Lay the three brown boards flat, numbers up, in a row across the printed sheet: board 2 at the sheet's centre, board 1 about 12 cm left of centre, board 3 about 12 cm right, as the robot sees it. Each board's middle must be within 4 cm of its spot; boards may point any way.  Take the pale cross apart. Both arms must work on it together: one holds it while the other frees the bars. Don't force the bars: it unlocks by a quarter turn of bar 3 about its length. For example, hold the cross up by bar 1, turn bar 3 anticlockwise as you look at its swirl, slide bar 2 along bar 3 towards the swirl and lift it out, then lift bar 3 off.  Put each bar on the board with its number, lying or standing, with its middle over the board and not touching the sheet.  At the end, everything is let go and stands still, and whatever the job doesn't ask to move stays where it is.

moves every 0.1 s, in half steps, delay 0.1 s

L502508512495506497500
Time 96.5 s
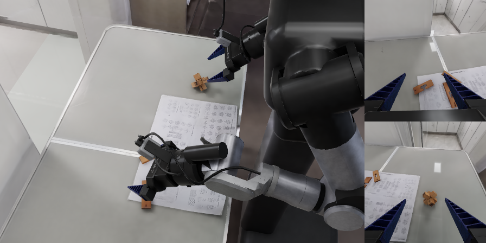C553 R522724473421561505505499600103e638656465 L470720373423557530535499594103e584679333

L506514521492514491500
L510528547485528482500e430510449
L514540565477538476500e395516448
L516546576475546472500
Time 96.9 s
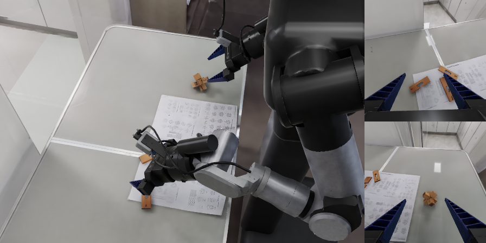C553 R522724473421561505505499600103e638656465 L473727381438570535552503586103e573681329

L516546580475548472500
L513544575475546474500
L513544573475544474500
L510538557478534478500
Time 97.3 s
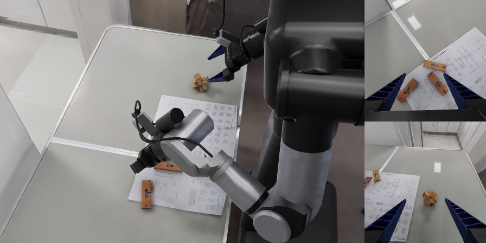C553 R522724473421561505505499600103e638656465 L477737396467587537578503562103e549683331

L509528549483528483500
L508520531490520488500
L504512520495512493500
L501506508497504496500
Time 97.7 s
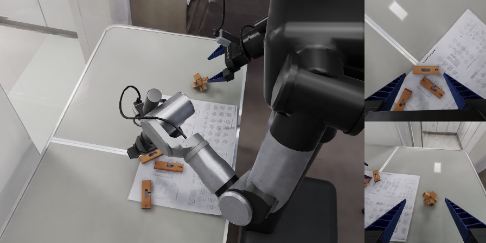C553 R522724473421561505505499600103e638656465 L478741403481592533587500550103e536683337

L501502506e489496496
L502502502e491496494
hold
hold
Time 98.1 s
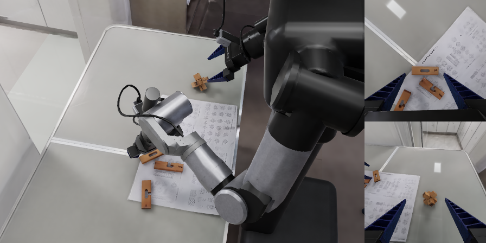C553 R522724473421561505505499600103e638656465 L478741404481593533587500550103e535682337

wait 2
L500510500
L500520500
L502526498
L504524499498502498500
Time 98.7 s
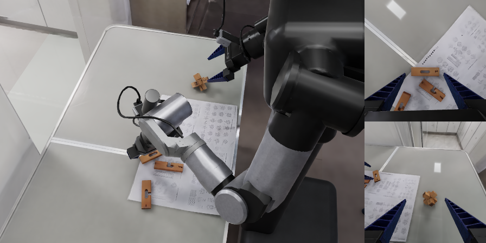C553 R522724473421561505505499600103e638656465 L478744404481592533587500550103e535683337

L504520499
L502514500
L500512500
L502512500e494496491
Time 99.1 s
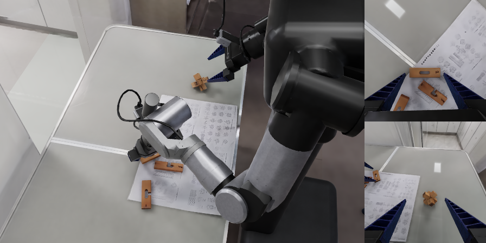C553 R522724473421561505505499600103e638656465 L478747404482593533587500549103e535683337

L502512500e494496491
L500512498
L500510500
L502506500500502500460
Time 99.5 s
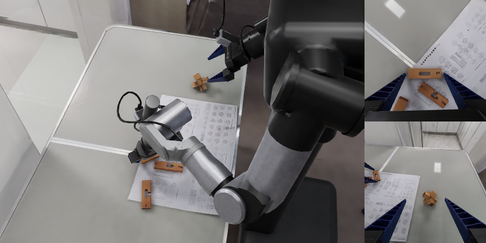C553 R522724473421561505505499600103e638656465 L478750404482593533587500549103e535682337

L502502500500502500460
L502500500500500500460
L502500498500500500460
L502502498500500500460
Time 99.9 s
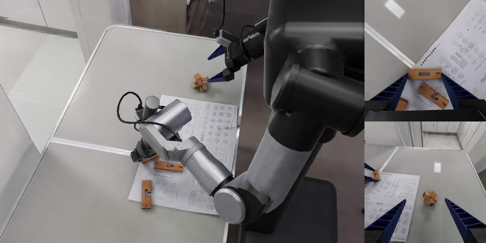C553 R522724473421561505505499600103e638656465 L478750404482593533587500548089e535682337

L500502498500500500460
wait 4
L500484500
L500470500
L522446508
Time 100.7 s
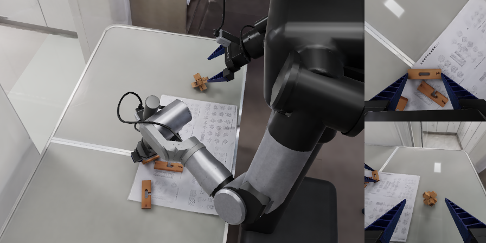C553 R522724473421561505505499600103e638656465 L479748404483593532587499548089e536682336

L547430514
L585454523
L609484529
L609508529
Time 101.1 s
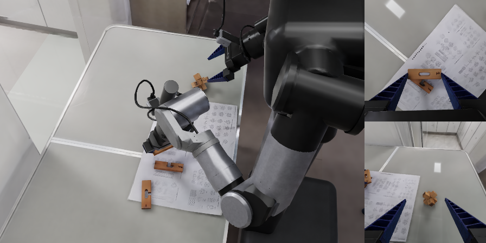C553 R522724473421561505505499600103e638656465 L495739407482593532587500549089e541684335

L590518525502500500490
L551536515
L524550510e513498492
L506542501e498498490
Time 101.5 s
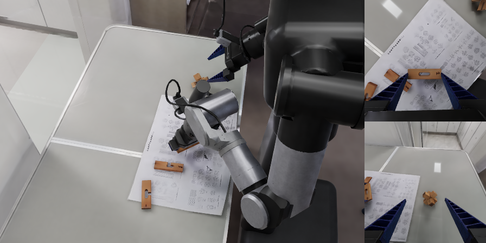C553 R522724473421561505505499600103e638656465 L507746411482592533587499549089e550685334

L502528498
L498510500500500502516
L498502500500500500516
L498500502500500500513
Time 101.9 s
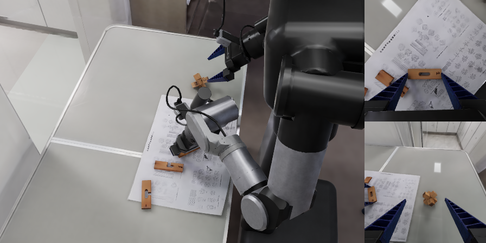C553 R522724473421561505505499600103e638656465 L507750410482593533587500549101e550685333

hold
L496498503
L498498502
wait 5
L500486500
L500474500
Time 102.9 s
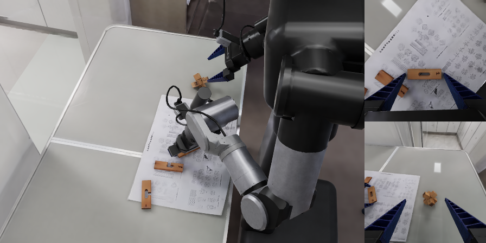C553 R522724473421561505505499600103e638656465 L507749410482593532587500549103e549685333

L488456492500508500500
L481446483500516500500
L462464468500534502500
L454488457500550502500
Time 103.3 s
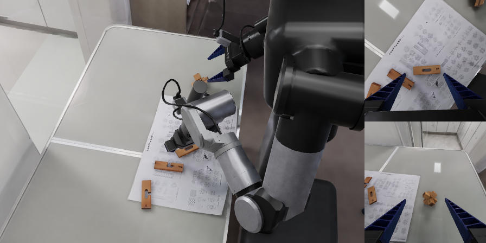C553 R522724473421561505505499600103e638656465 L505740408488593536594499535103e543682329

L444500445498552502500
L446504447500550502500
L451504454500540502500
L460504460498532500500
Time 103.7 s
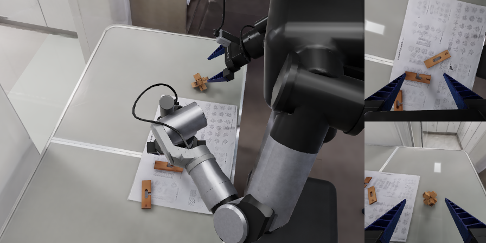C553 R522724473421561505505499600103e638656465 L495741398501592538600500498103e532675321

L475502474498522500500
L483502483498512500500
L493500493
L495500497
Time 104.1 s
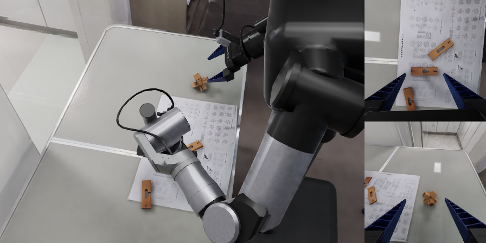C553 R522724473421561505505499600103e638656465 L491741394505593537599500486103e527671319

hold
hold
L500512498
L500522498
L502528498
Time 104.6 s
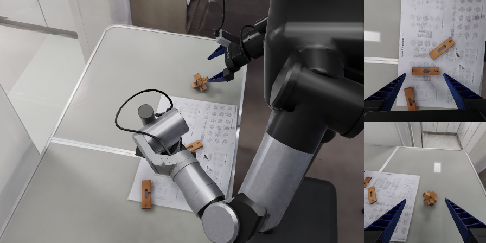C553 R522724473421561505505499600103e638656465 L491743394505593537599500486103e527672319

L504526497
L504520497
L504516499
L502516500
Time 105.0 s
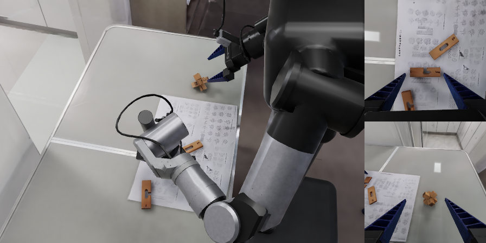C553 R522724473421561505505499600103e638656465 L491747394505593537599500486103e528673320

L502512500
L502512498
L502514500
L504512499e495494495
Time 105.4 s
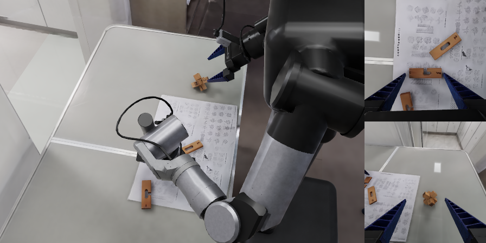C553 R522724473421561505505499600103e638656465 L491749394505593537599500486103e528673320

L504506499500500500460e493492493
L500502498500500500460
L500500500500500500460
L500500500500500500460
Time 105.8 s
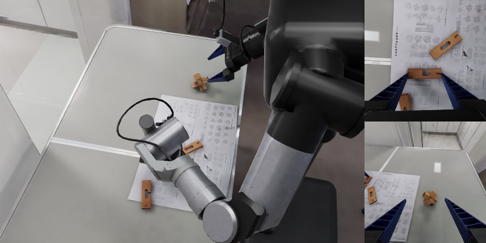C553 R522724473421561505505499600103e638656465 L491750394505593537599500486089e528672320

L500500500500500500460
L500500500500500500460
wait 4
L500486500
L500472500
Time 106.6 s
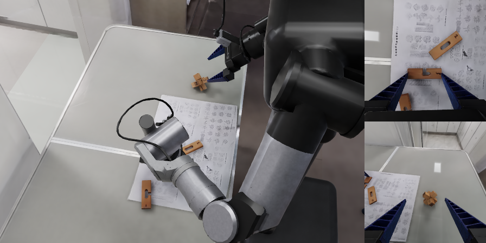C553 R522724473421561505505499600103e638656465 L492749393505593537599500487089e527672320

L508448521502494500490
L515432540502486500490
L532454580502474502490
L546484608500464502490
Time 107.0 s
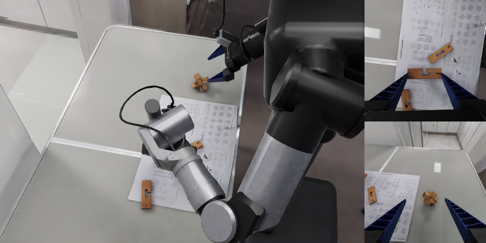C553 R522724473421561505505499600103e638656465 L494739401500593537600500500089e528674324

L562496621502464500490
L558496618502462500490
L556496612502464500490
L555500606500464500490
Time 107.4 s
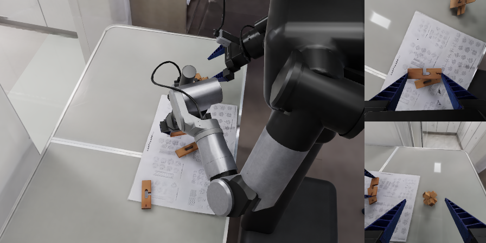C553 R522724473421561505505499600103e638656465 L505739426488593536595500530089e533682342

L545514583500470498490
L536526567500476498490e504502558
L520546533500486498490e486496523
L507552515
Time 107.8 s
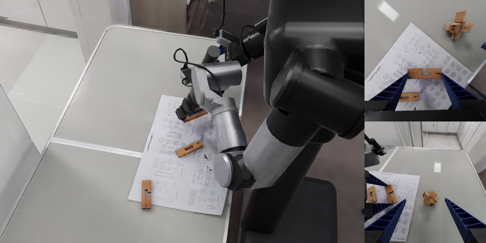C553 R522724473421561505505499600103e638656465 L512743440483592534589499546089e537685355

L502544498
L502528498
L502512500498500500515e481494497
L502504500498500500515e479494498
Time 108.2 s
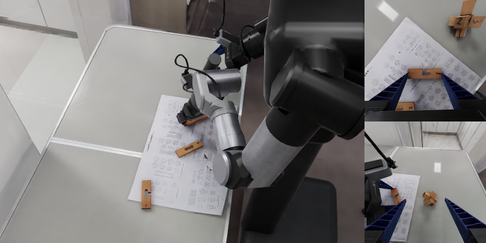C553 R522724473421561505505499600103e638656465 L513750440483593533588499547090e536685355

L498500500500502502513
hold
hold
hold
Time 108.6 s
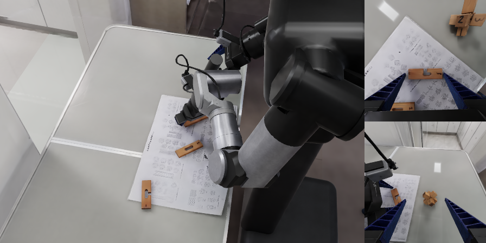C553 R522724473421561505505499600103e638656465 L512750440482593533589500546103e534684355

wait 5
L500486500
L500472500
L486456480502504500460
L472444458502508500460e453480452
L448464424505512503460e452472413
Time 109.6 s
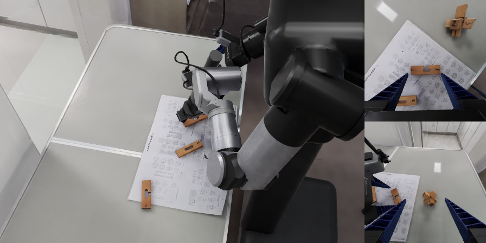C553 R522724473421561505505499600103e638656465 L511742435485593534590499544070e531682348

L435486406507518505476
L434502390505518503489
L435498396507518503500
L434500394507516503500
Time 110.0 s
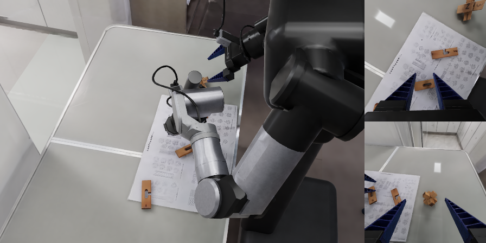C553 R522724473421561505505499600103e638656465 L498741415489590541596499529047e525673327

L432500392505516503500
L432504390504516501500
L430504391505516503500e503444437
L437504399503512504500e506456454
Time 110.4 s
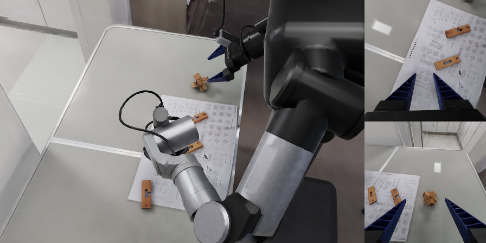C553 R522724473421561505505499600103e638656465 L485741393494588547599499514047e523662310

L446504412502510502500
L455502431502508502500
L461502440502504502500
L475502462502504500500
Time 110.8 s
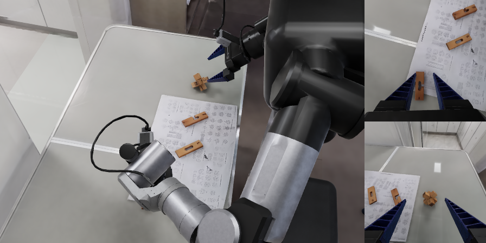C553 R522724473421561505505499600103e638656465 L477741379497586550600500506047e523655304

L483504473
L490500488
L493498495
L495498497
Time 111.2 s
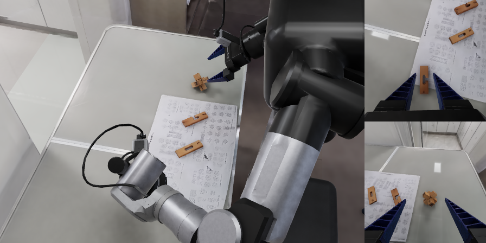C553 R522724473421561505505499600103e638656465 L475741376498587550600499506047e523654304

L495498497
L496498499
L496498499
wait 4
L500512500
L502522500
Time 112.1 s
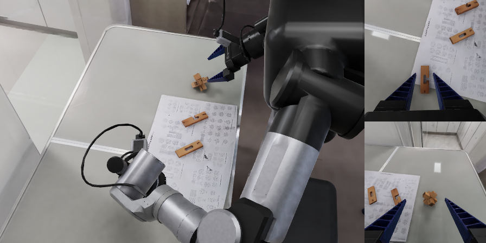C553 R522724473421561505505499600103e638656465 L474742375497587550600500506047e523655304

L502526502
L502524500
L504520499
L504516499
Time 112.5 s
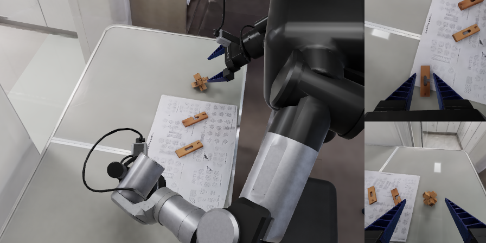C553 R522724473421561505505499600103e638656465 L474746376497587550600500506047e523657305

L504516499500502500500
L502512500
L502512502e492494501
L503512504e490494502
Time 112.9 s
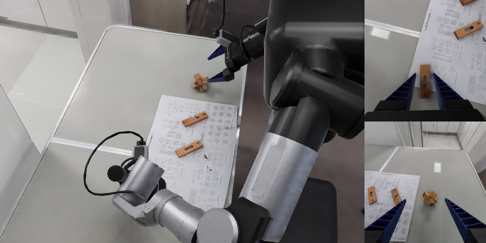C553 R522724473421561505505499600103e638656465 L475749376498586550600500506047e523657306

L502510500
L502506500500500500460
L500502502500500500460
L502502502500502500468
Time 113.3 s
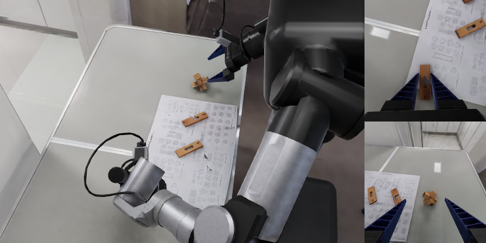C553 R522724473421561505505499600103e638656465 L475750375497587550600500506027e522657306

L503502504500502500474
L503502504500500500474
L502502502500500500474
hold
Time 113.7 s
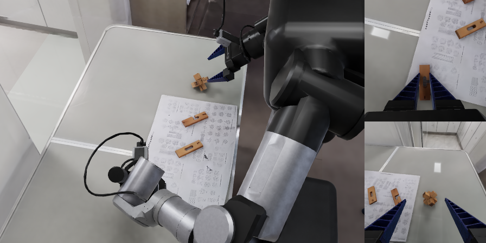C553 R522724473421561505505499600103e638656465 L475750375497587550600500505027e522657306

hold
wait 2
L502486500
L502470500
L520446509500492500490
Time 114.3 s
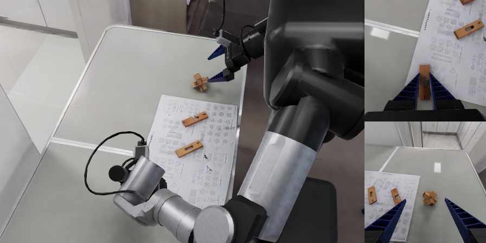C553 R522724473421561505505499600103e638656465 L475747375498587550600500505027e523655304

L540432519500484502490
L576456537502476502490
L602484549502466502490
L602506547504470499490
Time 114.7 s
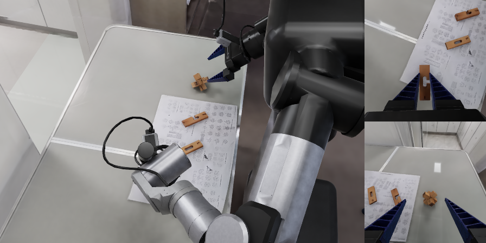C553 R522724473421561505505499600103e638656465 L488740381486587547597501526027e530653300

L585516542504476499490
L546536520502486498490
L522550510
L501544496
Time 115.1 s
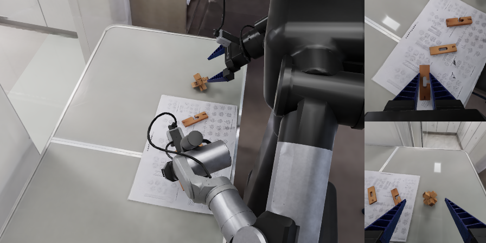C553 R522724473421561505505499600103e638656465 L499746387482586547593500536027e540661301

L502528498
L496512499498498500519
L498502498498498500519
L498500498500500500515
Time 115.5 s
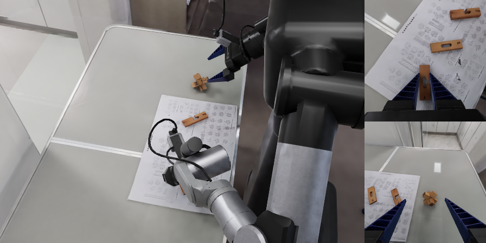C553 R522724473421561505505499600103e638656465 L500750386482587546593500537043e541663302

hold
L496498499
L495498497
hold
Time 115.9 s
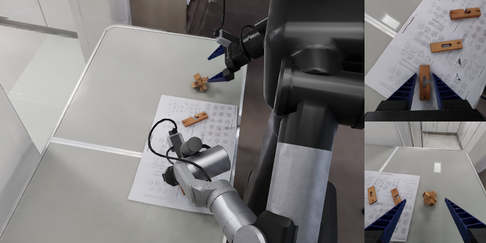C553 R522724473421561505505499600103e638656465 L500750386482587547593500536044e541663302

hold
hold
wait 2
R507504505492502499460 L500484500
R514506510486506500460 L500470500
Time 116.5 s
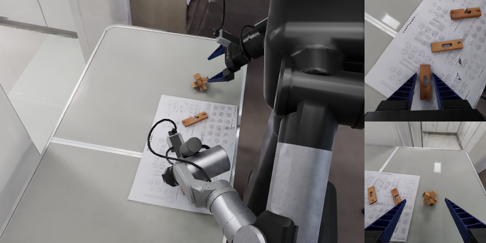C553 R522725473421561503506502600089e639654467 L499749386482587546593500537044e540662301

R530514521472512501460 L499444508502500502494
R543520527458518501468 L499426514504498501494
R547526534457518499481 L494434525528488509500
R542530531455518500493 L491450530549480516500
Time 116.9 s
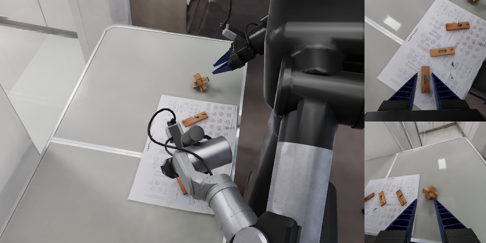C553 R529727477420560496517530594040e639647480 L497735390476581554592500540039e543659298

R522536522453520500500 L498466523553476513500
R506542511453518500500 L490468526553476513500
R490536502462514501500 L491470528553474513500
R486536499469510499500 L491472528553474513500
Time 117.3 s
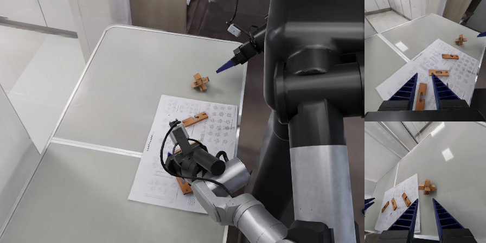C553 R531735480418556487529559575039e633643498 L495726397457549576584490553039e556659297

R485522497480508500500 L493472532553476513500
R492516499490504500500 L491472532553476513500
R496506499494502501500 L493476530549478514500
L495480527545480512500
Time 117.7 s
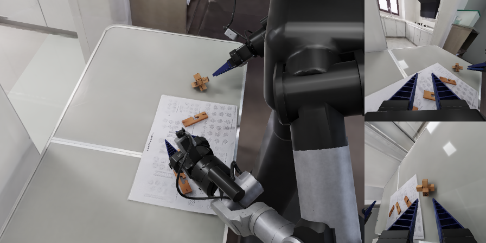C553 R529738480417554485531567568039e627645504 L492718403440511579575476561039e562666303

L496486521530488507500
L499494514517494503500
L499498506509496503500
L503502504
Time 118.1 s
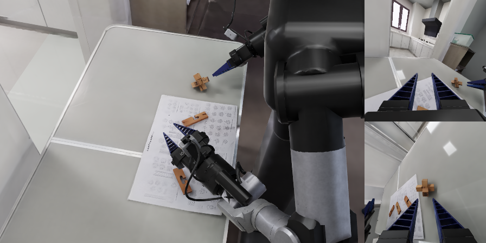C553 R529738480417554485531567568039e626645504 L491716406434496575572469562039e563672309

hold
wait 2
R489508498502500498500
R481514495504498497500
R475514496
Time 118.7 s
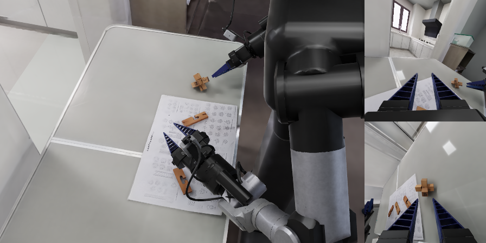C553 R527739479418556485532566568039e626647503 L491716406434496575572469562039e563672310

R477514498
R481512495502500500500
R487510496
R488506500
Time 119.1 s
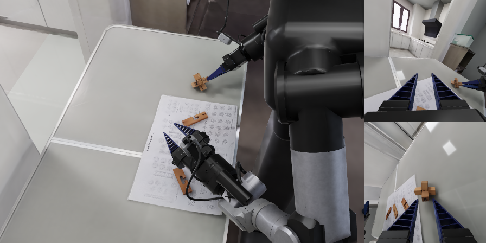C553 R523742478418556485532565569039e625651501 L491716406434496575572469562039e563673310

R490506500
R491506497
R491506497
R491506497
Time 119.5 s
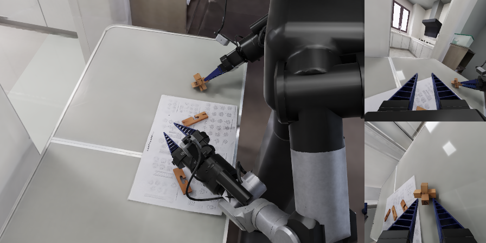C553 R521743478418556485532565569039e624653501 L491716406434496575572469562039e563673310

R493504497
R498504498502498500461
R500502498502498500461
R500500498502500500476
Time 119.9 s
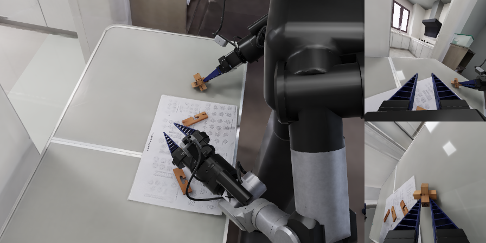C553 R520743478418556485532565569017e623654500 L491716406434496575572469562039e563673310

R502500500500500500484
R502500500500500500484
R500502500502500500484
hold
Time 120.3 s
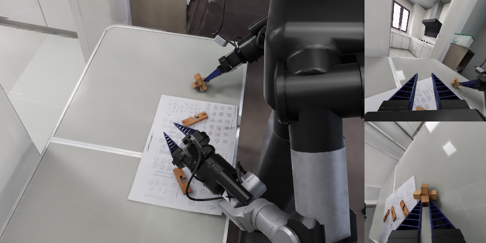C553 R520743478418556485532564570017e624654500 L491716406434496575572469562039e563673310

hold
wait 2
R502486500
R500474500
R488444490498498502490
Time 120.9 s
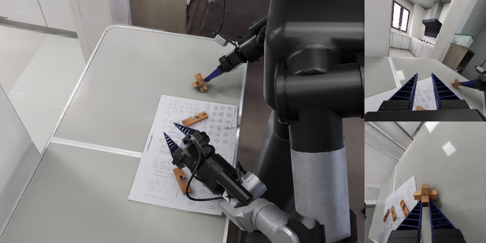C553 R521741478419556486532564570017e625654499 L491716406434496575572469562039e563673310

R478420480498496502490
R452424450495484507490
R430440425494472509490
R419454411494468509490
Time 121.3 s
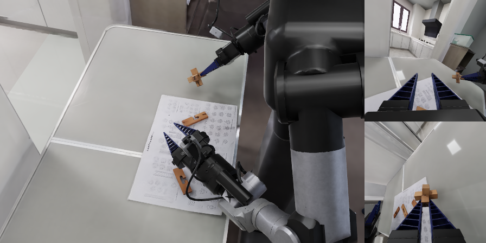C553 R513728468420554475522567571017e623654500 L491716406434496575572469562039e563673310

R419458409494468509490
R420460406494468509490
R419462411494468511490
R421462410494470509490 L493500507
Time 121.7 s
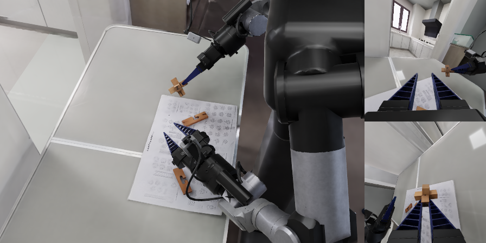C553 R497720449425547454501571570017e605661507 L491716406434496575572469562039e563673310

R424464414495470509490 L486500515
R431466421495472509490 L476498525
R439472434497476507490 L469500530
R452478446497482505490 L467498532
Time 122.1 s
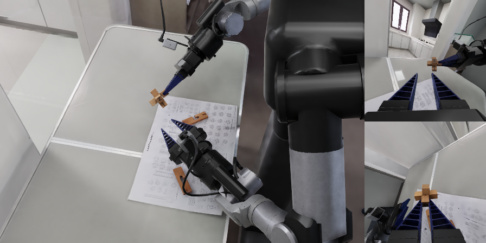C553 R483714433433542438484573566017e585665510 L488716412434496575572469561039e561675313

R460482456497486505490 L468500528
R475490472498490502490 L477500518
R485492482498494502490 L484500511
R492496491 L491502504
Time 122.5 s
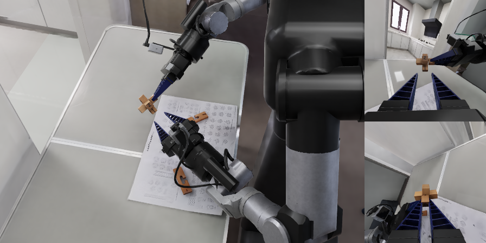C553 R477711427437539433478574564017e575666510 L484716416434496575572469561039e559677316

R495498497 L494502499
R498498498 L496502499
R497496496
R497496496
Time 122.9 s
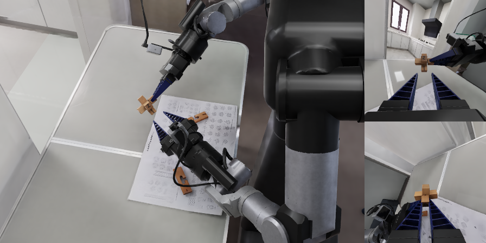C553 R477712427438539432478574564017e574666510 L483716416434496575572469562039e558678317

R500496498
hold
hold
hold
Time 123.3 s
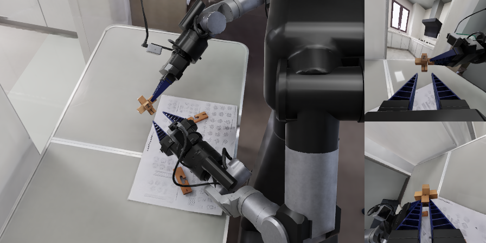C553 R477711426438539432477574563017e574666510 L483716416434496575572469562039e558678317

hold
L493500507495504495500
L488500514490506492500
L485492519495504495500
L487494519
L489494516500502498500
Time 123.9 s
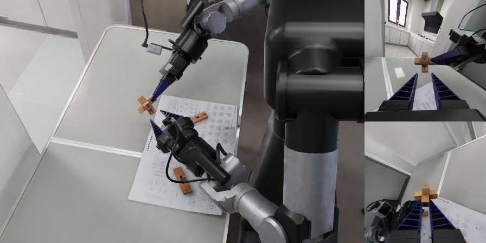C553 R477711426438539432477574563017e574666510 L480716420436503577573468561039e556678317

L490498512
L490496510
L493498507
L493500507
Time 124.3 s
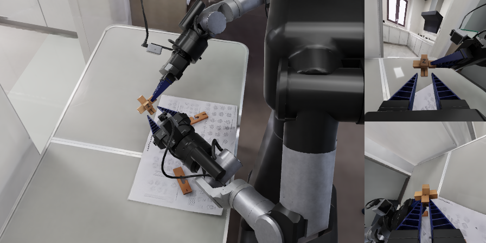C553 R477711426438539432477574563017e574666510 L478716422437504578573468561039e555679318

L494500509
L493500507
L496500503498500500462
L500500502498500500462
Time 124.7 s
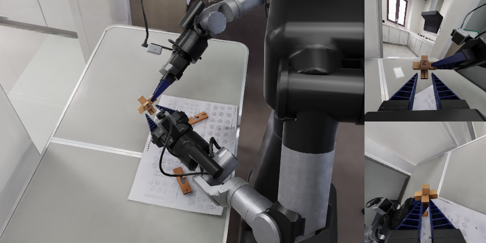C553 R477711426438539432477574563017e574666510 L477716423437504578573469561024e554679319

L502498502500500500476
L502500500500500500484
L500500500500500500484
L500500500500500500484
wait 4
L502498498497500496490
L502498498495502495490
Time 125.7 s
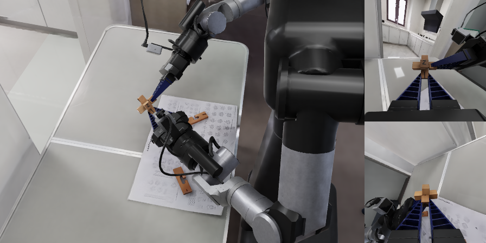C553 R477711426437539432477574563017e574666510 L477716423437506578573469561018e555679319

L500494498492504491490
L499494496488506490490
R498500498502500502490 L501492496483508487490
L501490496481508483490
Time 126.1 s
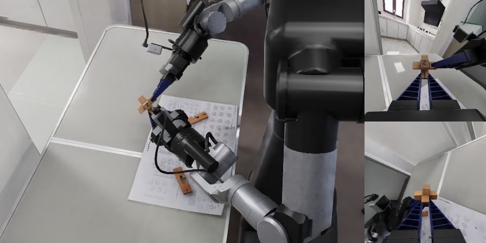C553 R477711426437539433477573564017e574666510 L478716423442518579573468561018e557678318

L499488494481508483490
L499488494481508485490
R500498500502498502490 L499490496481508485490
L500490498481508483490
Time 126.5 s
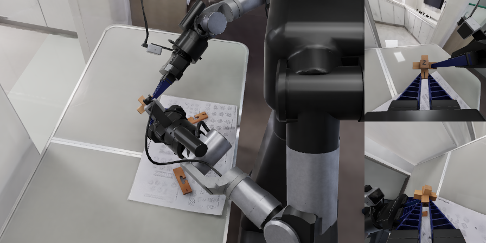C553 R477711426438539432477573564017e574666510 L478715421450537578572467561018e557679319

L498490498481510483490
R498500500503500504490 L497490496479510485490
L497490496479510485490
L498490498479510485490
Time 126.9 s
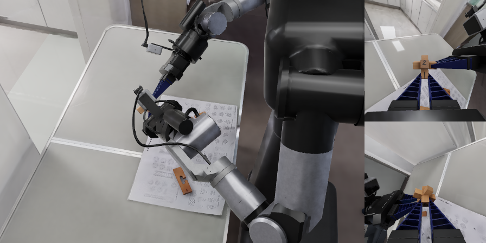C553 R477711426437539433475572565017e574666510 L478714421462555574572467561018e547679321

R500500500502498502490 L498490498479508485490
L498490498479508483490
L498490498481510483490
L496492499481510485490
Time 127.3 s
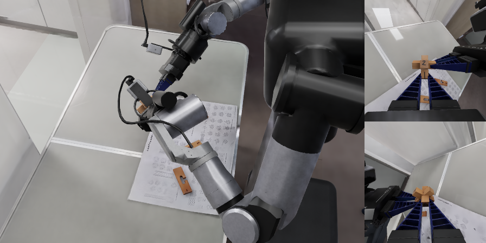C553 R477711426437539433475572565017e573666510 L479712420475570567572467561018e533677324

L496494499479510485490
R500502502502500502490 L496494499479510483490
R500502502502498502490 L494492499479508483490
R500500500502500502490 L496494499479508483490
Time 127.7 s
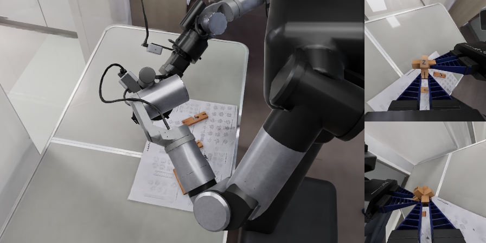C553 R477711426438539432474571565017e573666510 L478711419488582556572468562018e519672330

L496492501479508483490
L498494500479508483490
R500500502502498502490 L496494501479510483490
L496494501478510481490e442446539
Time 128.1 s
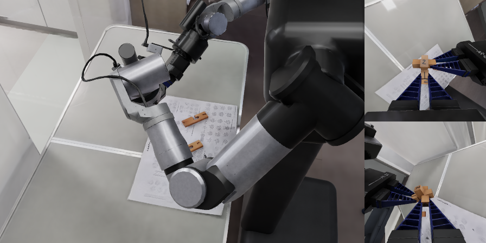C553 R477711426437539433473570566017e574666510 L478710419503590544572468562018e507665339

L494492501479508483490e444440536
L494492499479508483490
R500500500502498502490 L494494499481508485490
L496494499483506487490
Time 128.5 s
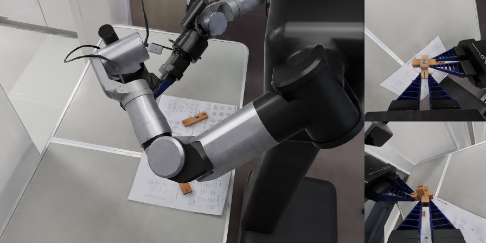C553 R477711426437540433472569567017e573665510 L478708420516594530572468562018e498655347

L496496499488504492490e473454521
L498498498491502494490e475454508
L498500498493502497490
hold
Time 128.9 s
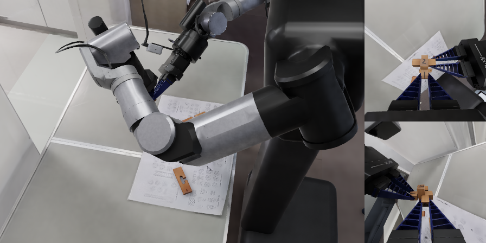C553 R477711426437540433472569567017e573665510 L477708420522595523572468562018e494649352

hold
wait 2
R500502500500500502517
R500502500500500500517
R500500498500502500513
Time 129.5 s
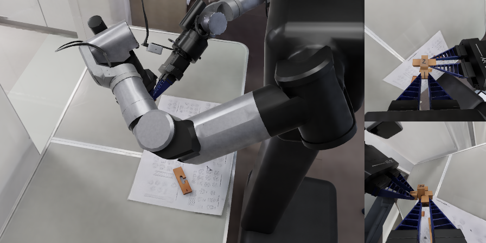C553 R477711427437540433471568567031e573665510 L477708420522595523572469562018e494648352

hold
R501496496
hold
hold
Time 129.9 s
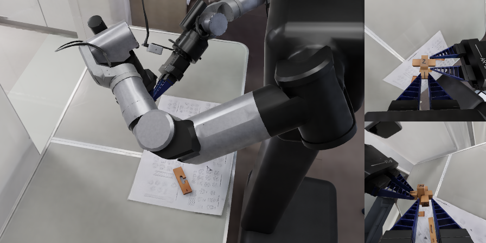C553 R477711426437540433472568567032e574665510 L477708420522595523572469562018e494648352

R509498506
R519496515
R528496519500502502508
R531496517499504504508
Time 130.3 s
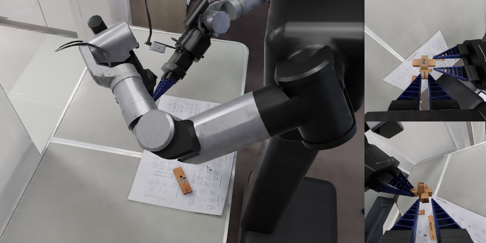C553 R480710429436539434472568567036e578665510 L477708420522595523572469562018e494648352

R523504504494512511500
R511508494491520518500
R511512484487524521500
R507512484487524521500
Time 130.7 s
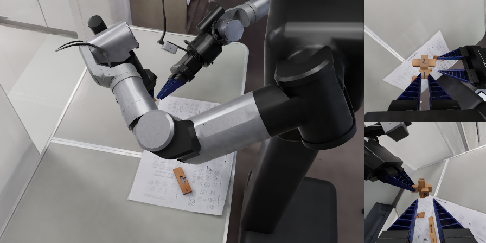C553 R483710428424526441471568567040e588669506 L477708420522595523572469562018e494648352

R509520484489524518500
R509518482489524520500
R511520480489522520500
R511520482491522520500
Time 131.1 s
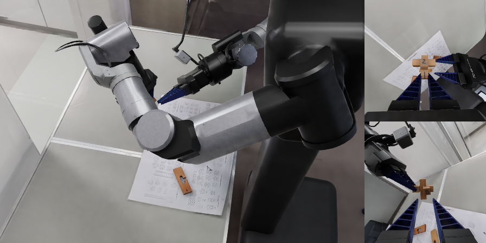C553 R484713425411508454472569567040e594675497 L477708420522595523572469562018e494648352

R507516484492516514500
R508514488494510509500
R503506495497506505500
R501504494
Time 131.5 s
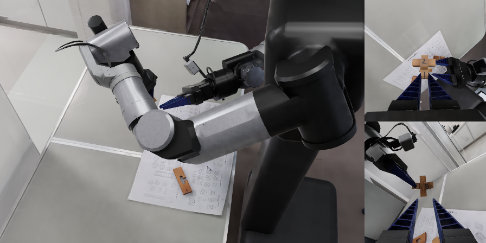C553 R485715423407499462473570566040e594678491 L477708420522595523572469562018e494648352

hold
hold
hold
R491498495500498502494
R482496489501498504494
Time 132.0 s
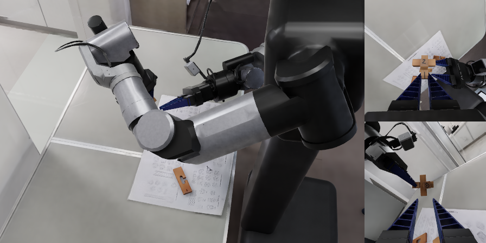C553 R484716423407499462473570566038e593679489 L477708420522595523572469562018e494648352

R477494486
R479494487
R482496493
R485498495
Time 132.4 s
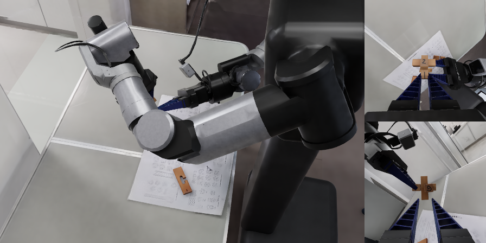C553 R480715421408498462471569566035e590680488 L477708420522595523572469562018e494648352

R487498494
R489498496
R489498496
R489498496
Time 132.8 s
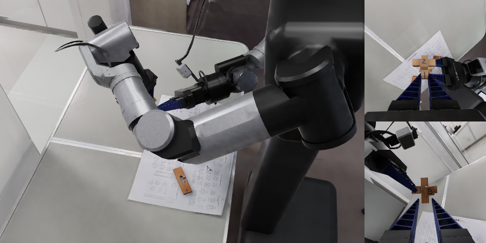C553 R478715420408498462471569566035e589681487 L477708420522595523572469562018e494648352

R489498496
R494500499500500502466
R498500498500500502466
R500500498500498500480
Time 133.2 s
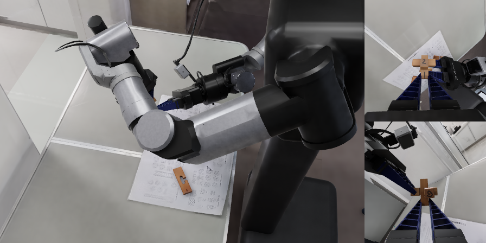C553 R477714419408497462471569566018e588681486 L477708420522595523572469562018e494648352

R500500498500498500483
R500498498500500500483
R502498498500500500483
R502498500
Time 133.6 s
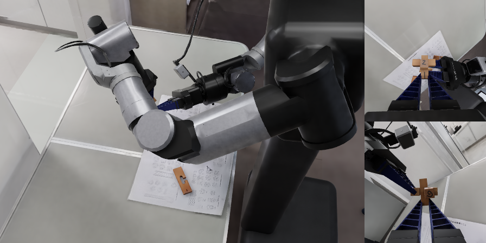C553 R477714419408498462471569566018e587681486 L477708419522595523572469562018e494648352

R500500500
hold
hold
R504500499498494488490
R508500499495486474490
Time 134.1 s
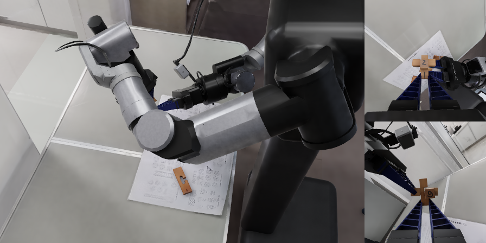C553 R477714419408501460472571565018e588681487 L477708419522595522572469562018e494648352

R509496503497492484490
R507496503
R507500505
R507498507
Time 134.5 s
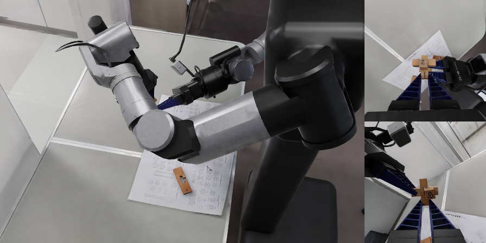C553 R478714419410506457475573563018e590680489 L478708420522595523572468562018e494648352

R507498507
R500500500
R500500500 L495500497
L497500496
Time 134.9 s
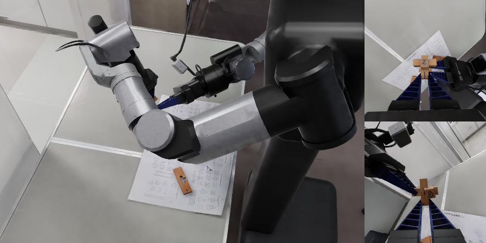C553 R478713420410506457475573563018e591680489 L478708420522595523572468562018e494648352

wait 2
R500502498
R497504496
R497506494
R497506496
R500506498
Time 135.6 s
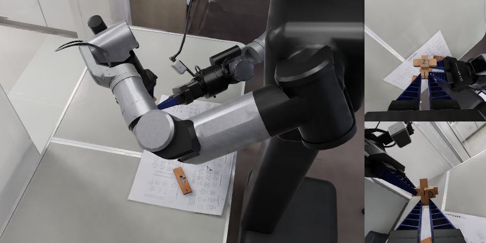C553 R478714419410506457475573563018e591680489 L477708419522595523572469562018e494648352

R500504498
R502504498
R502504498
R502504498
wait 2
R504502499503492493490
R506502499508484488490
R507500503507490493490 L499498504
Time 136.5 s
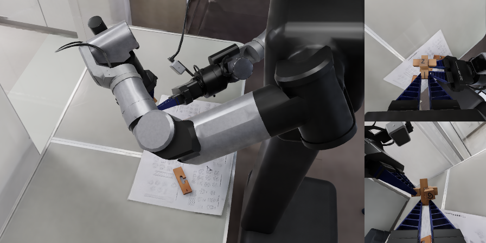C553 R478714419413511452474573563017e590679490 L477708419522595522572469562018e494649352

R507498505 L499498504
R509498505
R509498506 L496500499
R509498505 L496500499
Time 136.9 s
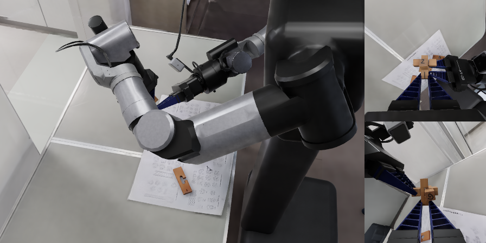C553 R479714420413512451474572564017e591679491 L478708420523595523572468562018e494649352

R500500500 L493500497
R500500500 L493502495
L493502495
L493500495
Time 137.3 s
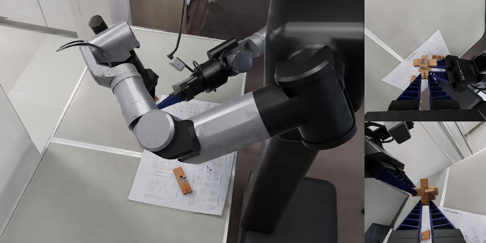C553 R479713420413512452474572564017e591679491 L478708420523595523572468562018e494649352

L493500495
R500502498 L493500495
R497504494 L493502495
R497504494 L493502495
R499504494
R499504496
R502504498
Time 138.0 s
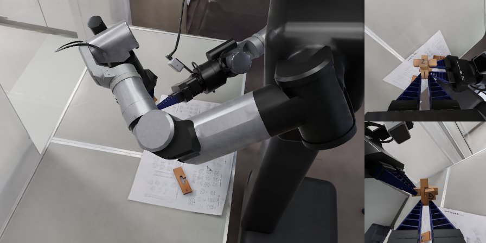C553 R478714419413512452474573564017e591679491 L477708419522595523572469562018e494648352

R502504498
hold
R502502500
R504502499
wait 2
R502504500507496505490
R504506499512490512490
R504506501510492508490
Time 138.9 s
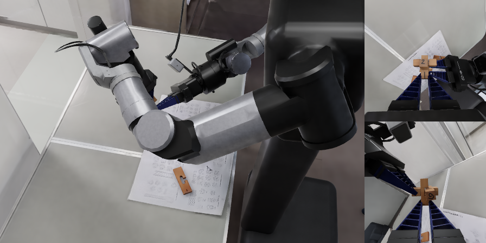C553 R478714419414510450469569566017e589678492 L477708419522595523572469562018e494648352

R507504503
R511502504
R511502506
R511502504
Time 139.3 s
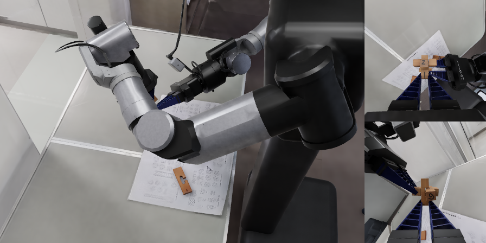C553 R479714420415510449468567567017e587677496 L478708420523595523572468562018e494649352

R500500500 L495500497
R500500500 L495500495
L495502495
L495502495
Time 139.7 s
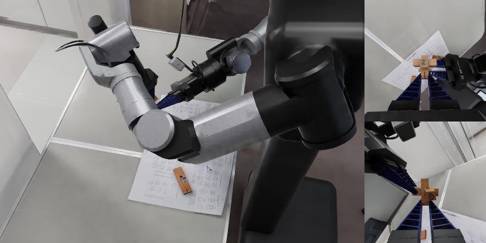C553 R479714420415510449468567567017e587677496 L478708420523595523572468562018e494648352

L495502497
R502504498 L495502497
R499506496 L495502495
R499508494 L497502496
R501508494
R503508495
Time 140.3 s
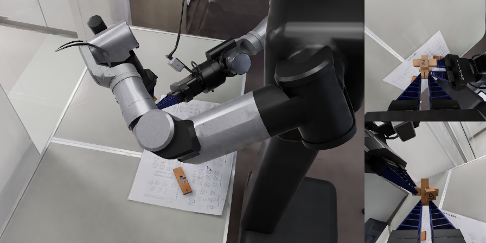C553 R478714420415510449468567567017e587677495 L477708420522595523572469562018e494648352

R504506497
R504506497
R504506497
R504506497
R504506497
R504506497
R504506497
R499506496497510507490
R497504496496520513490
R497504496494520513490
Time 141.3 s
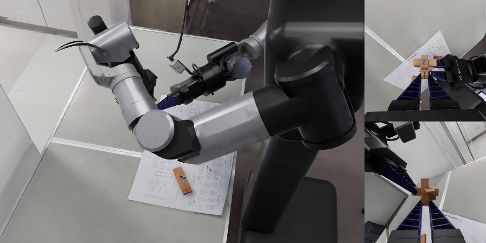C553 R478714419411504455469566568017e587679491 L477708419522595522572469562018e494648352

R498504498494518513490
R498504500497510507490
hold
hold
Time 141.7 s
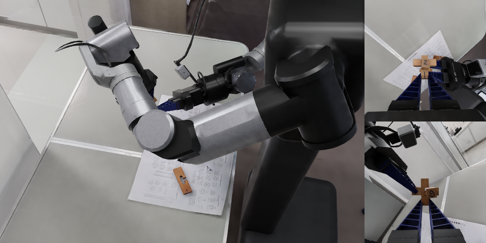C553 R477714419407498462470567568017e589682485 L477708419522595523572469562018e494648352

hold
R502500502
R503498504500502500490
R503498504498504498490
R504498501493504495490
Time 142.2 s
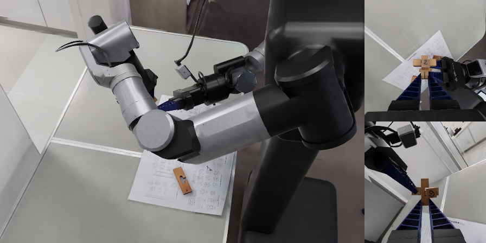C553 R478714419407498463472567569017e590682485 L478708420522595523572468562018e494649352

R504496501493502495490
R502496502
R502498502
R505498503
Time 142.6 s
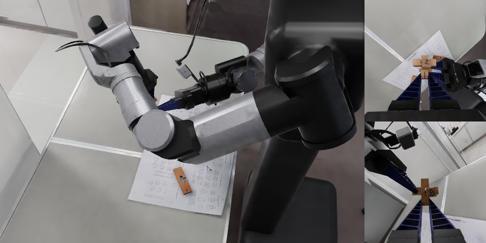C553 R478714419407499464474569567017e592682484 L478708420522595523572468562018e494649352

R505496505499498496490
R507496507501496496490
R508496509501496496490
R508496509501496496490
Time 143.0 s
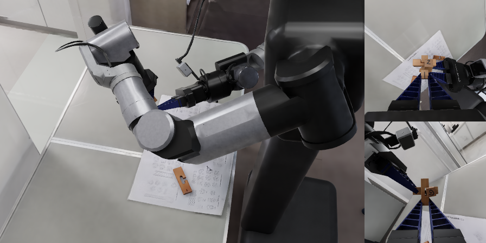C553 R479713420408502462474570567017e593681486 L477708420522595523572469562018e494649352

R503494508
R503494508502498498490
R505494507
R508494509502498500490
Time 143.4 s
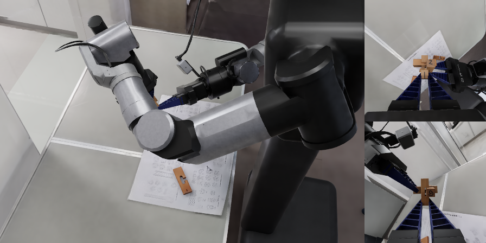C553 R481713421408504460474570567017e595680487 L477708420522595523572469562018e494649352

R503494508
R503494508
R506494509
R506494511
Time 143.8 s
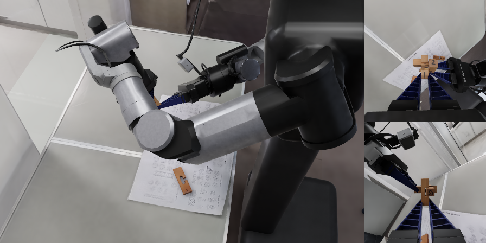C553 R482712422409505459474569567017e596679489 L477708420522595523572469562018e494648352

R503494508
R503492508
R506492509
R506492509
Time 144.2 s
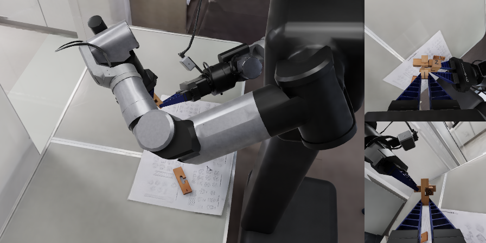C553 R484712424409506459474569567017e597678490 L477708420522595523572469562018e494648352

R503490508
R503490508
R504490509
R504488509
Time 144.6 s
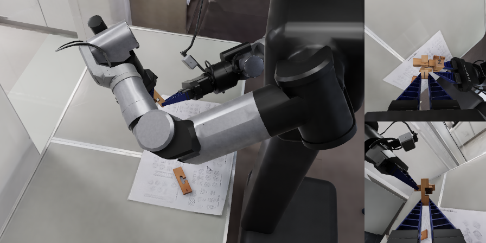C553 R485712425409506459474569567017e598677491 L477708420522595523572469562018e494648352

R501488506
R501490506
R501490508
R499490506
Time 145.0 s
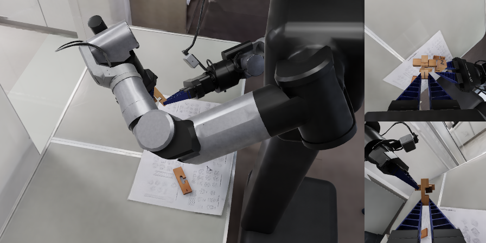C553 R486712425409506459474569567017e599676492 L477708420522595523572469562018e494648352

R497490505
R494490503
R496492503
R497492505
R495492505
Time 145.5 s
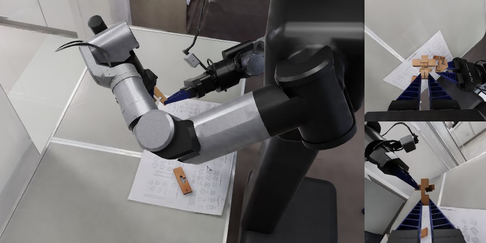C553 R486711426409506459474569567017e599676493 L477708420522595523572469562018e494648352

R496494503
R496496503
R498496500
hold
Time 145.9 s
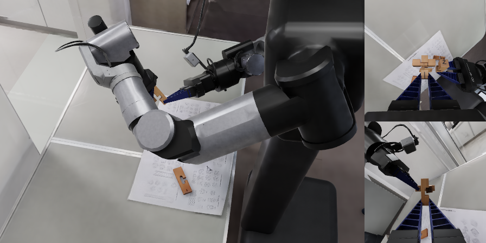C553 R486711426409505459474569567017e599676493 L477708420522595523572469562018e494648352

hold
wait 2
R512502510
R524502520
R537520512516490489490
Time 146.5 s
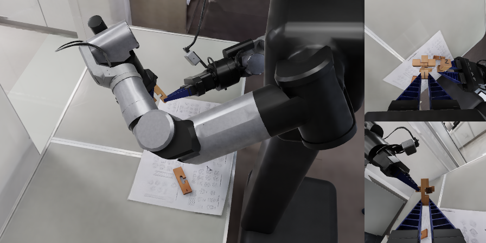C553 R488710428409505460474569567017e602675493 L477708420522595523572469562018e494648352

R543534501533480480490
R538538495542478474490
R530542488546476474490
R530544488550476471490
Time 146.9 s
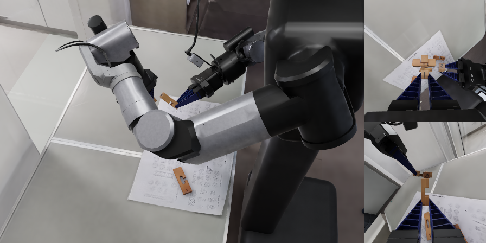C553 R496720425420534450471551581017e609675487 L477708420522595523572469562018e494648352

R529544491552476472490
R530540485548476473490
R527540479546474474490
R528540475546472474490
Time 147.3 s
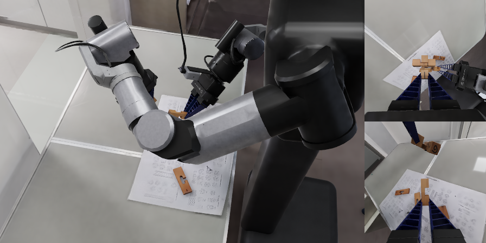C553 R504731424441568457463525590017e604681474 L477708420522595523572469562018e494648352

R528540475548472473490
R526536475542474476490e404522495
R524534475537476479490e405514503
R518526489528482487490
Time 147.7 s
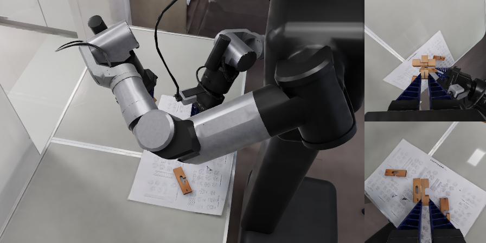C553 R509739420462589474449504586017e589685470 L477708420522595523572469562018e494648352

R512514488517490491490
R505508495507496495490e470500505
R501502494e480498514
hold
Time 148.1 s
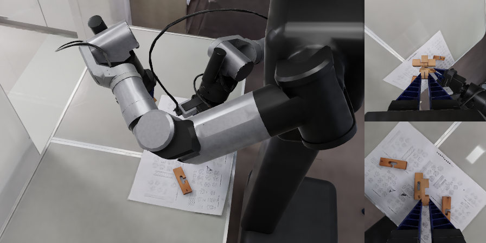C553 R511741419466592479446500584017e582686470 L477708420522595523572469562018e494648352

hold
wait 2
R502508489
R502514477
R504518475
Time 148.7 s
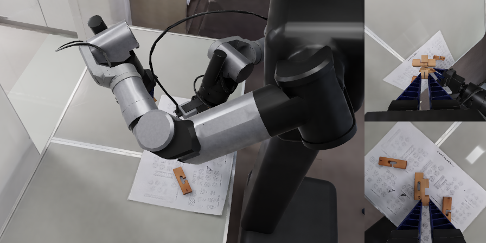C553 R511743417466592479446500584017e580686471 L477708420522595523572469562018e494648352

R502518479e476498512
R503516485e471496519
R501512492
R501510492
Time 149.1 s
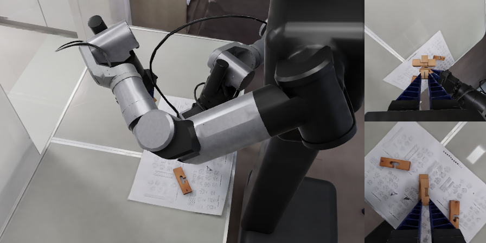C553 R512746413467592478445500584017e577686472 L477708420522595523572469562018e494648352

R501508494
R499506494e480496514
R499508496e477496518
R498510502
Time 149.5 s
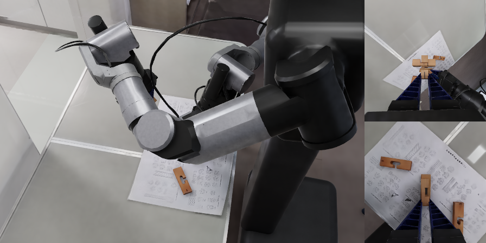C553 R511747412466592478446500584017e576686472 L477708420522595523572469562018e494648352

R502510500
R502506500502500500518
R502502500502500500518e491498506
R502500500500500500514e491498508
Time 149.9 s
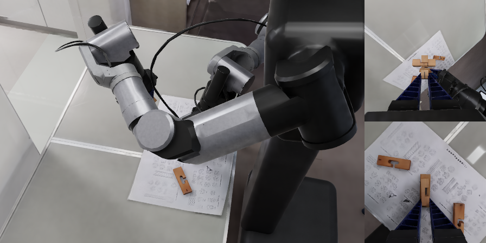C553 R511748412466592479446500584032e575685474 L477708420522595523572469562018e494648352

hold
hold
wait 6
R502484502
R505470503
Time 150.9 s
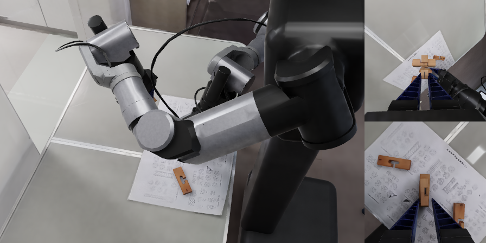C553 R512747412466592479445499584034e574685476 L477708420522595523572469562018e494648352

R500440524491502495500
R496418545482504491500
R478412581469510487500e499470587
R473418600458512481500e508458604
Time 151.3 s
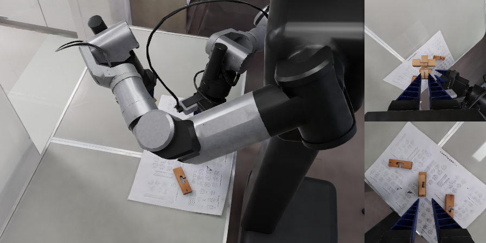C553 R514733420475590465448518583034e574682484 L477708420522595523572469562018e494648352

R449418611456516481500
R442416598451516478500
R413418568464514482500
R392422533475512486500
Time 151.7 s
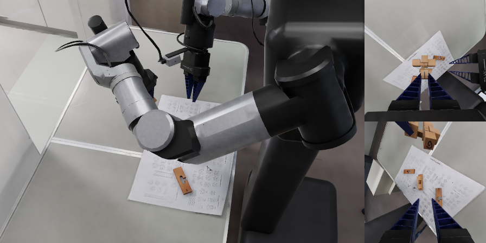C553 R503716438484579440461551577034e568674498 L477708420522595523572469562018e494648352

R394430499478508492500
R401442489482506493500e406462494
R425468477487504494500e428468493
R443490476491502495500
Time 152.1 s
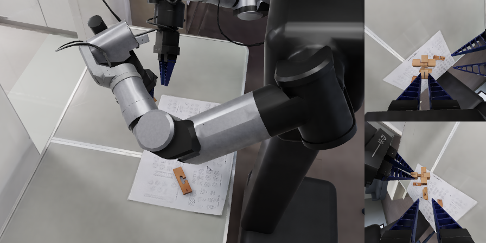C553 R483704436485571431467563571034e552668498 L477708420522595523572469562018e494648352

R475506476495500497500
R489512482
R498510490
R499504496
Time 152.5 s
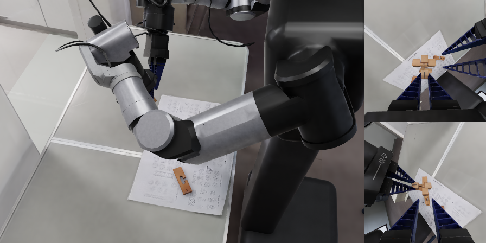C553 R480706432487569429468564569034e547667495 L477708420522595523572469562018e494648352

hold
hold
R498508490
R495514485
R497516482
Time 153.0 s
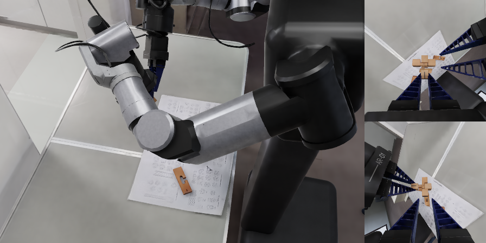C553 R479707431486569429468564569034e547668494 L477708420522595523572469562018e494648352

R497516484
R498512486500500502500
R498510490
R501508492
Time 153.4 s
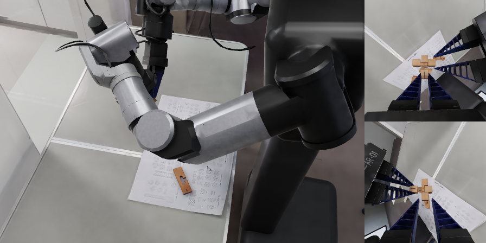C553 R479710428486570430468564570034e547669493 L477708420522595523572469562018e494648352

R499506492
R499508492
R499508492
R499506492
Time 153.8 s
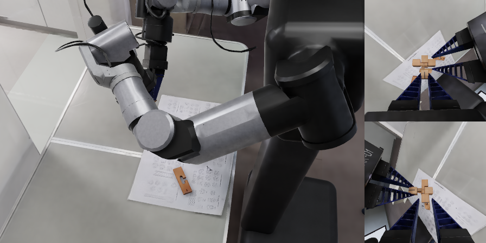C553 R478711427486569429468564570034e547669492 L477708420522595523572469562018e494648352

R499504496500500502466
R500502498500500502466
R500500500500500500480
R500500500500500500484
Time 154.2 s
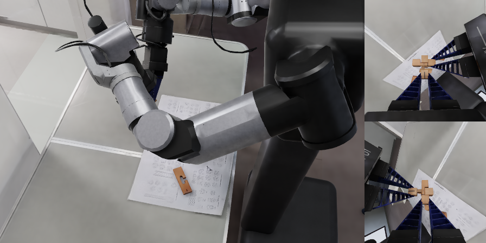C553 R478712426485569430467564570017e546669491 L477708420522595523572469562018e494648352

R500500500500500500484
R500500500500500500484
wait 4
R494492503
R489482506
R483474507
R480472512 Le490480490
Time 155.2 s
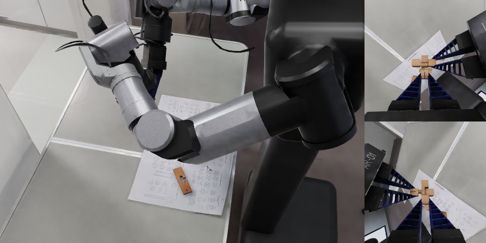C553 R477709427485569429467564570017e545668492 L477708420522595523572469562018e494648352

R485474521503502504490 Le490474488
R491476528505502507490
R513492552511502514490 L500504488503500504490
R532506576514504522490 L500510478505500507490
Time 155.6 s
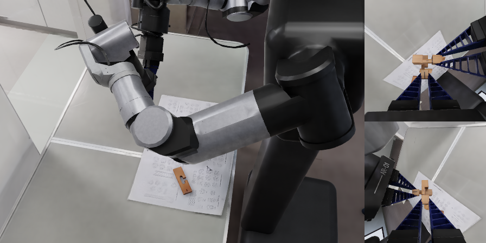C553 R476705433481571433464559572017e549667496 L477708419521595523572469562018e494647347

R558532573519506529490 L501522451513502516490
R575552558522506535490 L506532432518504523490e534510370
R592570528522504535490 L529548414523506528490e565512342
R593578510520504533490 L551558412526510532490
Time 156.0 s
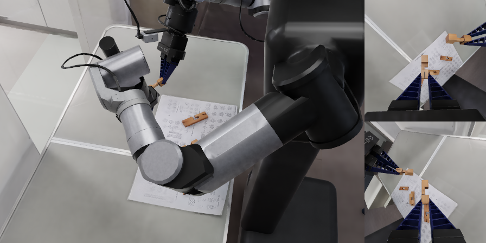C553 R489715447459574447456536583017e575671501 L476714406503594535578476557018e503649326

R597578497517502529490 L570566414526510530490
R595578499519504527490 L577566421528510530490
R585570497514506524490 L582566423527508526490
R576562495512504520490 L584564422525508524490
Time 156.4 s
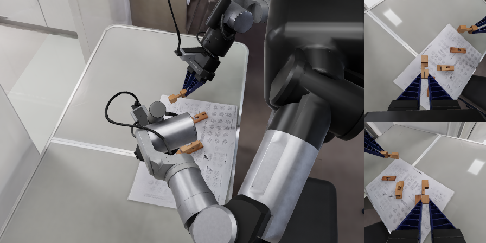C553 R506731447442570458453513587017e606672495 L486727388481583553587489548018e526649299

R559550498511504516490 L574556434522506520490
R551544499508504511490 L567552441521504515490
R533528500505502507490 L550542452516502511490
R522518500503502504490 L543538456512500508490e527486489
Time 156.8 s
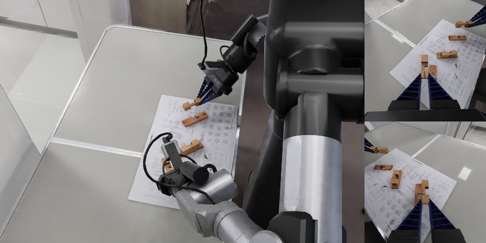C553 R516739447434566464454502589017e620667487 L496736376470570565590499543018e543643290

R508506499 L532522474509500505490
R504504499 L525516481506498499490
L513506494
L511504496
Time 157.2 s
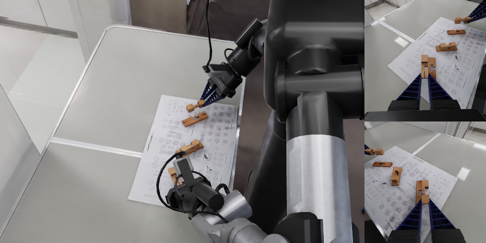C553 R517740447433566465454501589017e622667486 L499740372467567567591501542018e546642289

L508500501
L508498501
L508498501
L508500501
L504500501
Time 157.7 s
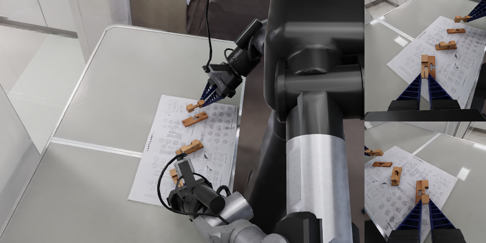C553 R517740447433566465454501589017e622667486 L500740373468566568590500543018e546642288

hold
hold
hold
hold
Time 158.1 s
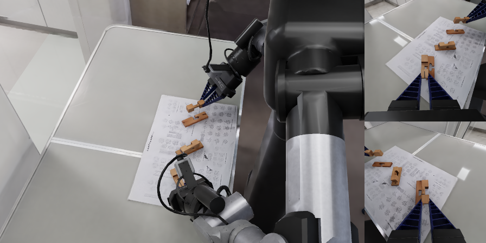C553 R517740447433566465454501589017e622667485 L500740372468566568590499543018e547643289

hold
R500508488 L506506509
R500514478500498500490 L514514520
R500518476 L516518520
R499518484 L511518514
R500516486 L506518509
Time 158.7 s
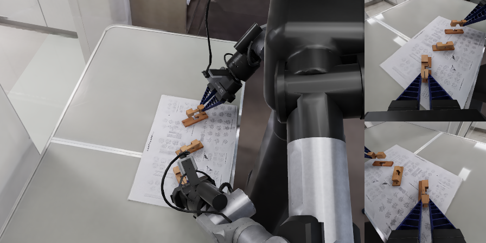C553 R516743443433565464454501589017e621669483 L502743376468566568590499543018e549647290

R500514488 L506514509
R500510490500498500490 L507512507
R501508494 L505508505
R500508498 L504510501
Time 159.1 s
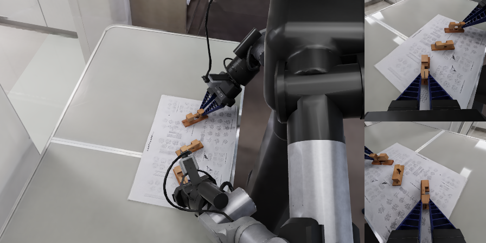C553 R516746442434565464453501588017e621670482 L503745378468566568590499543018e550650291

R500510498 L502512500
R500510498 L500512500
R500508498 L500508502
R500504500500500500518 L502504502500498500517
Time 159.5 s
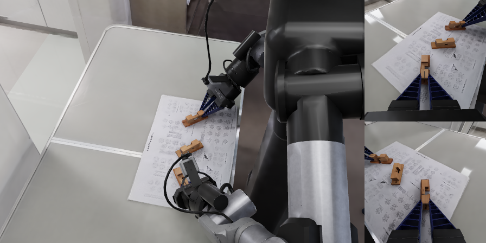C553 R516747442434565464453501588017e620670482 L503747377468566568590499543018e550651292

R502502500500500500518 L500500502500498500517
R502502500500500500514 L502500502500500500514
R502500498
hold
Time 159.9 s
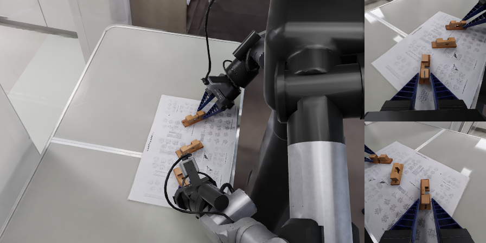C553 R516748442433565464453501588034e620670482 L504748377468566567590499544034e551651292

hold
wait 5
R504488501 L501488496
R507476505 L503476493
R517450513500498500500 L509452480
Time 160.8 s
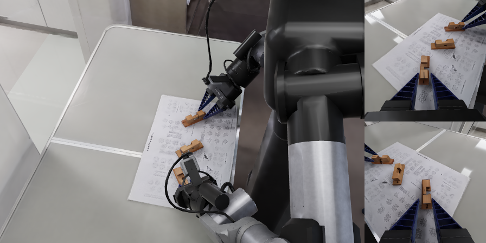C553 R517745441434565463453501588034e622668483 L504745377468566568590500544034e553648291

R526430518500496500500 L513430471500496500500
R532426521500490502500 L518426464500490500500
R538430522500486502500 L521430460500488500500
R532442521502488500500 L520446464500490498500
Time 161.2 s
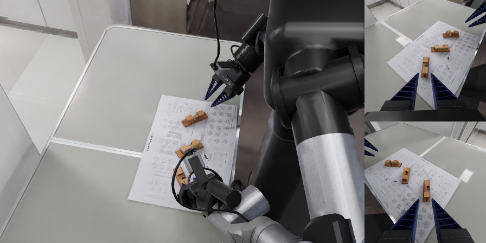C553 R524731445436565459447501585034e626659491 L507730370464566566587500549034e559637286

R523452516500490500500 L515456473500492498500
R516468511500494500500 L509470482500494500500
R510482508 L506482489
R503492504 L505492493
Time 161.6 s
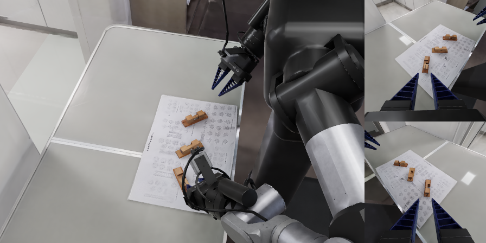C553 R528724447438565456443501582034e628651498 L509724366461566564585500552034e565629285

R501498504 L504498497
hold
hold
hold
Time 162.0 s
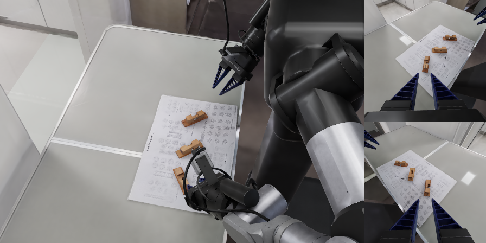C553 R528724447438566456443501582034e628650499 L509723366461566564585500552034e565628285

hold
hold
hold
hold
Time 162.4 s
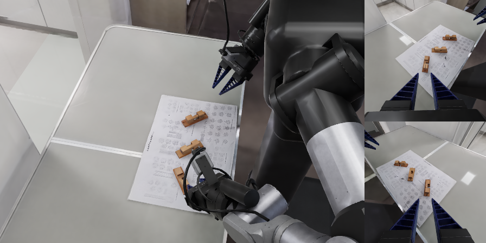C553 R528724448438566456443501582034e628650499 L509723366461566564585500552034e565628285

hold
hold
hold
hold
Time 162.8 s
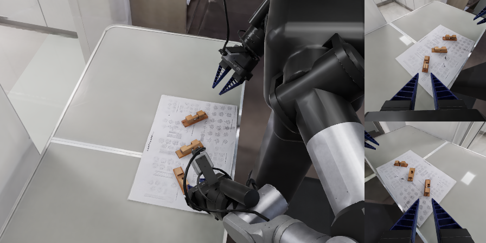C553 R528724448438566456443501582034e628650499 L509723366461566564585500552034e565628285

hold
hold
hold
hold
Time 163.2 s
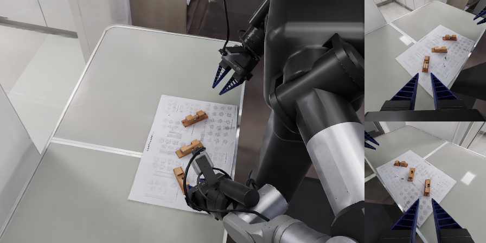C553 R528724448438566456443501582034e628650499 L509723366461566564585500552034e565628285

done
